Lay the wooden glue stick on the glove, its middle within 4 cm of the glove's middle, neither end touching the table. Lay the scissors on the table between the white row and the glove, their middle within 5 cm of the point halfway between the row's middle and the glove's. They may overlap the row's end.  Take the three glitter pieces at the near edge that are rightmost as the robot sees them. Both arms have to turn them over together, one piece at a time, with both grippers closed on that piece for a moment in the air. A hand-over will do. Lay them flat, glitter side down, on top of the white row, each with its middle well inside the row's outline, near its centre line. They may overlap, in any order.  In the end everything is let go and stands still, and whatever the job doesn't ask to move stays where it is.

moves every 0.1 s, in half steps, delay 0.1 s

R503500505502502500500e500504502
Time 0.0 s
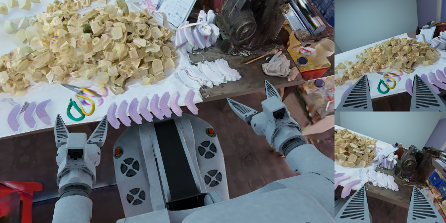C563 R566661350482542589590470533119e577616189 L439654323480537591596527511119e419592174

R510500517503508505500e500516510
R517502535506514510500e499534520
R527506550507520514500e497550532
R535512562507526516500e496562542
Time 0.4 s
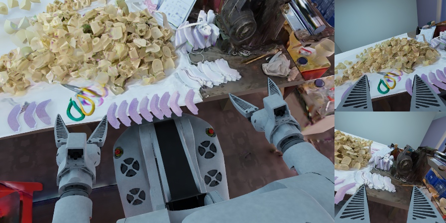C563 R570661355487538591593473525119e577620192 L439654323480537591596527511119e419592174

R541518569508530518500e494570554
R540524575508534520500e493576564
R539532577504536519500e490578576
R535536578502534519500e490578586
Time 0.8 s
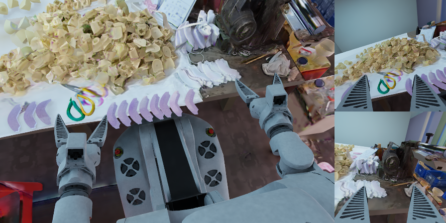C563 R580666370506534594599487498119e575635204 L439654323480537591596527511119e419592174

R529540579500532518500e488574594
R522542575496530516500e487568600
R514540571493528513500e486560604
R507534565493524511500e486550604
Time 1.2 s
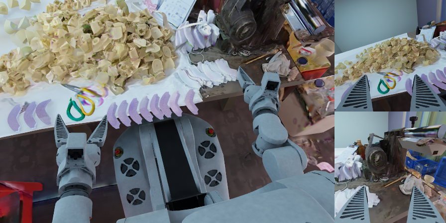C563 R586675382521537590598497478119e574646220 L439654323480537591596527511119e419592174

R500526560492520508500e485540597
R498520553490518506500e486532593
R495512546493516504500e487524583
R495506538493512503500e490516568
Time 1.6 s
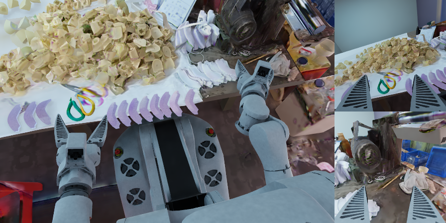C563 R587681393534545583593501462119e571654239 L439654323480537591596527511119e419592174

R494504527494506501500e492510552
R493500519e495506530
R494500509e497502514
R495502503
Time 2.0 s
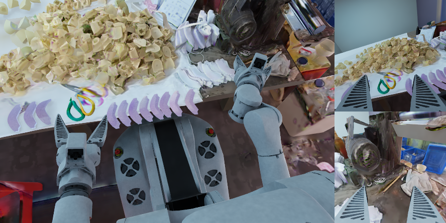C563 R587681397536547581591500459119e570656246 L439654323480537591596527511119e419592174

R496502501
R496502499
R496502499
R496502499
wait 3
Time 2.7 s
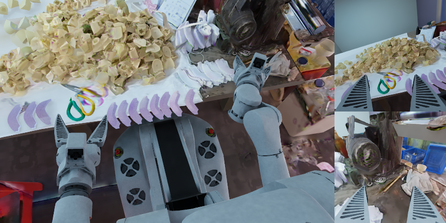C563 R587682397536547581592500460119e569656247 L439654323480537591596527511119e419592174

hold
R503502505500502500460
R506502510500504500460
R511506521500506500460e460496523
R518508529500508502460e451496532
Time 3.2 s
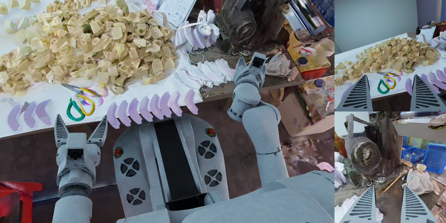C563 R588682399538547580591499458065e567656249 L439654323480537591596527511119e419592174

R517514531497508503463
R521512534498508501488
R524510537498508501500
R527510535498510501500e471494547
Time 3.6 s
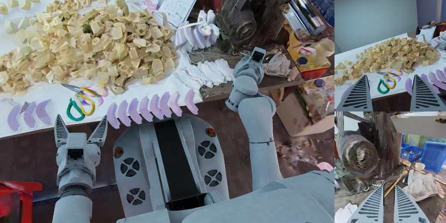C563 R591685405541549577589500453027e561655256 L439654323480537591596527511119e419592174

R522518530498508500500e473494537
R513526526
R512528517
R514526511
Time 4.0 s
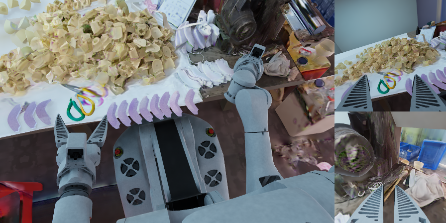C563 R593689409543551575587499451028e558655262 L439654323480537591596527511119e419592174

R511518505
R510510502
R508504502
R508500500
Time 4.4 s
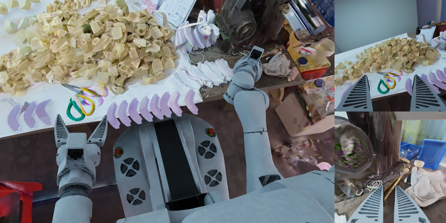C563 R593693411543550575587499451028e559655262 L439654323480537591596527511119e419592174

R508498500
R508498500
R508498500
R508498500
R508500500
R504500499
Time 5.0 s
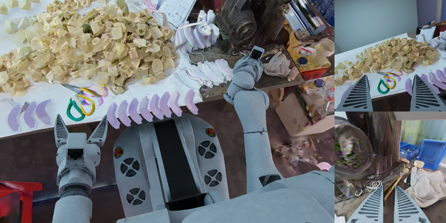C563 R594693411543550575587499451028e559655262 L439654323480537591596527511119e419592174

hold
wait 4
R500504500
hold
hold
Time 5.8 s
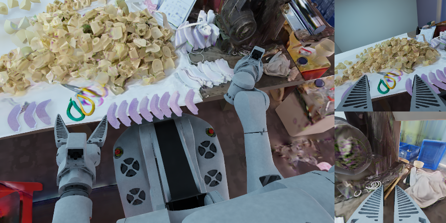C563 R594693411543550575587499450028e559655262 L439654323480537591596527511119e419592174

hold
R500514500
R500516500
R500514492
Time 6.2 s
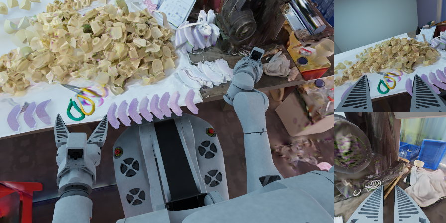C563 R595694411543550575587500450028e559655262 L439654323480537591596527511119e419592174

R500516484
R502512472
R504512464
R502512464
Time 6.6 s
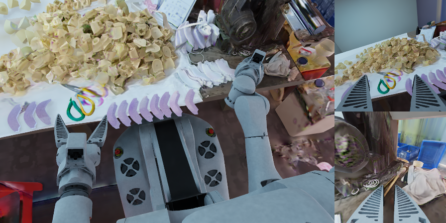C563 R596694409544548576587500450027e560655259 L439654323480537591596527511119e419592174

R503512462e503500470
R503514468
R502516482
R504514484
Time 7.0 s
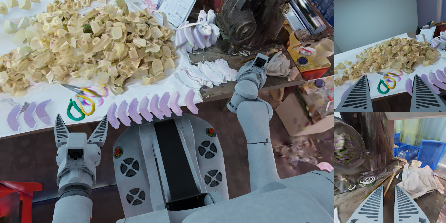C563 R597694404544548576587500450027e560655255 L439654323480537591596527511119e419592174

R506512483
R506510485
R506510485496502501492
R508510485496502501492
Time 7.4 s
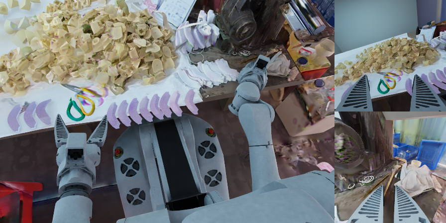C563 R598694403543549576587500450026e561655253 L439654323480537591596527511119e419592174

R503508488496500501477
R497508493498500501482
R493508496
R495508497
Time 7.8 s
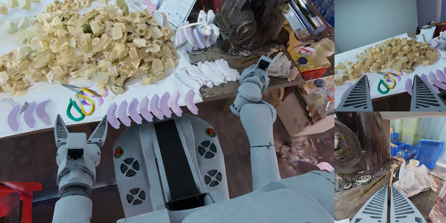C563 R600694401544549575586500449004e561655253 L439654323480537591596527511119e419592174

R495508497
R495508497
R495508497
R494506499
R494506499
R500500500500500500497
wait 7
R495498495
R490496491498498500497
R476496480
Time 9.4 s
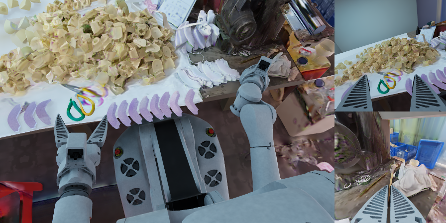C563 R599694401544549575586500449004e561655251 L439654323480537591596527511119e419592174

R464496471
R468498470
R476498478
R488496489
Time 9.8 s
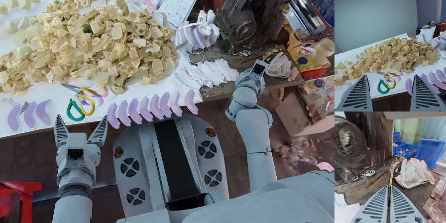C563 R593694395544550575587499450004e560654247 L439654323480537591596527511119e419592174

R495496497
R498496500
R498496501
R498496501
R498496501
R498496501
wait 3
R500498500500500502514
R500500500500500502514
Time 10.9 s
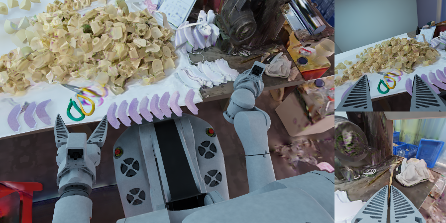C563 R593693395544550575587500450005e559654246 L439654323480537591596527511119e419592174

R500504500498500500512
R500506500
R504504499
R509502498
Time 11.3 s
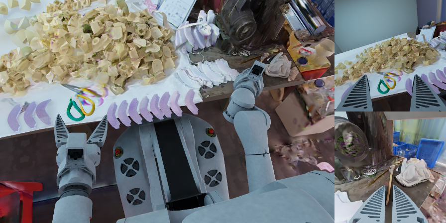C563 R593694395544550575587500450016e559654247 L439654323480537591596527511119e419592174

R513502497
R515502497
R513504497
R511502496
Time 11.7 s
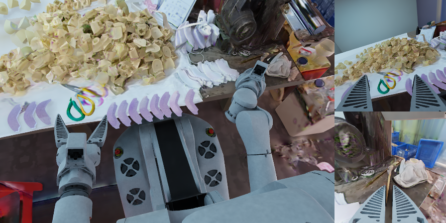C563 R595693395544550575586499450016e560654247 L439654323480537591596527511119e419592174

R507502497500500502484
R503504497500500502484
R500504498
R500504498
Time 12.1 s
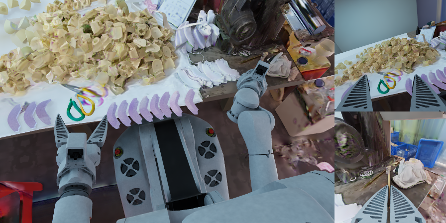C563 R596693395544550575586500450003e560654246 L439654323480537591596527511119e419592174

R502504499
R502504499
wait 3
R499486496
R496470491
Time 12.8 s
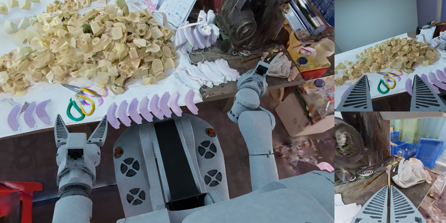C563 R596693395543550575586500450003e560654246 L439654323480537591596527511119e419592174

R496460491
R492460492
R491476496
R492490500
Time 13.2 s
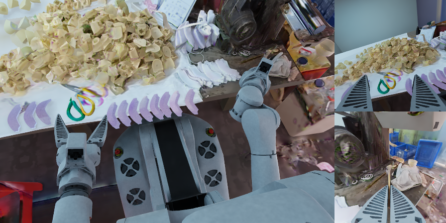C563 R596687393544550574586500449003e559654246 L439654323480537591596527511119e419592174

R493496503
R495496503
R495496503
R498496501
R498496501
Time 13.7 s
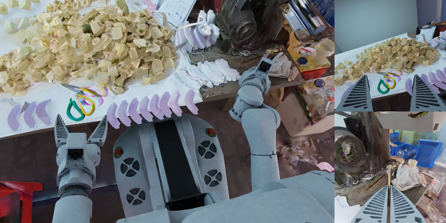C563 R595686393544551574586500449003e559654246 L439654323480537591596527511119e419592174

hold
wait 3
R499494496
R498490491500498498498
R509478488496498493498
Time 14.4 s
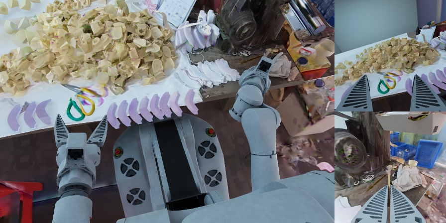C563 R594684393543550575587500450003e559654246 L439654323480537591596527511119e419592174

R524470485492496490498
R548460495489494485498
R567462501486494480498
R570472508487492476498
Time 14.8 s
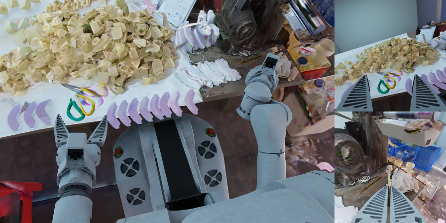C563 R603679390546552572588487454003e563655250 L439654323480537591596527511119e419592174

R570484510487490476498
R556494507490494483498e531508526
R538498505493496488498e516504518
R518500502497498495498
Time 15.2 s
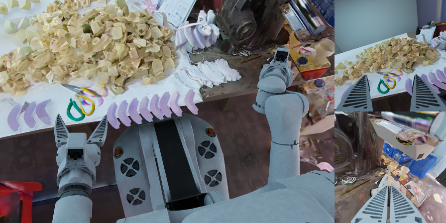C563 R612677392548551571588473460003e569657256 L439654323480537591596527511119e419592174

R511502498
R507502497
R508502500
R508500500
R507500497
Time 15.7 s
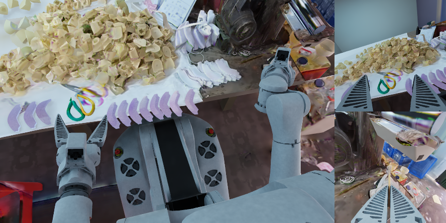C563 R613677392548551571588473460003e570657256 L439654323480537591596527511119e419592174

R504502499
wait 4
R502510499
R502522499
R500526498
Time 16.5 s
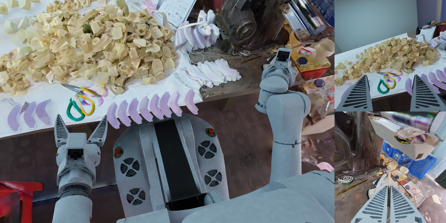C563 R614679392549551571587473460003e570657255 L439654323480537591596527511119e419593174

R498526500 Le517512488
R496520501 Le520514484
R494516501
R494508501
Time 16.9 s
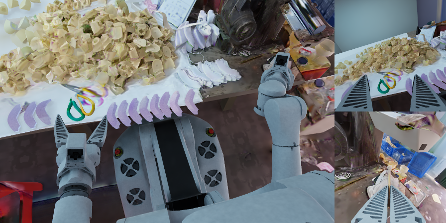C563 R615683391549551571587472459003e571657253 L439654323479537591596527511119e421594173

R494504501
R491500502500498500514
R491500502500498500509
R496500501500498500507
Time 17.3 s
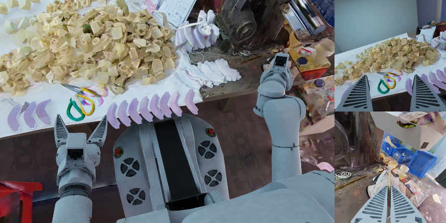C563 R614683392549551571587472460012e571657253 L439654323480537591596527511119e421594173

hold
hold
hold
R500500500500500500513
R500500500500500500513
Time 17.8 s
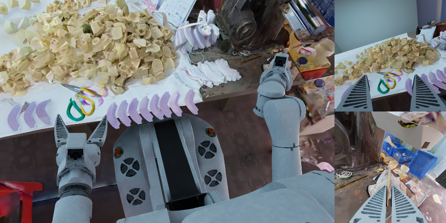C563 R614684391549551571587472460014e571657253 L439654323480537591596527511119e421594173

R500500500500500500507
R500500500
hold
hold
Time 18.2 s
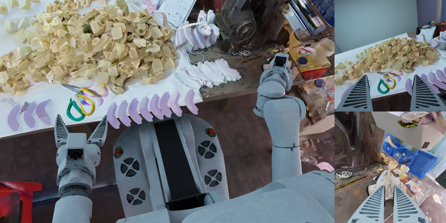C563 R614684391549551571587472460023e571657252 L439654323480537591596527511119e422594172

R496492499
R493484496
R484470488502498500500 Le514510491
R475458484 Le517512488
R455466465512492503500 L486498497
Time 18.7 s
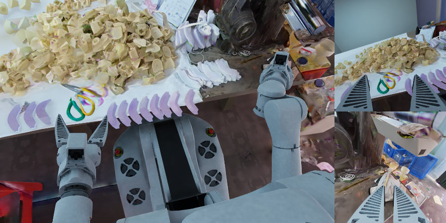C563 R611677390548550572588473461023e572656248 L439654323480537591596527511119e423594171

R438476450521486505500 L479500493
R419490444519476507500 L459506480
R401498448513466507500 L443508472e554466453
R375500463497454505518 L432512466e568472448
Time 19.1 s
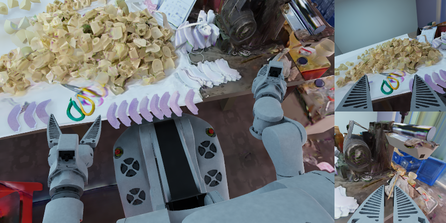C563 R596673383535542584594482470023e577653233 L434652322480536591596527510119e426591168

R354500474483446502518 L422508463
R344496484477440501510 L422508463
R342490492477440501500 L426510464e561496469
R349486497477442501500 L426510464e567514470
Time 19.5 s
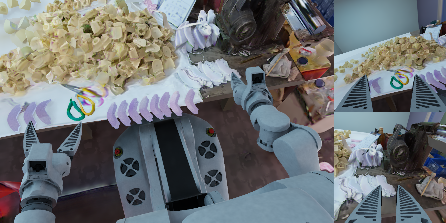C563 R560674377494555583598486516040e589652235 L418653315481537591596527509119e437585160

R348482501479440501500 L420502465
R353482505480440497500e621476728 L423502468
R335484502476430496500e617446755 L427504469e537526490
R316484498474428496500e578432763 L429506469e543540492
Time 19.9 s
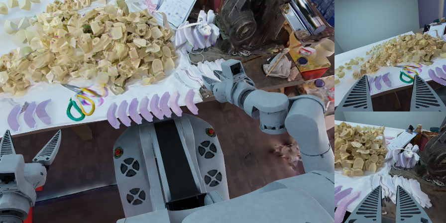C563 R531674374465563569587494550040e598653263 L404653310481537591596528509119e444586157

R315480500477432495500e532424750 L427504469
R332476508487456495500e469446692 L446506475
R349474514499480496500e424474624 L467504484e527536500
R350478502506492501500 L486504491e533546500
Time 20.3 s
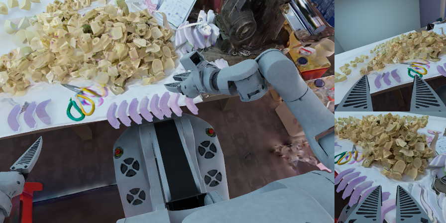C563 R500676368448572545566500575040e600646293 L393653306480537591596527510119e448590157

R345484488505494503500 L491504494
R341492477501496502500 L497504495
R338492474501496502500e397484536 L499506496e522526501
R340494473503496505500e412478533 L501506496e526532502
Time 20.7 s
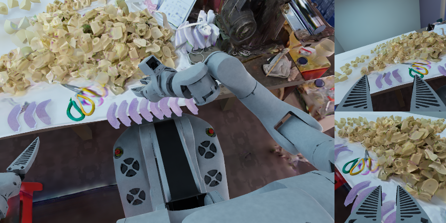C563 R465677361445572542561500579040e576647300 L392653305480537591596527510119e451596157

R349492485505498505500
R356506475507500512500
R362518466512502517500
R378530459514504520500 Le519526505
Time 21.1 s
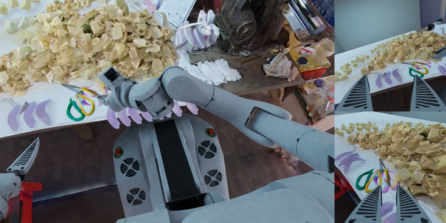C563 R437680356441565548562498579040e562646299 L392654305479536591596527511119e454599157

R387538457513506522500e463528421 Le519528505
R419532469510506519500e469522429
R444528466504502511500
R476512488
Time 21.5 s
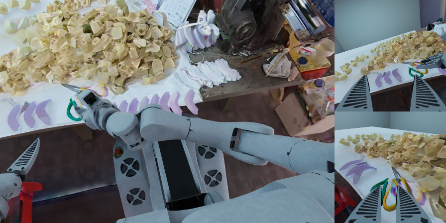C563 R420686350436554555564499577040e556649289 L392654305480537591596527511119e456601158

R493502496
hold
hold
hold
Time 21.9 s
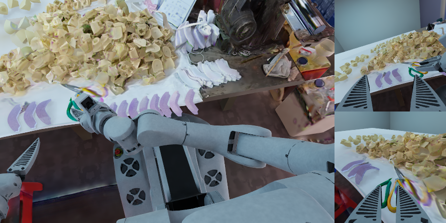C563 R419686349435553555564499577040e555649288 L392654305480537591596527511119e456601158

hold
R494504507
R489510510
R479518518
R474520525
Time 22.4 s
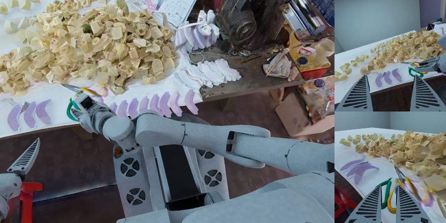C563 R417688350436554554564500577040e554649288 L392654305480537591596527511119e456602158

R478520524e477494493
R484520517e484496490
R492520506
R497516503
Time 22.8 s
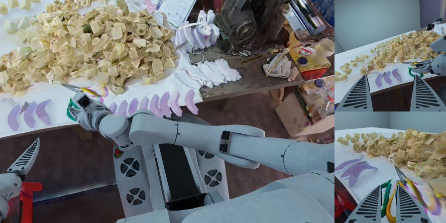C563 R414692354435553555564499577040e551648287 L392654305480537591596527511119e456602158

R498510500
R498508500
R500504498
R500504498
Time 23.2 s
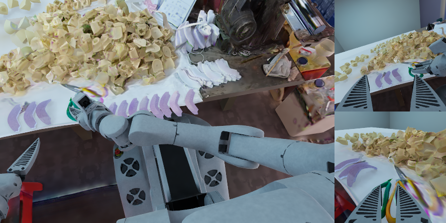C563 R413694355435553555565499576040e550648287 L392654305480537591596527511119e456602158

R500504498500500500460
R500504498500500500460
R502504499500500500476
R502504499500500500476
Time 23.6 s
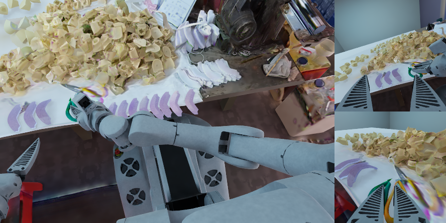C563 R413694355435553555564500576025e550648287 L392654305480537591596527511119e456602158

R502504499500500500476
R502504499
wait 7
R503502497
R504500493
R505498481499498498490
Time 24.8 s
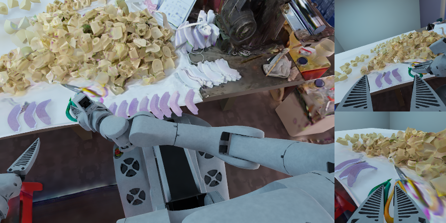C563 R413694354435552555565500576025e551648286 L392654305480537591596527511119e456602158

R506496466
R507498454498494500490 Le510514502
R509502445498492500490 Le512516503
R511496453500494500490
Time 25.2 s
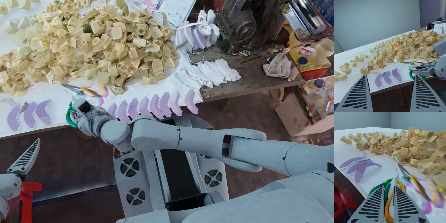C563 R414693348434553553563500578025e553649285 L392654305480537591596527510119e457603158

R512488458500494500490
R512464476
R514444491e501504486
R538426515e512508491
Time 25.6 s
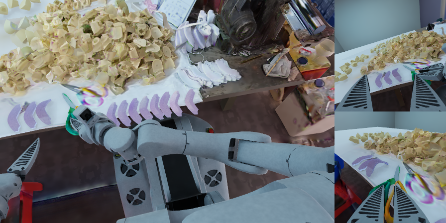C563 R417687341433553551560499580025e558651284 L392654305480537591596527511119e457603158

R561424520
R597444533
R620462538
R639486539e602518487 Le507510504
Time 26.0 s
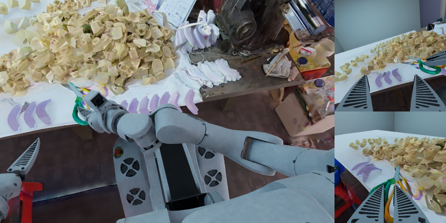C563 R434675346432553551560501580025e568653284 L392654305480537591596527511119e458604158

R646496536502502499490e614512479 Le507510504
R649508529
R649506531500502498490
R648502533
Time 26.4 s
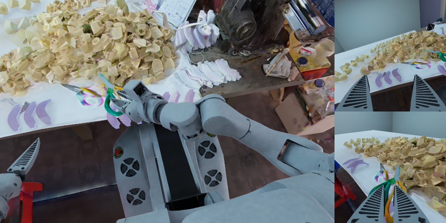C563 R463674354433553552561500579025e591652282 L392654305480537591596527511119e458605158

R645502530500504500490
R647506530500506498490
R645508528
R646510526500504498490
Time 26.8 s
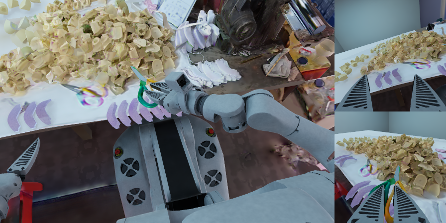C563 R488673361434553554563500577025e615644278 L392654305480537591596527511119e458605158

R646512524e617402441
R644518515497504497492e596400432
R645528511495504497500
R642530509494504499500
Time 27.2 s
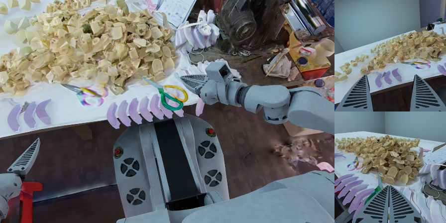C563 R521671370436551558566498575000e637626268 L392654305480537591596527511119e458605158

R500500500500500500500
R500500500
R512458527510498500500
R519498507
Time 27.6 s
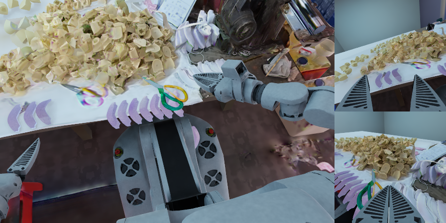C563 R528671372436551558566498575000e641619263 L392654305480537591596527511119e458605158

hold
R499496504e491516494
R499496504e491516494
R498494501
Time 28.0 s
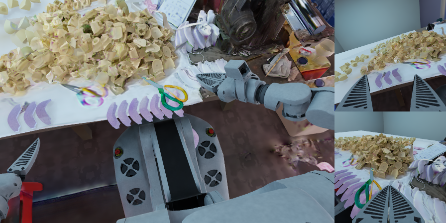C563 R528672372437551558567498575000e641619262 L392654305480537591596527511119e458605158

R498496501
hold
hold
hold
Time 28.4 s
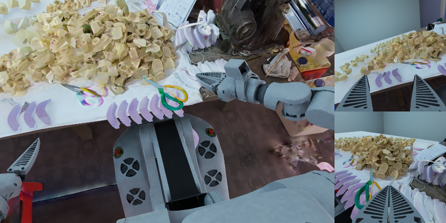C563 R528671372437551558567498575000e641620262 L392654305480537591596527511119e458605158

hold
hold
hold
R492506492500496502540
R485512486501494502540
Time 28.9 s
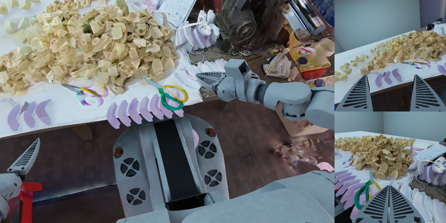C563 R527672371436551557566498575006e641620262 L392654305480537591596527511119e458605158

R468520478503490507529
R454528467502484511506
R450530470503482513500e484530490
R450528476505484514500e477538493
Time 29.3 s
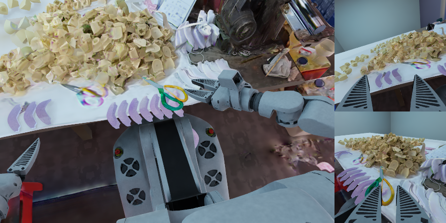C563 R519679362427548549556501583040e639623260 L392654305480537591596527511119e458605158

R455524491504490511500
R462522503504492509500
R477510511505496505500
R487502513503498505500
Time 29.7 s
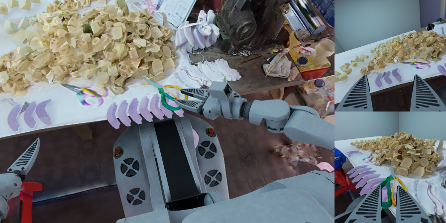C563 R511685359422543545551503586040e636629260 L392654305480537591596527511119e458605158

R494500509
R498498508
R501496506
R501496504
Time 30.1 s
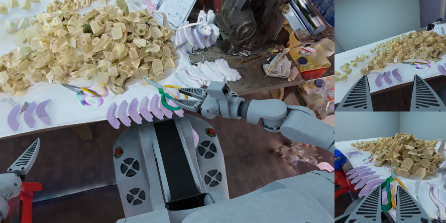C563 R510686360421542544550503587040e634631261 L392654305480537591596527511119e458605158

R501496504
R501496504
R501498504
hold
hold
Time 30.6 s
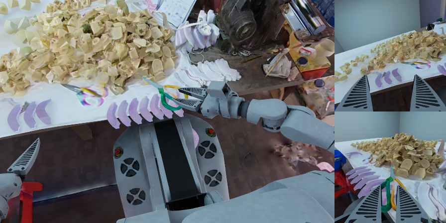C563 R510686361421542544550503586040e634631261 L392654305480537591596527511119e458605158

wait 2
R495504503
R488508507
R478516513
R473522520
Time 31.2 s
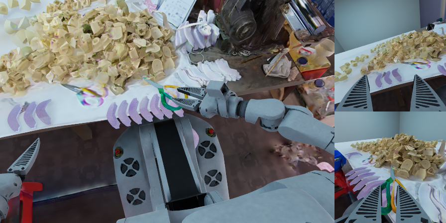C563 R507687362420541544550503587040e632633262 L392654305480537591596527511119e458605158

R479522520
R486520515
R492520506
R497516503
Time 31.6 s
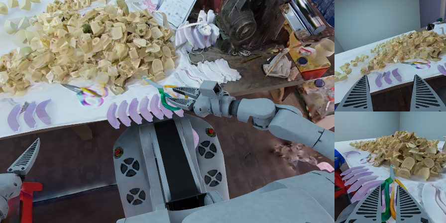C563 R504691364420541545550503586040e628637264 L392654305480537591596527511119e458605158

R500512502
R498506500
hold
hold
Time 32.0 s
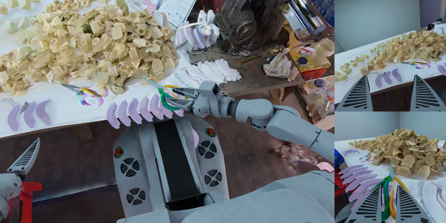C563 R504693365421541545550503586040e627638264 L392654305480537591596527511119e458605158

R500502498500500500460
R500502498500500500460
R500502500500500498475
R500502500500500498475
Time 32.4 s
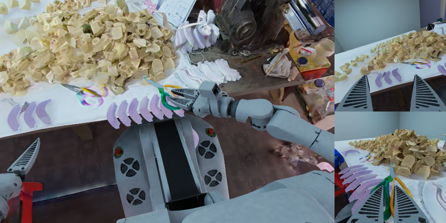C563 R504693365421541545550503586026e627638264 L392654305480537591596527511119e458605158

R500502498500500500475
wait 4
R500498500499500498490
R500494500497500495490
R505490497496500491490
R511484498496500489490
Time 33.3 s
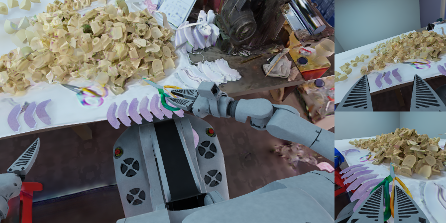C563 R504692364422544544550503586026e628637264 L392654305480537591596527511119e458605158

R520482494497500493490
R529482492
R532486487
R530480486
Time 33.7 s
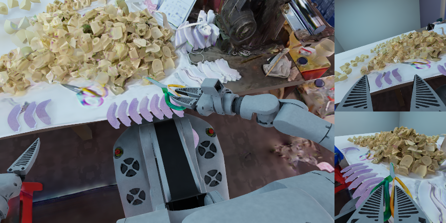C563 R508689363424547544551502586026e632633265 L392654305480537591596527511119e458605158

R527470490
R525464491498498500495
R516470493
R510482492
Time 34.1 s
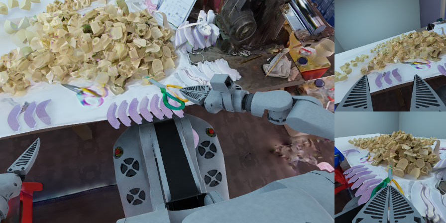C563 R514683363424547544551502586000e636627264 L392654305480537591596527511119e458605158

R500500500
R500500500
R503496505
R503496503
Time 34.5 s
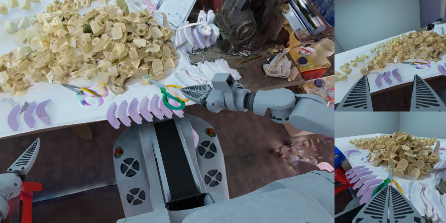C563 R515681363423547543550502586000e638626264 L392654305480537591596527511119e458605158

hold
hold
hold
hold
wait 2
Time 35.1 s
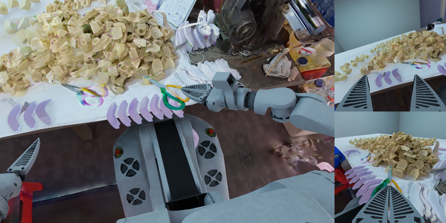C563 R515681363423548543550503586000e638626264 L392654305480537591596527511119e458605158

R496502499501502502540
R492506500501502502540
R482512500503502505529
R478514507505504505506
R476512513504506507500
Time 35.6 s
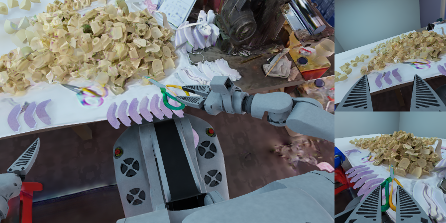C563 R512685361423546544551503586040e636628263 L392654305480537591596527511119e458605158

R474510513504506509500
R481506512504504507500
R487502511503504505500
R494498509
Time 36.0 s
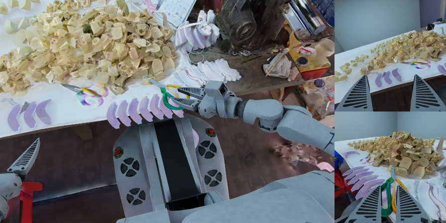C563 R509687362422543547553504585040e632633261 L392654305480537591596527511119e458605158

R496496507
R499496506
R499496506
R499496504
R499498504
R499498504
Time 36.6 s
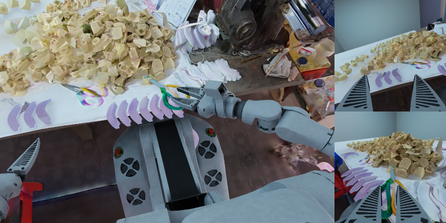C563 R508687363423542547554504584040e632634261 L392654305480537591596527511119e458605158

hold
hold
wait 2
R496506501
R493510504
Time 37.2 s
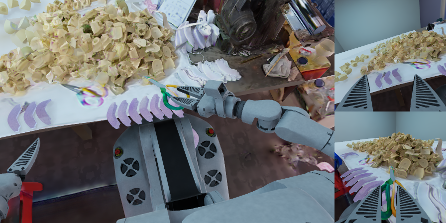C563 R508688363423542547554504584040e631634261 L392654305480537591596527511119e458605158

R489516510
R489522510
R492520506
R495514505
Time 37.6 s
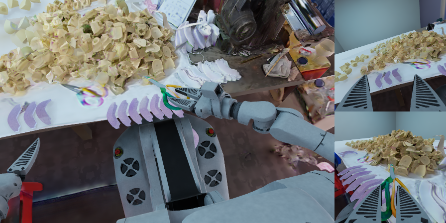C563 R506691364423542548554504584040e629636261 L392654305480537591596527511119e458605158

R498510501
R498504500
hold
hold
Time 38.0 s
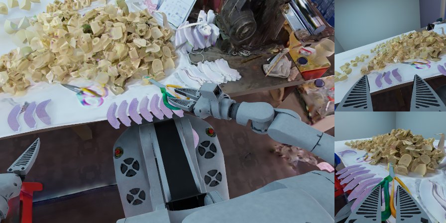C563 R506693365423542548554504584040e628638261 L392654305480537591596527511119e458605158

R499502498500498500460
R499502498500498500460
R500502500500500500475
R500502500500500500475
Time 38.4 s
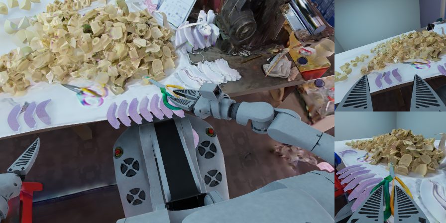C563 R506693365422541548554504584026e628638262 L392654305480537591596527511119e458605158

R500502500500500500475
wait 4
R500500500
R500498500
R500496500
R500492500
R500490500
R501488502
R501490502
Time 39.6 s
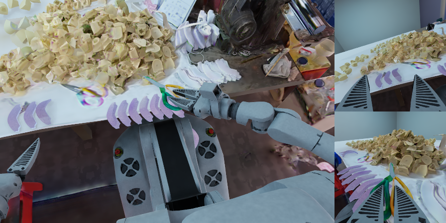C563 R505692365422541547553503585026e628638262 L392654305480537591596527511119e458605158

R502494500
R502496500
hold
hold
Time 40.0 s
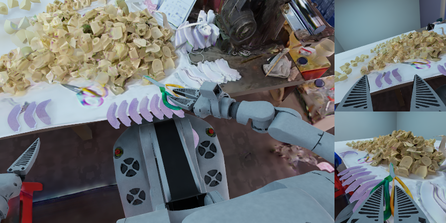C563 R505691365422541547553503585026e628637262 L392654305480537591596527511119e458605158

hold
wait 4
R502494500
R502486500
R505472497
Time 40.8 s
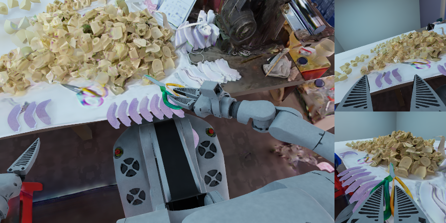C563 R506690365422541548554504584026e629636262 L392654305480537591596527511119e458605158

R512462494
R527464490
R540468487
R557482493499504498490
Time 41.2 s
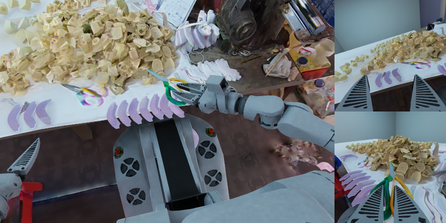C563 R510682365423541548554503584026e633632262 L392654305480537591596527511119e458605158

R570494500499508498490
R581506505497510497490
R586512508496510499490
R590518511495512497490
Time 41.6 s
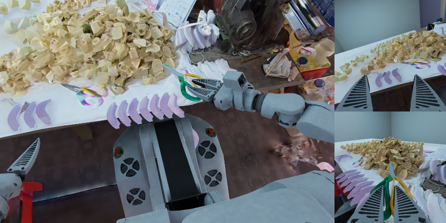C563 R525679368427542553559502581026e639624257 L392654305480537591596527511119e458605158

R589516513495514497490
R589518515497518497490e497498450
R590522517497522497490e493504449
R592522521495526497490
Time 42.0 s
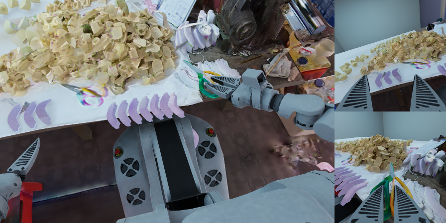C563 R543680372434545560568502573026e641620249 L392654305480537591596527511119e458605158

R593522524495528495490
R591520523495528495490
R588516521495526495490
R581518521497522497490
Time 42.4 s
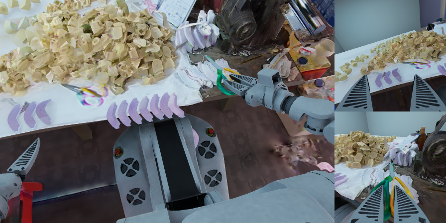C563 R561683378448548570581501559026e640620243 L392654305480537591596527511119e458605158

R575522520497516497490
R571524523499510498490
R561524520e490514498
R549520518e490516500
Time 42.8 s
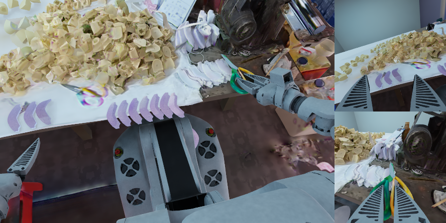C563 R577689382456552574586500551026e639621240 L392654305480537591596527511119e458605158

R541516518
R527516515
R516516510
R509510506
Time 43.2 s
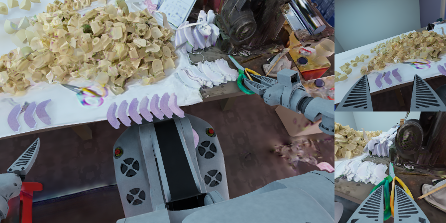C563 R583692384457551574586500551026e638623241 L392654305480537591596527511119e458605158

R503504505
R499500504502500500514
R497498503502500500511
R497498503502500500510
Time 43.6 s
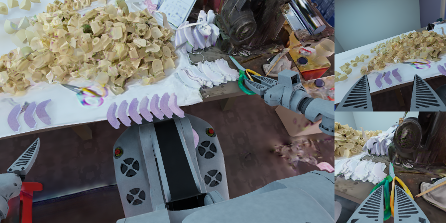C563 R584694385457551574586500550030e637624241 L392654305480537591596527511119e458605158

hold
hold
hold
hold
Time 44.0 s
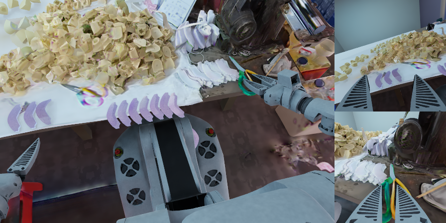C563 R584693385456551574586500551035e637624241 L392654305480537591596527511119e458605158

hold
R500492500
R500482500
R499464494498498500500
R497456485
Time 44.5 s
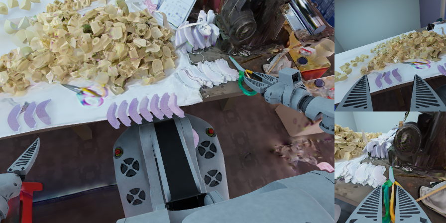C563 R584690386457550575586499550035e638623241 L392654305480537591596527511119e458605158

R489462458493488496526
R486470435489482493526
R484482410486476491514
R481490397484472490500
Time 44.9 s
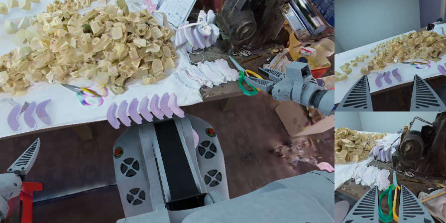C563 R582679377451554568580498560059e641615237 L392654305480537591596527511119e458605158

R483498395484472490500
R486496402484476490500
R491498426488482491500e498490475
R492504447491488494500e492506482
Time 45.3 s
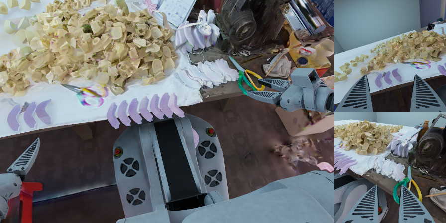C563 R580677361445562556570498572060e643608233 L392654305480537591596527511119e458605158

R497498479
R499496494
hold
hold
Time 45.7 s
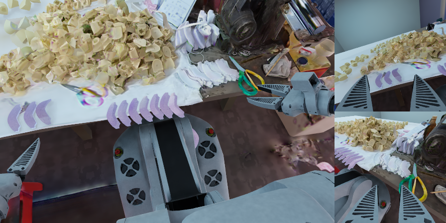C563 R579677357444564552567499574060e642608231 L392654305480537591596527511119e458605158

hold
R496516493499496498540
R493534488497494497540
R483570477495486495540
R476596472494480492524e499520529
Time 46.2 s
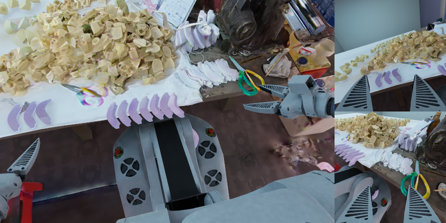C563 R578682355443566549565499576101e643609232 L392654305480537591596527511119e458605158

R472606471494478490513e500522537
R472604477496480491500
R470606481496480491500
R470606487496478489500
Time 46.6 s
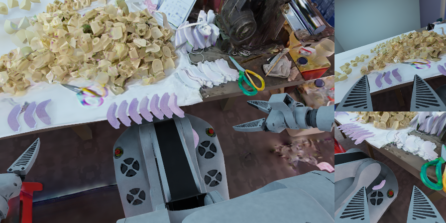C563 R572709345442573535552501586119e643613241 L392654305480537591596527511119e458605158

R465604502498478489500
R459602515500478490500
R458596531502478490500
R458588546504480491500e453580567
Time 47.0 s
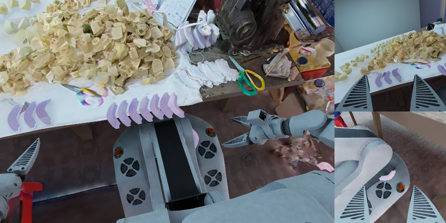C563 R565732339443579522539503592119e641619253 L392654305480537591596527511119e458605158

R455580551506482493500e439590549
R450582540503486495500
R455570535503492497500
R458554531
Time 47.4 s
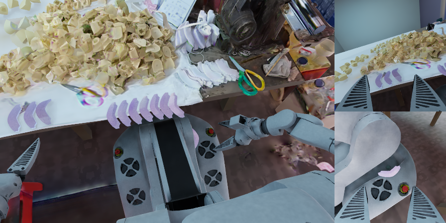C563 R558751343446583515527500596119e631634263 L392654305480537591596527511119e458605158

R462548520
R464546512
R473532510
R479520510
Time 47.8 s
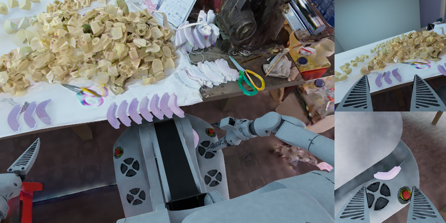C563 R552761346446582516527499596119e622642266 L392654305480537591596527511119e458605158

R489508504
R494502501
hold
hold
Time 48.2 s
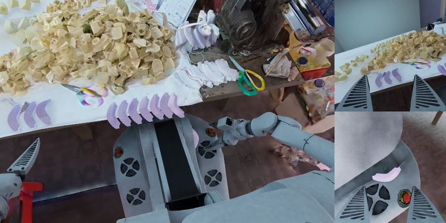C563 R550763347445582516527499596119e620644267 L392654305480537591596527511119e458605158

hold
hold
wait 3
R500500500500502500460
R498500501500506502460
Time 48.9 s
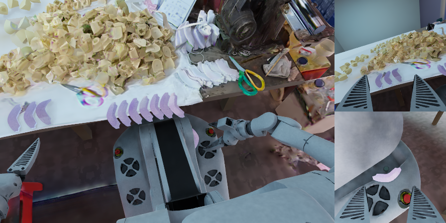C563 R550763347445582516527499596109e620644267 L392654305480537591596527511119e458605158

R495500503500512502460
R495500503500518502460
R496500501500522502460
R494502499500524502460
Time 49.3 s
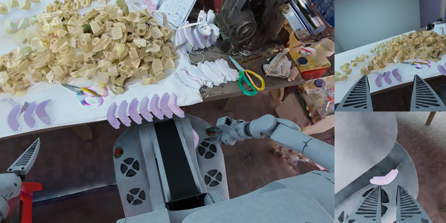C563 R548763349446581522535498594034e619644264 L392654305480537591596527511119e458605158

R495504495498524501475
R495504495498522501495
R497502495500516502500
R499502494500510502500
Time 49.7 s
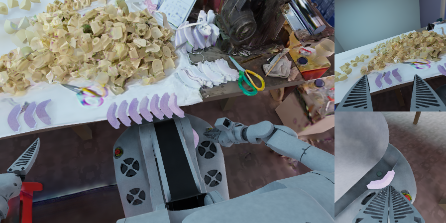C563 R547762350448580530549498587000e618645259 L392654305480537591596527511119e458605158

R503502495
R503502497
hold
hold
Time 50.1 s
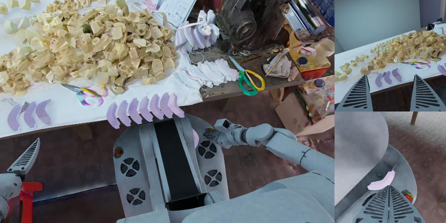C563 R546763349449580532551499586000e618646257 L392654305480537591596527511119e458605158

R497502503498498500500
R490504508498492500500
R477506521500482500500
R466506533501476502500
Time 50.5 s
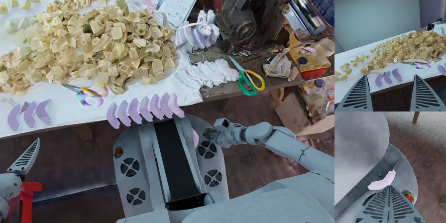C563 R545764349447581527546500589000e616647262 L392654305480537591596527511119e458605158

R457504545503472503500
R456504549503472503500
R458504546503480503500
R465508537503486503500
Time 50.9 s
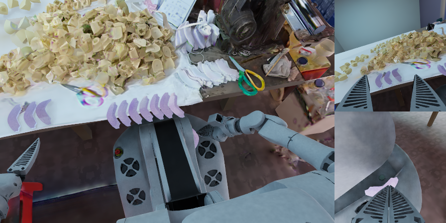C563 R538767356442580518530500595000e609649272 L392654305480537591596527511119e458605158

R471516520503492503500
R476518515
R482514506
R486508507
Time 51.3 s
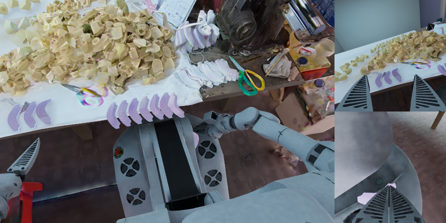C563 R534771358441579517527500596000e603651278 L392654305480537591596527511119e458605158

R493504504
R495500503
hold
hold
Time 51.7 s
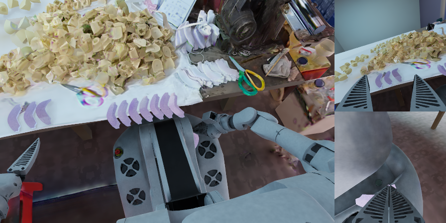C563 R533771358441579517527500596000e601652278 L392654305480537591596527511119e458605158

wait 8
R500502500
R500504500
R500504500
R500504500
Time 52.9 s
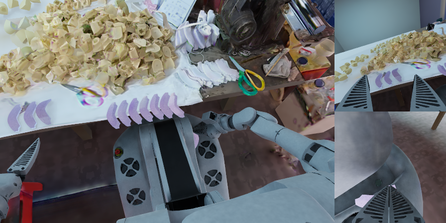C563 R533771358441579517527499596000e601652279 L392654305480537591596527511119e458605158

R500504500
R500504500
R500504500
R498504501
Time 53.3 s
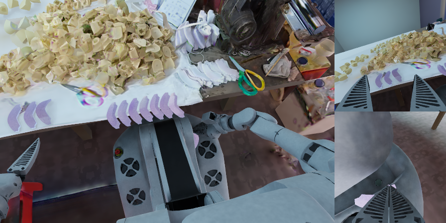C563 R533772358441579517527499596000e600652279 L392654305480537591596527511119e458605158

R498504501
R500502500
R500500500
hold
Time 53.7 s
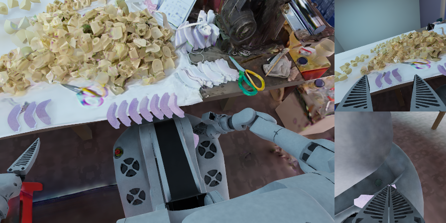C563 R532773358441579517527499596000e599652279 L392654305480537591596527511119e458605158

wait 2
R504500499
R506500499
R515500497
R522502495
R516502493
R509506496
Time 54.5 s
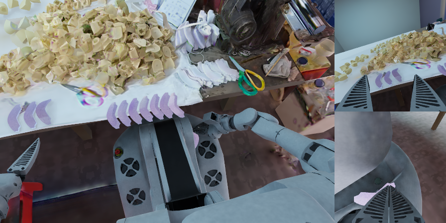C563 R535773358441579517526498597000e600652279 L392654305480537591596527511119e458605158

R505506497
R505504497
R500500500500500500500
hold
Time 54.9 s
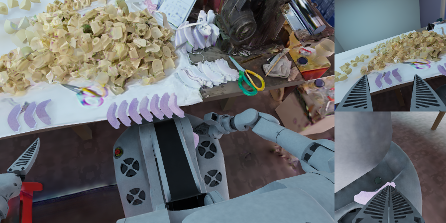C563 R535773358440578517526498596000e600652279 L392654305480537591596527511119e458605158

R502498499
R502496499
hold
R507502497
R507504497
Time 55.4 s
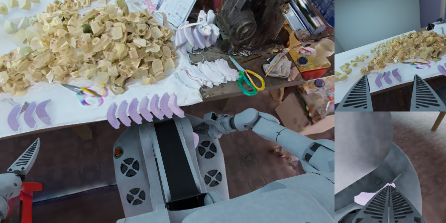C563 R534772358440578517526498597000e601652279 L392654305480537591596527511119e458605158

R504502499
R504502499
hold
hold
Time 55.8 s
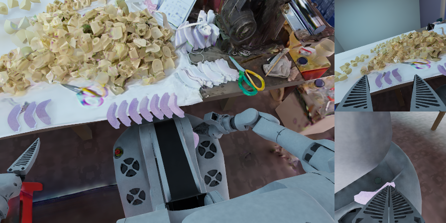C563 R535772358440578517526498597000e601651279 L392654305480537591596527511119e458605158

hold
R502496499
R502492499
R505484497500506502500
R507480496501510502500
R513484489501522502540
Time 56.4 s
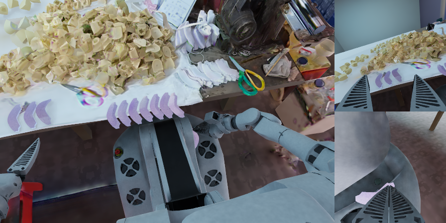C563 R536769359440578520530498595000e604651275 L392654305480537591596527511119e458605158

R516488485503532507540
R517496473502538509534
R515500471500540508511
R511500470500540508505
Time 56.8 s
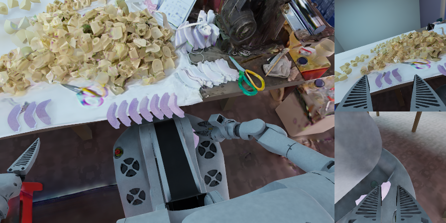C563 R539766359443574536551497586043e609651264 L392654305480537591596527511119e458605158

R509498471502538509500
R504500474501528506500
R500498482499518504500
R499498494500508502500
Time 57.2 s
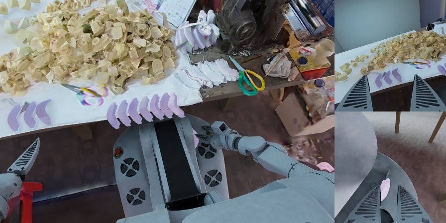C563 R541765355450571550570499571045e608651251 L392654305480537591596527511119e458605158

R497500495
hold
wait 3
R493502503500506500500
R488504506500512500500
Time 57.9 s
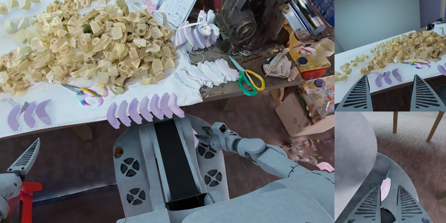C563 R541766355451571550571500570045e607651249 L392654305480537591596527511119e458605158

R476508505500526500500
R468512507500536500500
R465516502500532502500
R467518500499524504500
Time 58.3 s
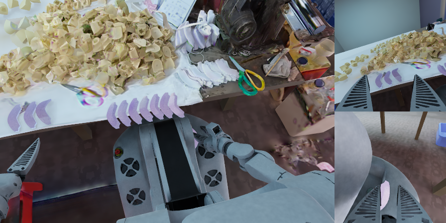C563 R537767357463571560585499553045e599653245 L392654305480537591596527511119e458605158

R480520497498512501500
R485514503
R494510507
R494506507
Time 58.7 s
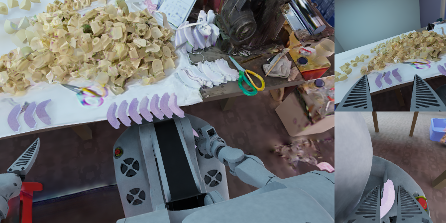C563 R535772356466572561587500548045e593655244 L392654305480537591596527511119e458605158

R492500506
R491496504
R493496503
R493496503
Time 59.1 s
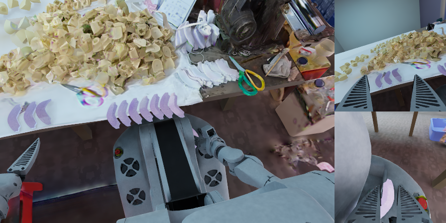C563 R536772356467572561588500548045e592655245 L392654305480537591596527511119e458605158

R493496503
R497498503
hold
hold
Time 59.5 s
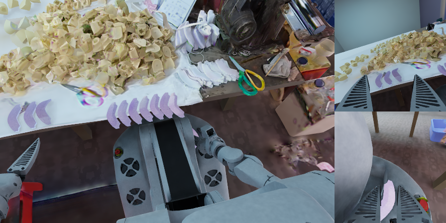C563 R535772357466571561587500549046e592655245 L392654305480537591596527511119e458605158

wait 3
R500502500
hold
R500502500
R498502500500502500485
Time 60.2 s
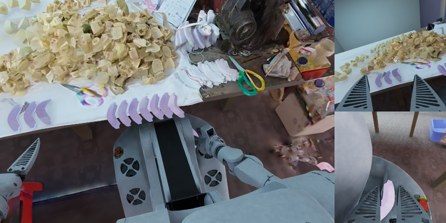C563 R535772357466571561587500549046e592655245 L392654305480537591596527511119e458605158

R498502500500502500485
R500500500500500500494
hold
hold
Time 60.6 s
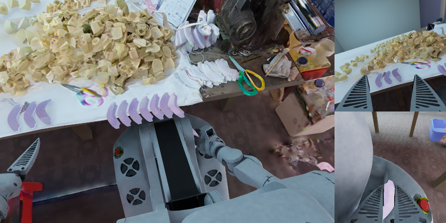C563 R535772357466571561587500549030e592655245 L392654305480537591596527511119e458605158

hold
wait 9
R500500500500500500509
R500500500500500500509
R500500500500500500505
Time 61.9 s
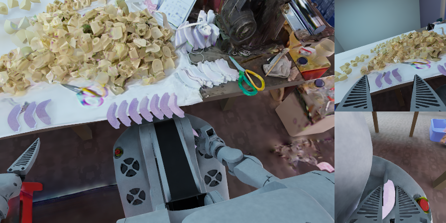C563 R535772357466571561587500549035e592655245 L392654305480537591596527511119e458605158

hold
hold
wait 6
R500500500500500500463
R500498500502500500463
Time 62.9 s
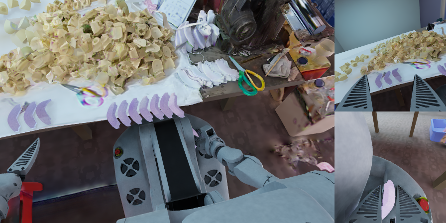C563 R535772357466571562587500549028e592655245 L392654305480537591596527511119e458605158

R503498495500494500482
R507500489500490500500
R509502490500492498500
R507504487500492498500
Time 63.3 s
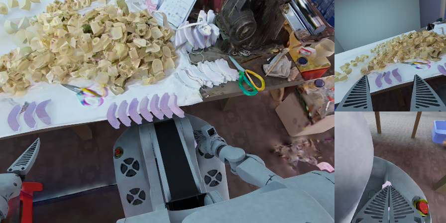C563 R535771357463571561585500552000e594655246 L392654305480537591596527511119e458605158

R506504485500490500500
R509504488500492500500
R509506490
R506508491
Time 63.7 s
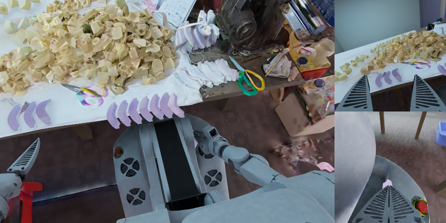C563 R535771356460570559583500556000e596654246 L392654305480537591596527511119e458605158

R504506491
R504506493
R501504494
R501504494
R501502494
R501502496
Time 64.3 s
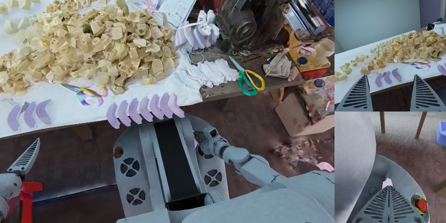C563 R536772355460571559582499557000e597654246 L392654305480537591596527511119e458605158

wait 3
R498500500
R497500497
R495500497
R493500496
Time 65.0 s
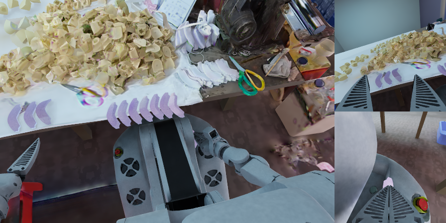C563 R535772354460571559582499557000e596654246 L392654305480537591596527511119e458605158

R495502497
R496504499
hold
hold
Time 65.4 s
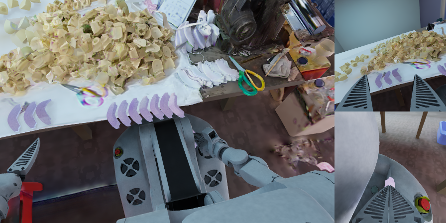C563 R535772354460570559582499557000e596654246 L392654305480537591596527511119e458605158

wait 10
R503502503500502500500
R505502505500506500500
R510500509500514500500
R516500512500520500500
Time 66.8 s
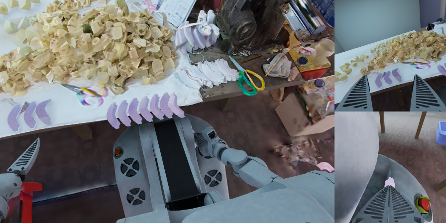C563 R535772354461570560584499555000e595654245 L392654305480537591596527511119e458605158

R522502513498524500500
R518502512498524500500
R518502510498524500500
R518502510498522501500
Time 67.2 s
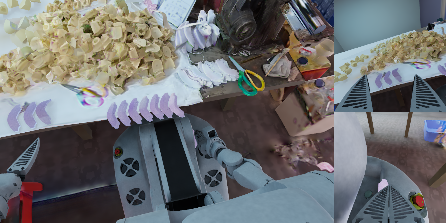C563 R538772358473570566592499540000e590655243 L392654305480537591596527511119e458605158

R518502510498522501500
R520502513500524500500
R519504508498524500500
R516502510500522502500
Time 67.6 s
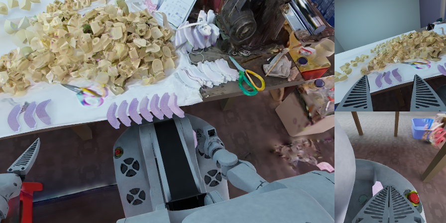C563 R541772360482570569596499527000e585655242 L392654305480537591596527511119e458605158

R512500511500514502500
R512500511500512500500
R513500513500514500500
R512500511500514500500
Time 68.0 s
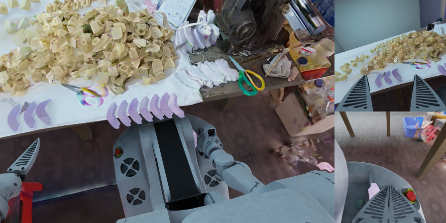C563 R543773361489570570599499516000e581656242 L392654305480537591596527511119e458605158

R500500500500500500500
R500500500500500500500
R497500493
R496500493
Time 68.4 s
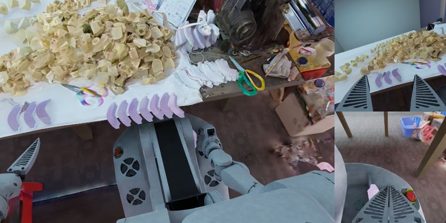C563 R543773361490570570599499515000e580656242 L392654305480537591596527511119e458605158

R495500495
hold
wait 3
R500496500
R500494500
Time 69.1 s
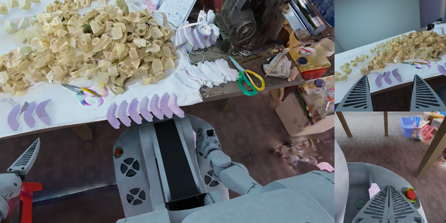C563 R542772360490570571599499515000e580655241 L392654305480537591596527511119e458605158

R497494497500496500500
R496494493499490498500
R482496488499478496540
R475500484499472496540
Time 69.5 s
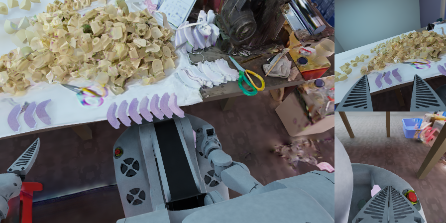C563 R540770360485570570598498522012e582655240 L392654305480537591596527511119e458605158

R488504489499482496528
R492502490499484496505
R484502488499480498500
R488502491500482498500
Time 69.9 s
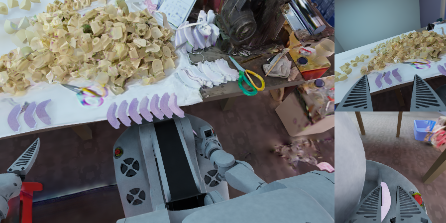C563 R536770357477570567593497535039e587655241 L392654305480537591596527511119e458605158

R493502494500486498500
R490502498500488498500
R491500502500490498500
R493500503500494500500
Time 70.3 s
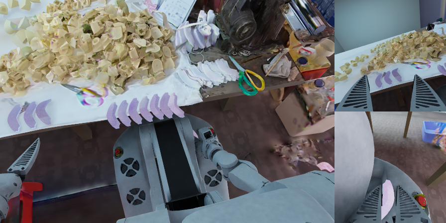C563 R535771356473571566591495542039e590655241 L392654305480537591596527511119e458605158

R496500501
R496500501
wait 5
R498500501500494500500
R498500501500490500500
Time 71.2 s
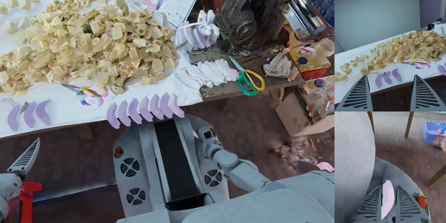C563 R534771356472571565590495544039e591655242 L392654305480537591596527511119e458605158

R499500504502486500500
R501500504503482503500
R501502506504482501500
R500504508504484501500
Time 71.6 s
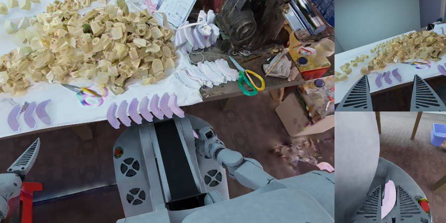C563 R533771355465570562585496553039e594654244 L392654305480537591596527511119e458605158

R498502508502490500500
R500500508502494500500
R497500505502494500500
R499500504
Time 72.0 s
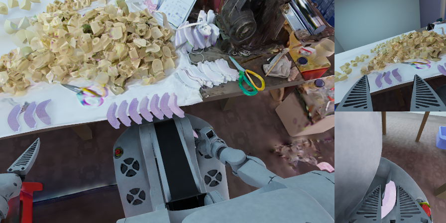C563 R533771356460569561581496559039e595655246 L392654305480537591596527511119e458605158

R501500504
R501500504
R501498504
R501498504
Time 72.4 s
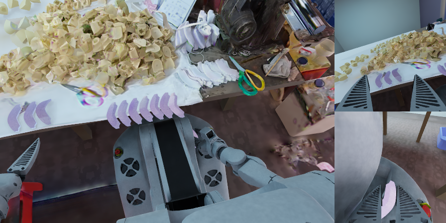C563 R533772356459568560580495559039e595655247 L392654305480537591596527511119e458605158

hold
hold
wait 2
R504502501
R504502501
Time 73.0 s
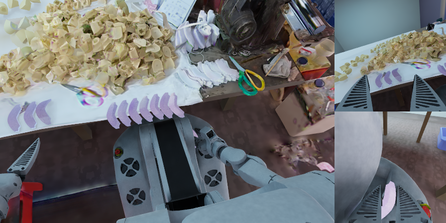C563 R533771356459568561580495559039e595655247 L392654305480537591596527511119e458605158

R506502501
R505500503
R503502503
R503502503
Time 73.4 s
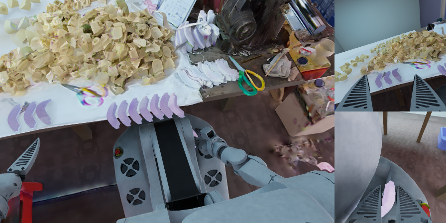C563 R533772356459568560580495560039e596655247 L392654305480537591596527511119e458605158

R501504502
hold
R498502500
R498502500
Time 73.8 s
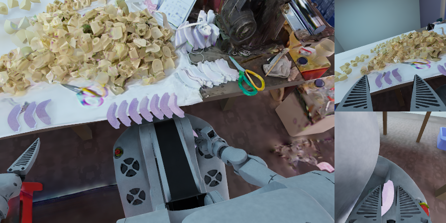C563 R534772357459568561580495559039e595655248 L392654305480537591596527511119e458605158

hold
hold
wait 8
R500500500500500500494
R500500500500500500494
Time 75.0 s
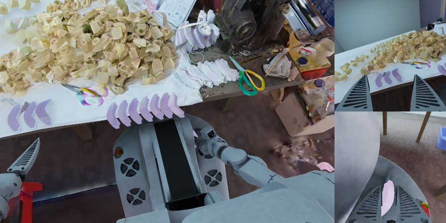C563 R534773357459568561580495559037e595655248 L392654305480537591596527511119e458605158

hold
hold
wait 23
R500500500500500500495
R500500500500500500495
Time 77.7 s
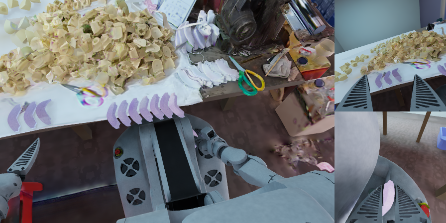C563 R534773357459568561580495559030e595655248 L392654305480537591596527511119e458605158

hold
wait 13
R500498500
R500496500
R500490498500498498500
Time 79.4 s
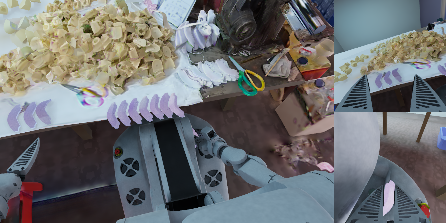C563 R533772357459568561580495559027e595655248 L392654305480537591596527511119e458605158

R505488495500494498500
R510492484503480495500
R512494476508466492500
R511492472512456491500
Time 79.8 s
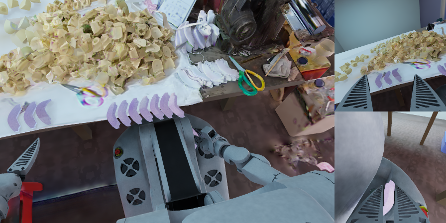C563 R533770355454568558574492567027e599654249 L392654305480537591596527511119e458605158

R515492471512450491500
R515492471512450491500
R512494468513452489500
R505498460513452489500
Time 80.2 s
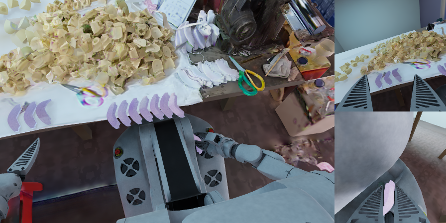C563 R534769347440567545546482587027e608651254 L392654305480537591596527511119e458605158

R500500455514452491500
R499502459512458493500
R500504467510466494500
R500506484505480497500
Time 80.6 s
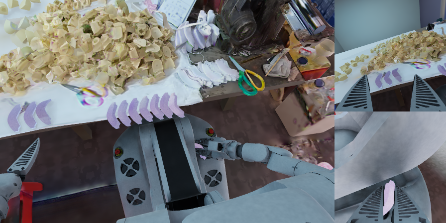C563 R533770337433567530515472595027e612649259 L392654305480537591596527511119e458605158

R499508496502490499500
R498512500
R496512501
R497508503
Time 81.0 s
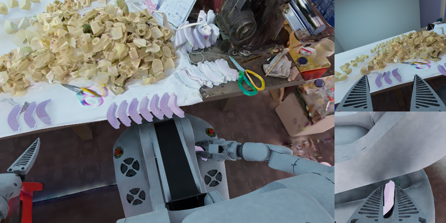C563 R533772335431568526507471595027e610650262 L392654305480537591596527511119e458605158

R497504503
hold
hold
hold
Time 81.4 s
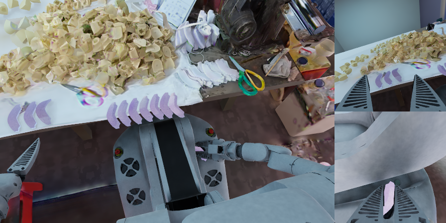C563 R533773335431568526507471595027e609651263 L392654305480537591596527511119e458605158

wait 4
R500500500498498501500
R500498500492496500500
R499496504489494502500
R503498507487494501500
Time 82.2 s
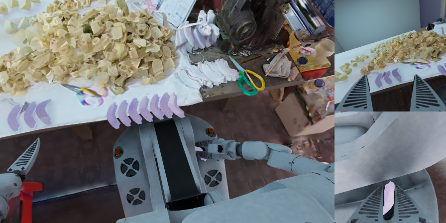C563 R533773334430568522505474596027e608651264 L392654305480537591596527511119e458605158

R503498507487492501500
R499496506487492501500
R498496508487492501500
R498496508487492501500
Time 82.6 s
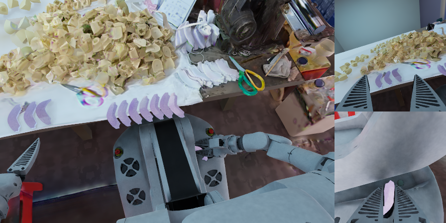C563 R533773335429570511499484599027e604652272 L392654305480537591596527511119e458605158

R498494510487494503500
R498494508487494503500
R496494507489492504500
R496492509489492502500
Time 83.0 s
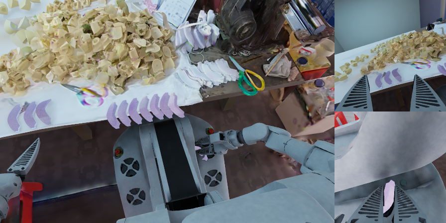C563 R534773335428570502495493600027e598652279 L392654305480537591596527511119e458605158

R493490513489494502500e430494564
R493492511493496503500e443494548
R485494501493498504500
R495496505
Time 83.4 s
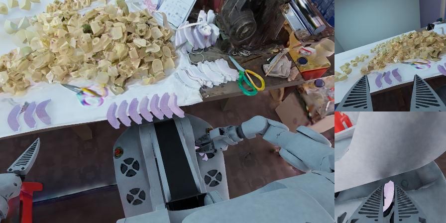C563 R533772335428570495492499600027e586652289 L392654305480537591596527511119e458605158

R499498504e506500499
Re510502494
R503500505
R499500504
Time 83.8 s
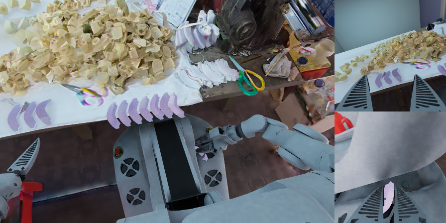C563 R533771335428569494491500600027e586651290 L392654305480537591596527511119e458605158

hold
hold
hold
hold
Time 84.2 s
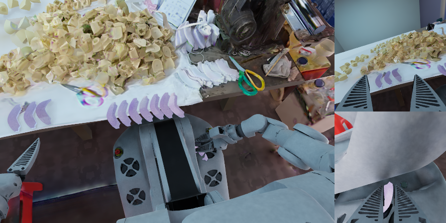C563 R533771336428569494492499600027e586651290 L392654305480537591596527511119e458605158

hold
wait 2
R500500500500500500500
R500498500
R498500500500502498514
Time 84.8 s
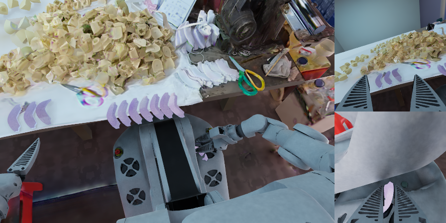C563 R533771336428569494492499600027e587652289 L392654305480537591596527511119e458605158

R497498497501504496514
R497500493500506492508e593504425
R504502482498508489500e590498424
R503506478499508487500
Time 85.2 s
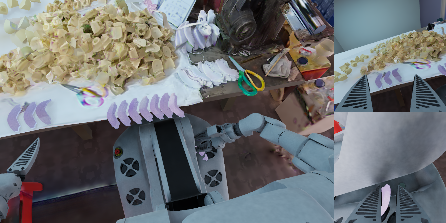C563 R531770337430571497494499600040e596652282 L392654305480537591596527511119e458605158

R504506484500506490500
R503504488499504494500
R506504493
R504502499
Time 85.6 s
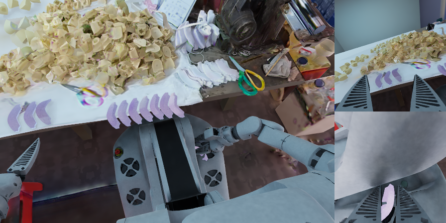C563 R531771335434575499498500600040e604651275 L392654305480537591596527511119e458605158

hold
hold
hold
hold
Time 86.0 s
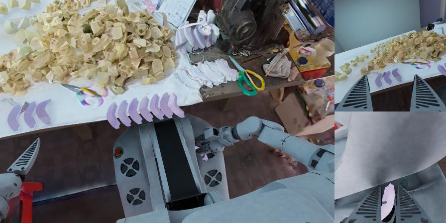C563 R531771335434575499498500600040e604651275 L392654305480537591596527511119e458605158

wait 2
R500502500
hold
R500506500
R498508500
R496508501
R494508501
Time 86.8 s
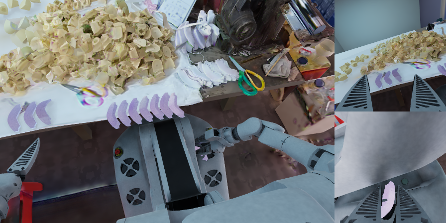C563 R532773335435576499499500600040e603652275 L392654305480537591596527511119e458605158

R494504501
R492502500
R494506501
R494506501
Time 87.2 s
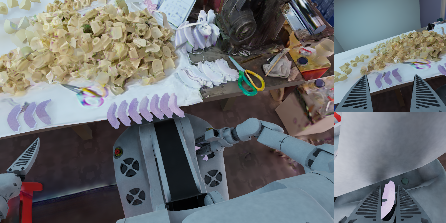C563 R532774335435576499499500600040e602652276 L392654305480537591596527511119e458605158

R494502501
R496500501
hold
R496500499500500500495
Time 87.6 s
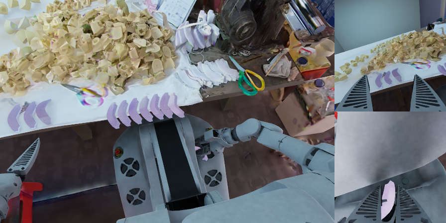C563 R532775335434575499499500600040e600652277 L392654305480537591596527511119e458605158

R496500499500500500495
R499500498500500500494
R500500498500500500494
R500500500500500500494
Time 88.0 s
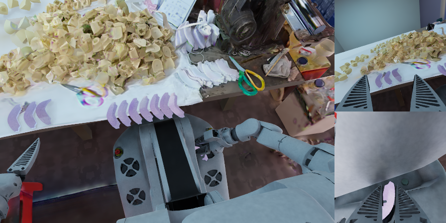C563 R531775335434575499499499600032e600652277 L392654305480537591596527511119e458605158

R500500498500500500495
R500500498500500500495
hold
R500502498500500500507
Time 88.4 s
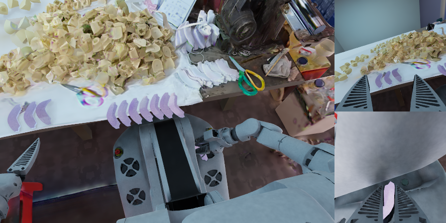C563 R531774335434575500498499600029e600652277 L392654305480537591596527511119e458605158

hold
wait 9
R500498500
R500496500
R500492500
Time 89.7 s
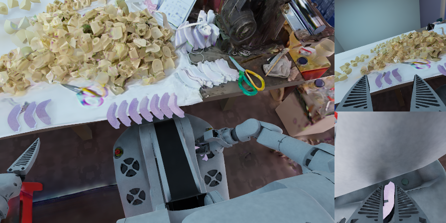C563 R531775335434575500498499600029e601652276 L392654305480537591596527511119e458605158

R503488503
R505486505
R506484508
R510486509
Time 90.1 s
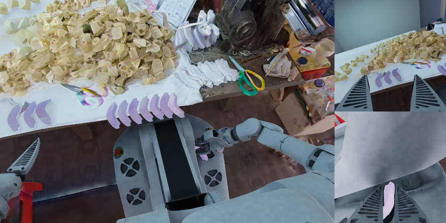C563 R531772335434575499498499600029e603652275 L392654305480537591596527511119e458605158

R514488511
R517490514500504500500
R519490517500506500500
R521492515500510500500
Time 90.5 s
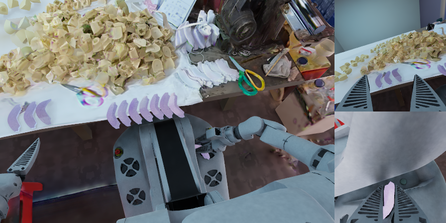C563 R534771336434575500499499600029e605651275 L392654305480537591596527511119e458605158

R521494517500512500500
R518496512498510500500
R516496512500510500500
R514496511500508500500
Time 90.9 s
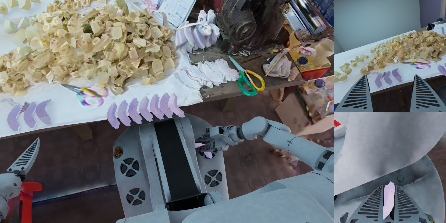C563 R537770338434575504506499600029e607650273 L392654305480537591596527511119e458605158

R512496509500508500500
R511494513500508500500
R510496509500506500500
R510498509500506500500
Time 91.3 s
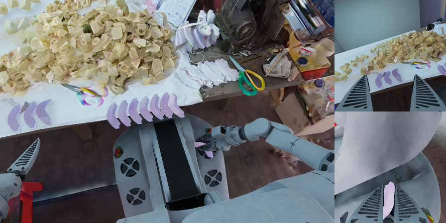C563 R539770339434575507509499600029e609650271 L392654305480537591596527511119e458605158

R510496511500506500500
R508496510
R504496509
R502498509
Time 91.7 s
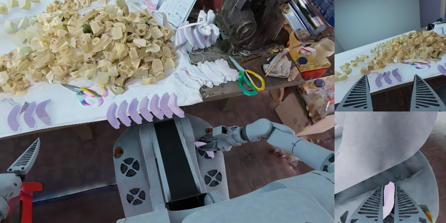C563 R540770339435575508511499599029e610649271 L392654305480537591596527511119e458605158

R502498509
R502496509
R500496508
R501498506
R501498504
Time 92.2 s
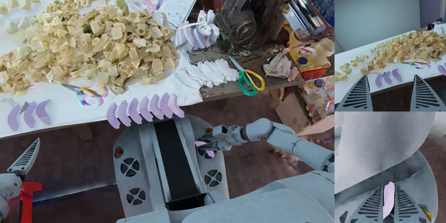C563 R540769340435575508511499599029e610649271 L392654305480537591596527511119e458605158

hold
hold
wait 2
R506494501500504500500
R510488502500506500500
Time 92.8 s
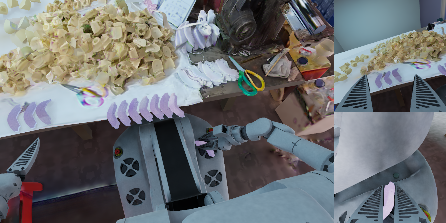C563 R540769341435575509512499599029e610649270 L392654305480537591596527511119e458605158

R523478497500512500500
R533468498500516500500
R537460490499516498500
R534454487498514500500
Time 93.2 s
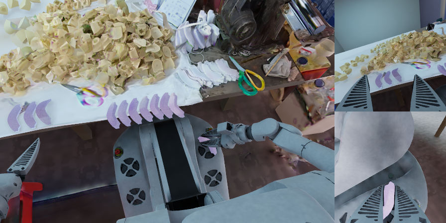C563 R544762343435574516522498598029e617646265 L392654305480537591596527511119e458605158

R522440485498512501500
R514432483500510502500
R509428479500508502500
R509428478500508502500
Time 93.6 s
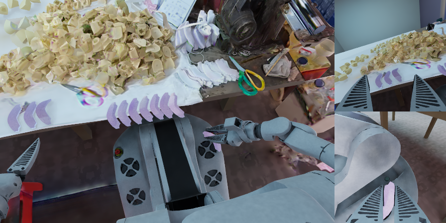C563 R548748345436573523532498595029e628638258 L392654305480537591596527511119e458605158

R509428479500508502500
R507430477498508501500
R505430477498508501500 L517500506498498491460
R505430477498508501500 L534500512496498483460
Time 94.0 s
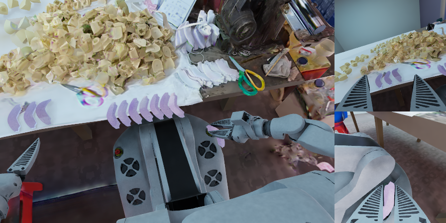C563 R549728345436571530540497592029e637626253 L393654305480537591596525511099e458605158

R506432475497508503500 L573500523492494463463
R504432472497508503500 L603502532488492448488
R504432472497508503500 L624502539485492441495
R502434474497508505500 L628500542483492441500
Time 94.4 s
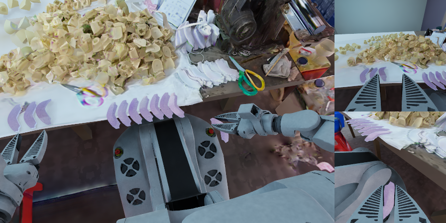C563 R550713345436569534545497589029e642618248 L408654309487547587599497516061e456607160

R496436481489514514500 L629498545485494441500
R491434488481516520500 L639494549484494437500e385516551
R487432501477518528500 L653496550481492430500e360470543
R484430508474520533500 L670502548478490419500e355454548
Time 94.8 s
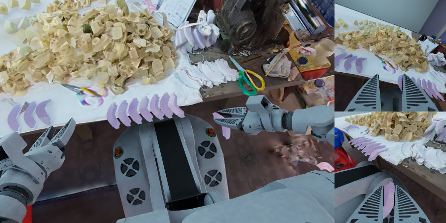C563 R548696344431563535554514583029e642615242 L431652319503554584589461522061e442617170

R482428516474522533500 L673514541471488413500e365460559
R483428521474522533500 L664520536469488415500e383474569
R480432524473522535500 L642522542472488426500e406492577
R479438528473522535500 L613512551482488438500
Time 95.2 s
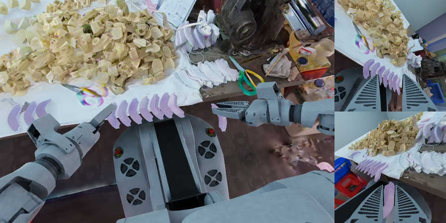C563 R544683346422553535559540570029e640619241 L460654326528558576558427535061e425614179

R476456542474524533500 L605508560487490443500
R470472550474522533500 L599506566488490444500e457534587
R463482555474522533500 L599506570488488444500e467538589
R463484561476524533500 L597508570488488446500
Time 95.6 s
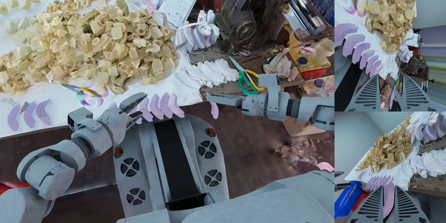C563 R538674354417540538555567550029e636626245 L485657337547550572520414547061e416621195

R461484561476522533500 L594504571490488446500
R461484561473522535500 L591500575490488446500
R461484563473524535500e444558518 L576502571493490459500
R459486560475524535500e438558512 L558504567496492474500
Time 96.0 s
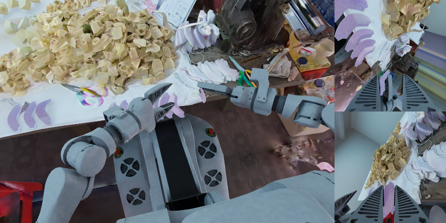C563 R530672364415528545542587526029e629635249 L506660348559537571484418556061e419634210

R458484556475522535500 L541508561499494487500
R464484559476522533500 L530510556
R475486547482518523500 L517506541
R484490535488512516500 L510502529
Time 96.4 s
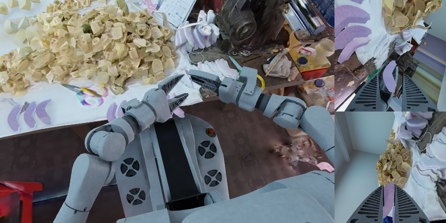C563 R521669375417517554522598503029e618645251 L516663359561533572476421557061e425643220

R492496519496506509500 L502500517
R500500510 L498500508
R501502504 L497502503
R501502504 L497502503
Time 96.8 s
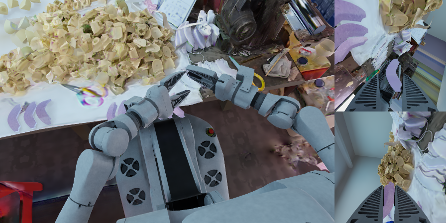C563 R520668377418514555518598501029e615647251 L517663361560533573476421556061e426644223

R501502504 L497502503
R501502504
hold
hold
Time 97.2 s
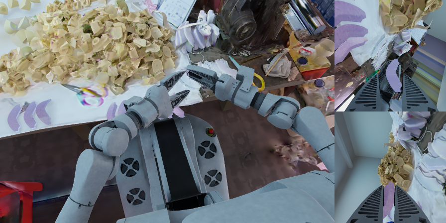C563 R520668377418514555518598501029e615647251 L517663361560533573476421556061e427645223

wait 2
L504502507
L509504512
L515506522502500499500
L519508531
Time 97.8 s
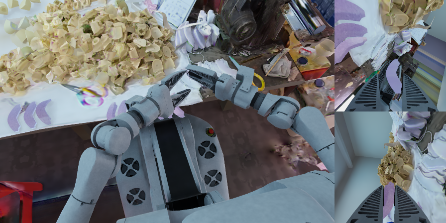C563 R520668377418514555518598501029e615647251 L518664363560533573475421556061e427645225

L518506527
L513502522504500501500
L506500512502500500468
L503498503500500500468
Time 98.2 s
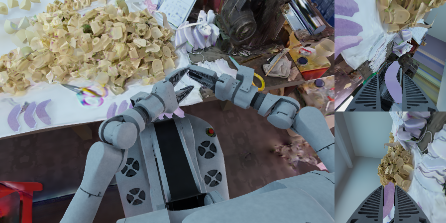C563 R520668377418514555518598501029e615647251 L521666367560532573475420555053e429647229

L502498500500500500485
L500500498500500500494
L500498498500500500494
L500498498500500500494
L500498498500500500504
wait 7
R500502500500500500514
R500502500500500500514
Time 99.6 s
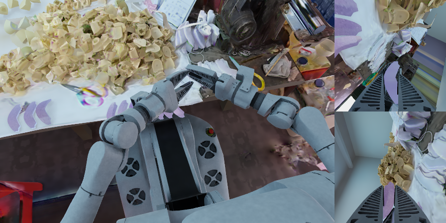C563 R520668377418514555518598501033e615647251 L521666368560532574475420555035e430647230

R500502500500500500509
hold
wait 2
R510498492
R522496487
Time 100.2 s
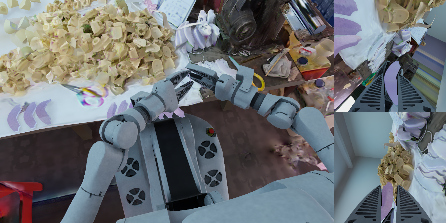C563 R521668377418514556518598501041e616646251 L521665368560532574475420555035e430648230

R545494467
R559490450500500498500
R561500440513496489489 L502502500505506505500
R557506439525492481489 L505502503509510512500
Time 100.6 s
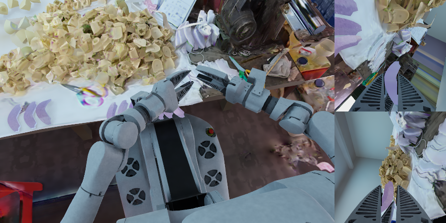C563 R532666371419513557521598506035e620642244 L522665367561532573477419554034e429647231

R553512441542490469495 L504504509520518529500
R548514443556490462500 L507502512529524542500
R549510450562490461500e500476438 L507502514534528549500
R550510452562490461500 L507502516533530551500
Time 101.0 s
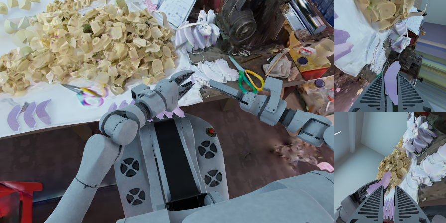C563 R541668361418514555540583538029e624636234 L524666368563535570501410544034e424644237

R550508454562490461500 L506500518533532551500
R552508455565492460500 L506500518535532551500
R540512460565492460500 L510504521535532551500
R529514466567492460500 L517506524535532551500
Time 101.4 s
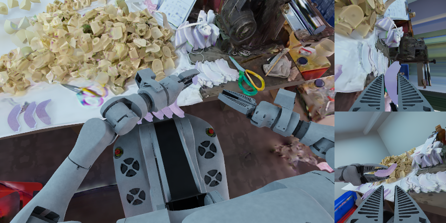C563 R551671351417513555555535575029e621634225 L527668370564543563546412513034e418637252

R504516474566492462500 L527508535535530551500
R486520480568494465500 L536510541535530551500
R478516487569494467500e438546510 L541510545536532549500
R477516493572494465500 L542510549536532549500
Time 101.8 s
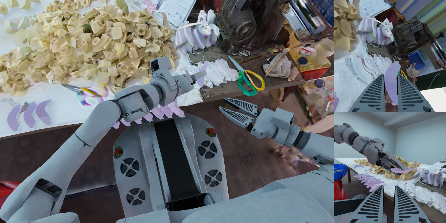C563 R549677345417511554553488584029e614638223 L533672375561550561571432485034e419632265

R475514494572494465500 L546510550534532547500e541476588
R473512492571494467500 L550510551534532547500e547474587
R473514494571494467500 L559526555532530547500
R466514496571494467500 L563532566531528544500
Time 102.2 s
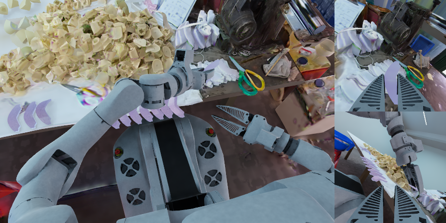C563 R543685341415507553533430564029e600648230 L544679385555558560583471452034e429626284

R449518500571494469500 L560536569526524537500
R429520504570492473500e469518536 L554536568523522532500
R426534499578490465500e496502507 L536532547516514520500
R411544494590488457500e508496492 L519520531508506508500
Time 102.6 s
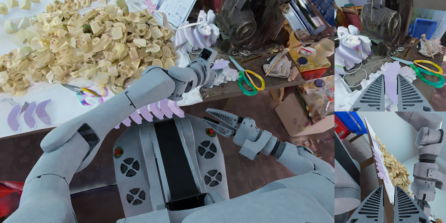C563 R535690342415505552519410539029e590653237 L554688396550561562578499438034e440621297

R416540491585486460500 L509516512
R427526485582486464500e518492486 L503510505
R446506477568486473500e516492485 L501504502500500498519
R469490476544488486500 L500502502500500500519
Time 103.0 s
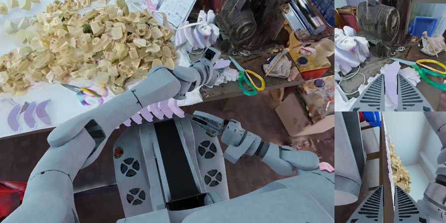C563 R525697343414504551503401513029e591653236 L555691398550560562578500437037e443620299

R496488493515496497500 L500502502500500500512
hold
hold
hold
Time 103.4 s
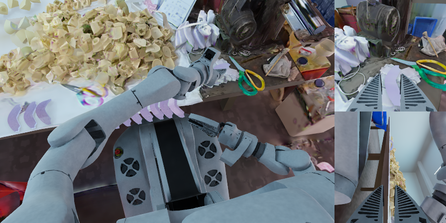C563 R523696341412500548500400500029e592652235 L555691398550560562578500437051e443620299

hold
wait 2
L496482493
L490466483
L464448461508504500500
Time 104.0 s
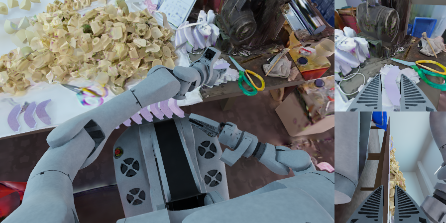C563 R523696341412500548499400500029e592652235 L555687396551560562578500437051e439620296

L442438441516510500500
L411456424527516500511e378510408
L394468420537518500511e366502378
L389488404537520500506
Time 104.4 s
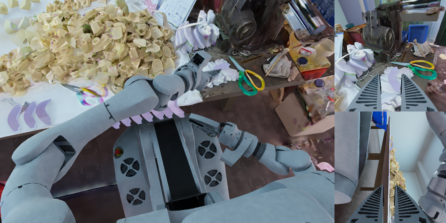C563 R523696341412500548499400500029e592652235 L543676386557549566572511431058e424619286

L387486404537522500500
L384482407537522500500
L387484406537520500500
L388484406537520500500e453454393
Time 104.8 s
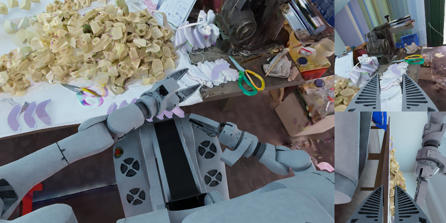C563 R523696341412500548499400500029e593652235 L520669366569526567559534426061e402612260

Re511496498 L386486408537522500500e471464413
Re513496499 L393496403535522500500
L397492406535520500500
L420488436525514498500
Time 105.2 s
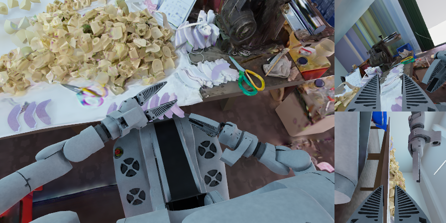C563 R523695341412500548499400499029e594652235 L500665347580508560547555430061e397606247

L446490461517508498500
L473494483508504500500
L490498498
L498500501
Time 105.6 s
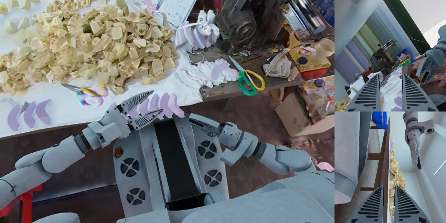C563 R523696341412500548499400500029e594652235 L494664342582504557544559432061e397605245

L495498503
L495496503
L497496503
L497498503
hold
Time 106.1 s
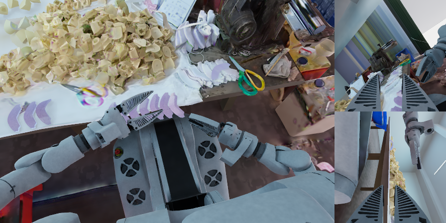C563 R523696341412500548499400500029e594652235 L493664342582504557544559432061e397605245

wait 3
R488500506
R479500510
R464496520
R454494530
R460492530
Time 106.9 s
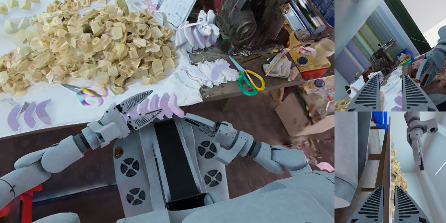C563 R517697343412501548499400501029e591653236 L493664342582504557544559432061e397605245

R470494524
R484496515502500500471
R494496507502500500471
R499496504502500499491
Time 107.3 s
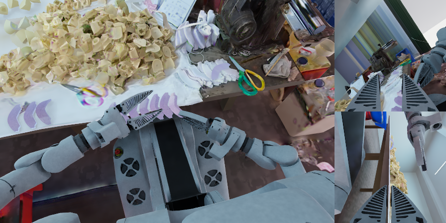C563 R513696346412501548500400500001e588654238 L493664342582504557544559432061e397605245

R497496503
R497496503
hold
R501480502498500501500
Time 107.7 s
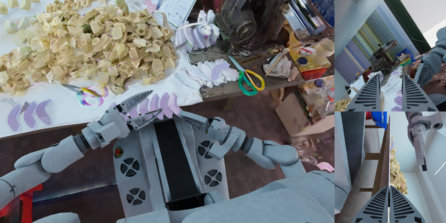C563 R513696346412501548499400500001e588654238 L493664342582504557544559432061e397605245

R501464502493500504500
R510442509474498513500
R519426517461496518500e512504519
R524424530447492525500e551500535
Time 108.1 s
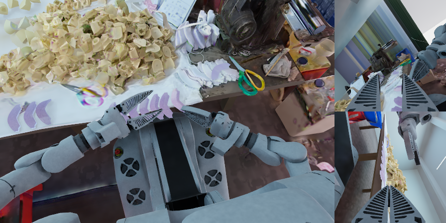C563 R515688349413501549505401512001e588654239 L493664342582504557544559432061e397605245

R539440544432492529500 Le502508490
R551440553416490536500e624476550 Le502508490
R561440564407490538500e640464553 L504512491
R554458550418490532500e622464547 L501504496
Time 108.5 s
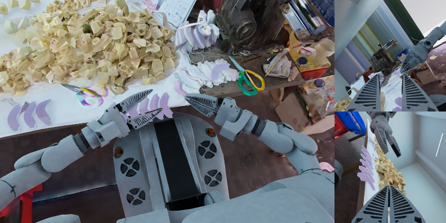C563 R520675357412501547521411541001e598653244 L493665342582504557544558432061e397605244

R553462547407488536500e620458551 L497496503
R553462547396486541500e614452556 L497496503
R538472538391486544500e595456551 L508504508
R523480526389486546500e573462546 L517506516
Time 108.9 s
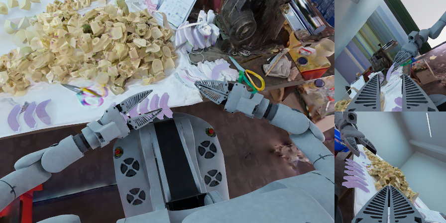C563 R527669364410502544533438571001e611649250 L493664343582504557544559433061e397606244

R507488512391484546500e552470539 L535506535
R495494503397486546500e535480537 L545508554
R491498504411488539500 L553508562e525554524
R492502506423492531500 L557508565e530556528
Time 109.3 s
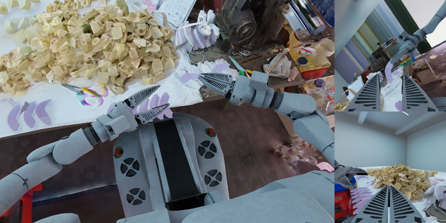C563 R529666368407501536536508593001e620644256 L500666350582504557544560433061e399611248

R495500511430494529500 L559514557
R496502507433494530500 L557512556
R498500508452496522500 L541504545
R499500506468498513500 L528502531
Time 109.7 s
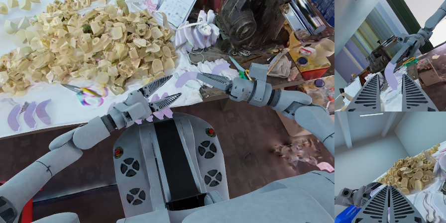C563 R528666370405497532525558578001e621644261 L510668362582504557544559432061e405620254

R499498504486500505500 L513502515
L505500505
hold
hold
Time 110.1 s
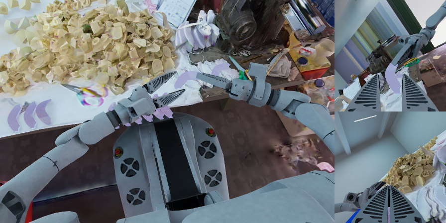C563 R528666370405497532522566572001e620644263 L513668364582504557544559432061e407623257

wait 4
L516502512
L529504523500500498500
L536502531
L538502531501500496500
L525500518501500496468
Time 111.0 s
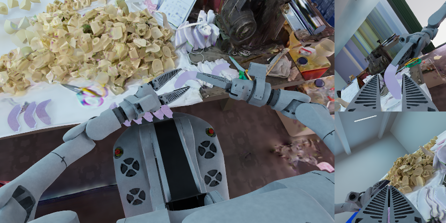C563 R528666370405497532522566572001e620644263 L518669369582503557545559433061e410625260

L511500505500500498468
L502498500500500500486
L500498500500500500492
L500498498500500500492
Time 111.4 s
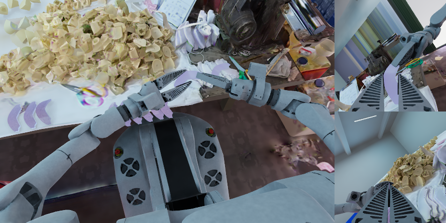C563 R528666370405497532522566572001e620644263 L520670371582502557546558433038e412627262

L500498498500500500492
hold
hold
hold
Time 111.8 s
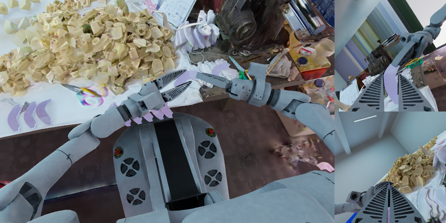C563 R528666370405497532522566572001e620644263 L520670371582502557546558433037e412627262

hold
R500500500500500500520
R500500500500500500520
R500500500500500500515 L500500500500500500495
hold
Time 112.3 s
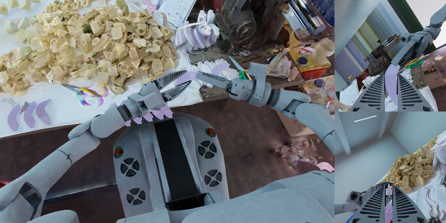C563 R528666370405497532522566572018e620644263 L520669370582502557546558433032e412627262

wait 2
L500500500500500500507
R515500495500500500511
R531502491500500500511
R559508477505500497506
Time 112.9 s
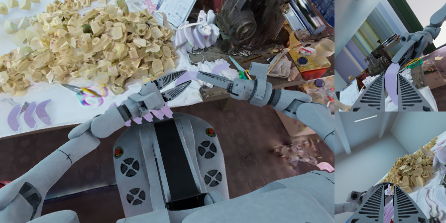C563 R530665370405497532522566572027e621643262 L520669370582502557546558433032e412627262

R578514467510502494500
R563528457529504482500 L509504506492496500500
R544536451546506472500 L518508512482490500500
R527532447557506466500 L534514522465480500500
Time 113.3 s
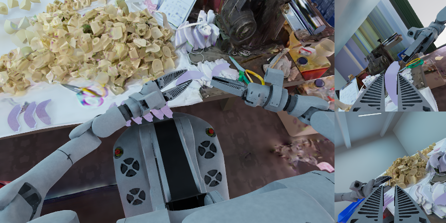C563 R542668364406500534529551581029e625640256 L521669372581504559547556432032e411627261

R510520465536504480500 L527512517471484501500
R508518467538504480500 L534512520467482502500
R507514479528504484500 L522510520475486502500
R507516469538506480500 L536506523469484501500
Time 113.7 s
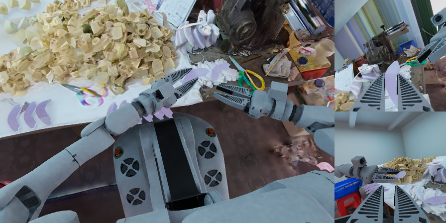C563 R545673357407506537538519591029e625638246 L527673375573519566555540427032e411626261

R507514479528504484500 L526504520473484500500e519516515
R507514469538504480500 L542502524467482500500e538526531
R507514481528504484500 L533510516471484499500
R502516472539506480500 L548516530465482502500
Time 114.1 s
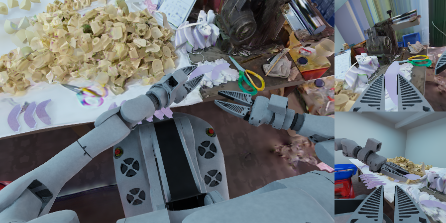C563 R546676352409510541541491591029e623639239 L533675380564534568564525427032e416629266

R502528466557508468500 L553532554454476502500
R476528463565508466500 L560540569456478502500
R457526473561508469500 L557548573463480502500
R464510487539506482500 L534526547482488500500
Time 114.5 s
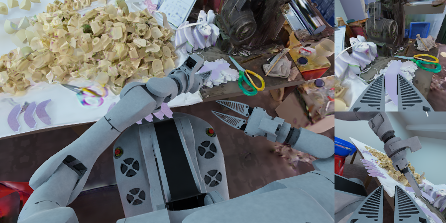C563 R543683345414513549536448578029e615642231 L541684390553555564575506434032e431633279

R456502496536506486500 L524516522492496498500
R461508499532506485500 L506514510
R441508497543506481500 L510520511496498499500
R422520492560508471500e385522483 L508518508
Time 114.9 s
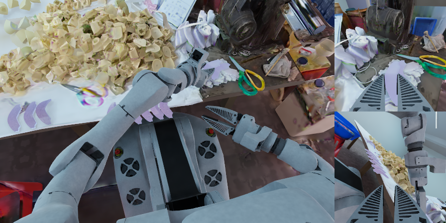C563 R534689343418512555527422557029e599647227 L545689396550560562578501437032e440633286

R402522489572508465500 L505514503
R402524489572508463500e398500470 L501504502500500500520
R416514489560506471500e429494471 L502502500500500500520
R409516485567506466500e438486465 L502502500500500500512
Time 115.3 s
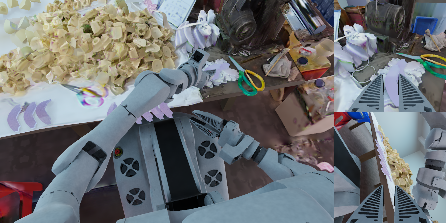C563 R521694342421508561513405529029e585648223 L545691396550560562578500437049e441633286

R426512485558506471500e454486469
R441504488548504478500e469488476
R474498496523504491500 L497484495
R498504501 L493470488
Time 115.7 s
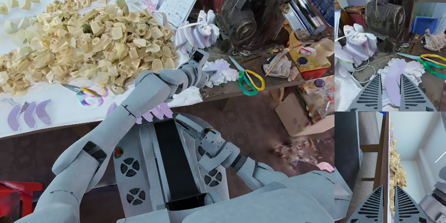C563 R511695340423501564499400500029e579647220 L545690396550560562578500437051e440633286

L471452465506504499500
L454442444512508501500
L429454426525514500511
L417470415535520500511
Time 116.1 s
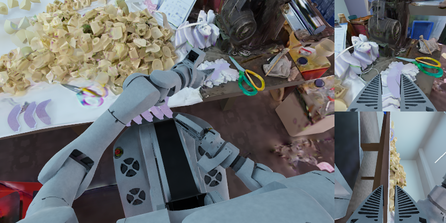C563 R511696341424501565499400499029e578647219 L540679389553554565575505434053e431632278

L404482408539522501507
L403484405539524501500e393448360
L403486403539524501500e416438369
L409492397539524501500
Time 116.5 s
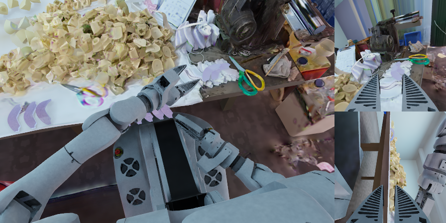C563 R511696340424501565499400499029e578647219 L522671373564534569564525427062e409625255

L407492398539524501500
L406490402539524501500
L410486409537522500500
L413484414537520500500
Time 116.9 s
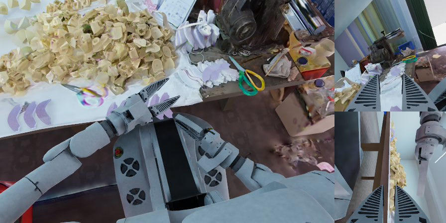C563 R511696340424501565499400499029e578647219 L503666352577512563550549429062e400613239

L435488437527514500500e501500478
L454492460516510500500e504510482
L483502476506506499500
L496504491
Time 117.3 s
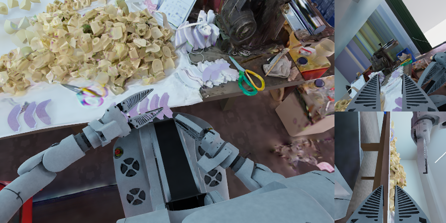C563 R511696340424501565499400499029e578647219 L493664343582504558545559433062e399612236

hold
hold
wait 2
R491500504500498500500
R483500510
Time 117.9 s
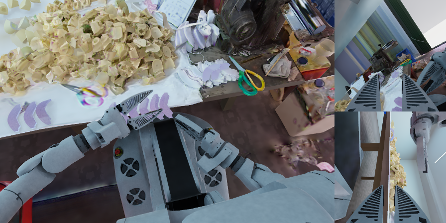C563 R510696340424501565498400500029e578647220 L493664343582503557544559433062e400613236

R470498522500494502500
R461498528500492502500
R463494524501492502500
R471494518
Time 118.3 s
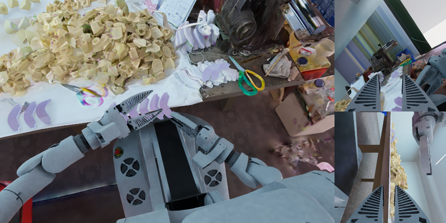C563 R505696344422501562499400500029e577649223 L493664342582503557544559433062e400613236

R484498508500496500471
R493498504500498500471
R498498501500498500490
hold
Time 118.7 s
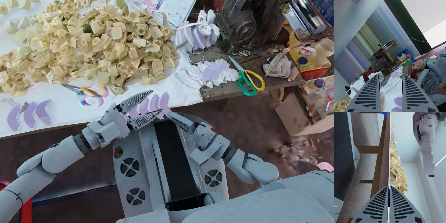C563 R502696346421501561499400499001e576650226 L493664342582503557544559433062e400613236

hold
R498496501
R500480502495500503500
R502464500493500504500
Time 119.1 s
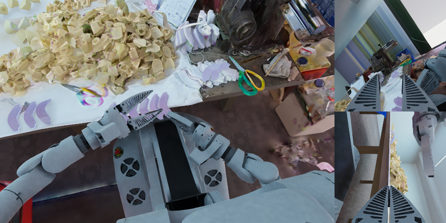C563 R502695346421501561499400500001e576650226 L493664342582503557544559433062e400613236

R521442509476498513500
R536428521462496522500 Le503506488
R548428532448492531500e520516538 Le503508488
R559436545438492535500e563520548 L502504499
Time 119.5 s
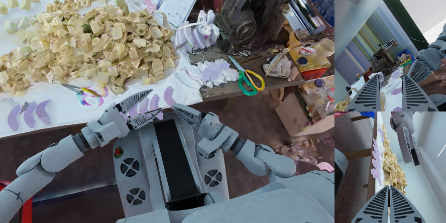C563 R507683350420503560511403520001e576651228 L493664343582503557544560433062e400613235

R574452552435492534500e589516548
R568466545442492528500e585510542 L497498503
R573462546433490532500e598506548 L498498501
R550474530447490525500e577502539
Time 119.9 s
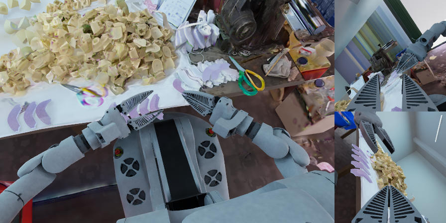C563 R517674357418506556527416548001e585653234 L493664342582503557544559433062e400614235

R550474532440488529500e578498545
R552472541433490534500
R535486535431492533500 L508502510
R519496525431492533500 L516502518
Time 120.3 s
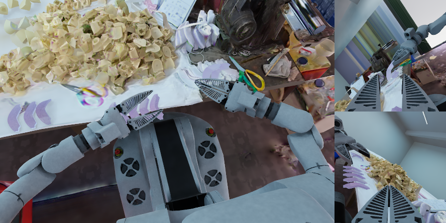C563 R528666365411508546539460583001e599652243 L494664343582503557544559433062e401615235

R506502518430492535500 L532506538
R502506517428494537500e531496542 L545510552
R501506515428494537500e531494544 L553508562e530556528
R499512512429492533500 L554504566e534554531
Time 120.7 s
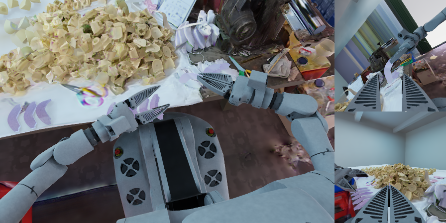C563 R528665367408504539539509592001e604652250 L500667350582504557544559432062e404621239

R498508510431490533500 L555504564
R498506510433492534500 L553506562
R498504510451494525500 L538502548
R497504505467496517500e511496525 L527500535
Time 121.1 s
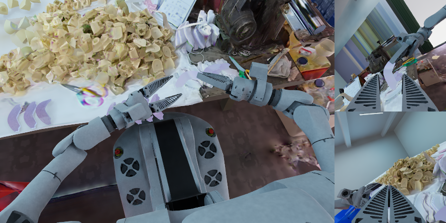C563 R528665370405498533525560576001e606652259 L511668362582503557545559432062e410630246

R497502503484498508500e514494511 L512500517
R502510500494500499500 L504500507
R502506500
hold
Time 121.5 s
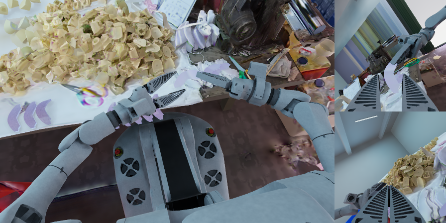C563 R528665370405496532522565572001e607651262 L513668364582503557545559433062e412632248

R500504498
R500504498
hold
hold
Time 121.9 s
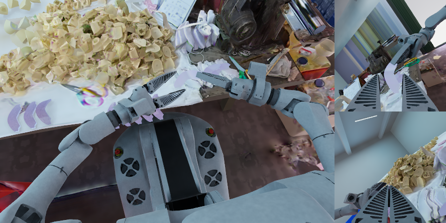C563 R528665370405497532522566572001e607651262 L513668365582503557545559433062e412632249

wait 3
L516500512
L529500523
L536496531
L535494533502500499500
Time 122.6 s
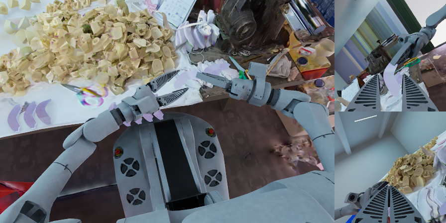C563 R528665370405497532522566572001e607651261 L517669368582504557544559433062e414633251

L522494522502500499468
Re510496502 L508494510500500498468
Re510496502 L500496502500500498485
L500500502500500498494
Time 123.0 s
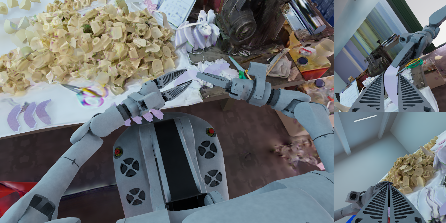C563 R528665370405497532522566572001e608651261 L520669371582503557544559433036e416635254

L500498502500500500494
L498498501500500500494
L498498500500500500504
hold
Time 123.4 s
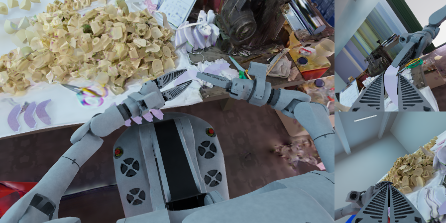C563 R528666370405497532522566572001e608651261 L520669371582503557544559433036e417635254

hold
hold
R500500500500500500520
R500500500500500500520
R500500500500500500515
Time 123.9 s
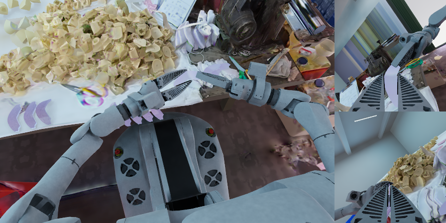C563 R528665370405497532522566572012e608651261 L520669371582503557544559433034e416635254

hold
hold
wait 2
R515502495500500500511
R529502490500500500511
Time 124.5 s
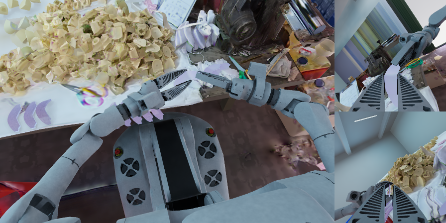C563 R528666370405497532522566572022e609651261 L520669371582503557544559433034e416635254

R562500480503504497506
R585500469504506493500
R587496446512516482500 L505504505490496500500
R581492435521526472500e547446353 L508508510482490500500
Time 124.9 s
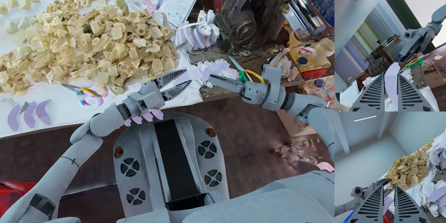C563 R541665366407499536528563573029e614647253 L520668371582503557545559432034e416635254

R571494418525532463500e526430317 L516518518463480502500
R568492411527536457500 L521522525454474502500
R539496439514522475500 L518518512465480502500
R539492446513522478500 L517518514465480502500
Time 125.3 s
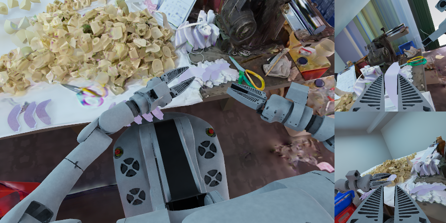C563 R555662352418513556556539573029e617635222 L523671375574518565554542427034e415635250

R531494472512516484500 L511514513471484501500
R541488456515522479500 L518510519467480502500
R531494472512516482500 L512506517473484502500
R526490475509512488500 L527516533465480500500
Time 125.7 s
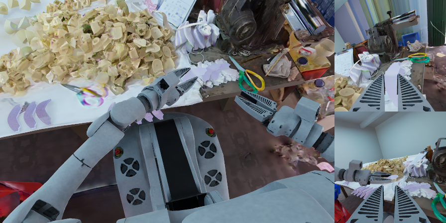C563 R561661345428517567569524569029e611627207 L526675377565535568563525426034e419637253

R525494481509512488500 L532534555454472502500e590536591
R517494488506510491500 L546542568456474502500
R507498496 L548546575463480500500
L536542556478488499500
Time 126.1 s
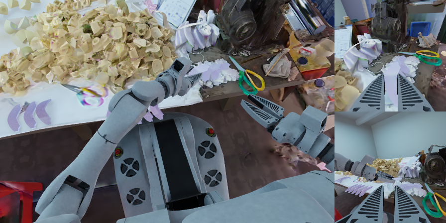C563 R565660342433518572575516565029e606622199 L533686389552557564576503435034e434642269

L523532532488494499500
L509526512496496501500
L503516507
L501508504500500500519
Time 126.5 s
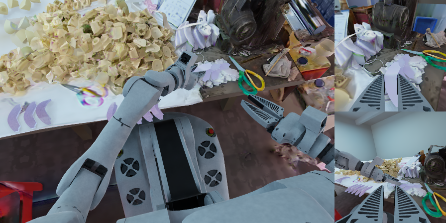C563 R565660342434518572575516565029e606622199 L536690393551560562577500437034e441641276

L497506503500500502519
L500502502500500502512
hold
hold
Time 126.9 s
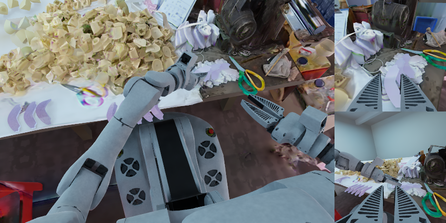C563 R565660342434518572575516565029e606622199 L536691393551560562577499437051e441641276

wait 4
L494482492
L487464485
L469440458505500497500
L454430432509498496500
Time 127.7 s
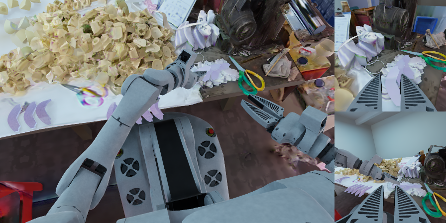C563 R565660342434518572575516565029e606622199 L533683391550559563578501437051e438642271

L438442405514498495500
L431456391514498493500
L428466387514498493500e419490347
L435468384516500493500e422470340
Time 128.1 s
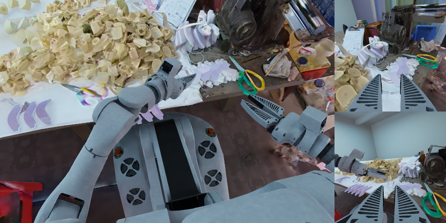C563 R565660342434518572575516565029e606622199 L519672376550551570580504440051e428644253

L451480411511500496500
L476494429505502497500
L493498461
L507502481
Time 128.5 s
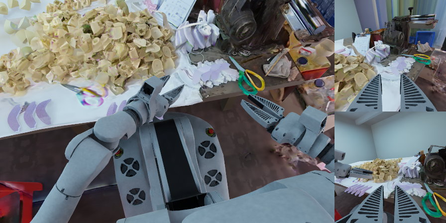C563 R565660342434518572575516565029e606622199 L509667362550544575581507441051e419639231

L508498492
L508496494
L507496496
L507496496
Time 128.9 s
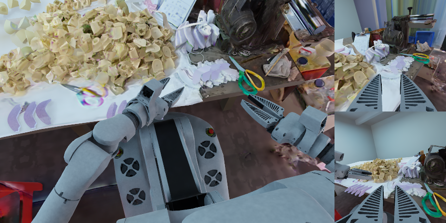C563 R565660342434518572575516565029e606622199 L509667361551544574581507441051e418639230

L505496497
L502498499
hold
hold
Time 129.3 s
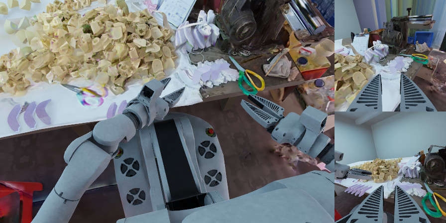C563 R565660342434518572575516565029e606622199 L510667360551544574580506441051e418639230

hold
hold
hold
hold
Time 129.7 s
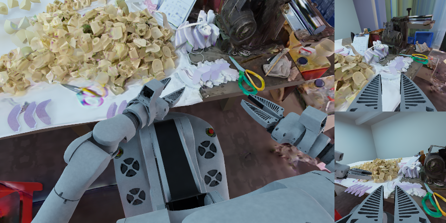C563 R565660342434518572575516565029e606622199 L510667360551543574580506441051e418639230

hold
hold
hold
hold
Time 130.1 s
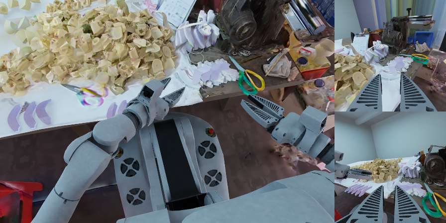C563 R565660342434518572575516565029e606622199 L510667360551543574580506441051e418639230

hold
hold
hold
hold
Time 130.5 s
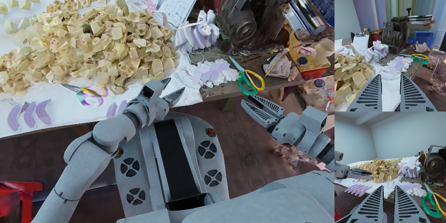C563 R565660342434518572575516565029e606622199 L510667360551543574580506441051e418639230

done
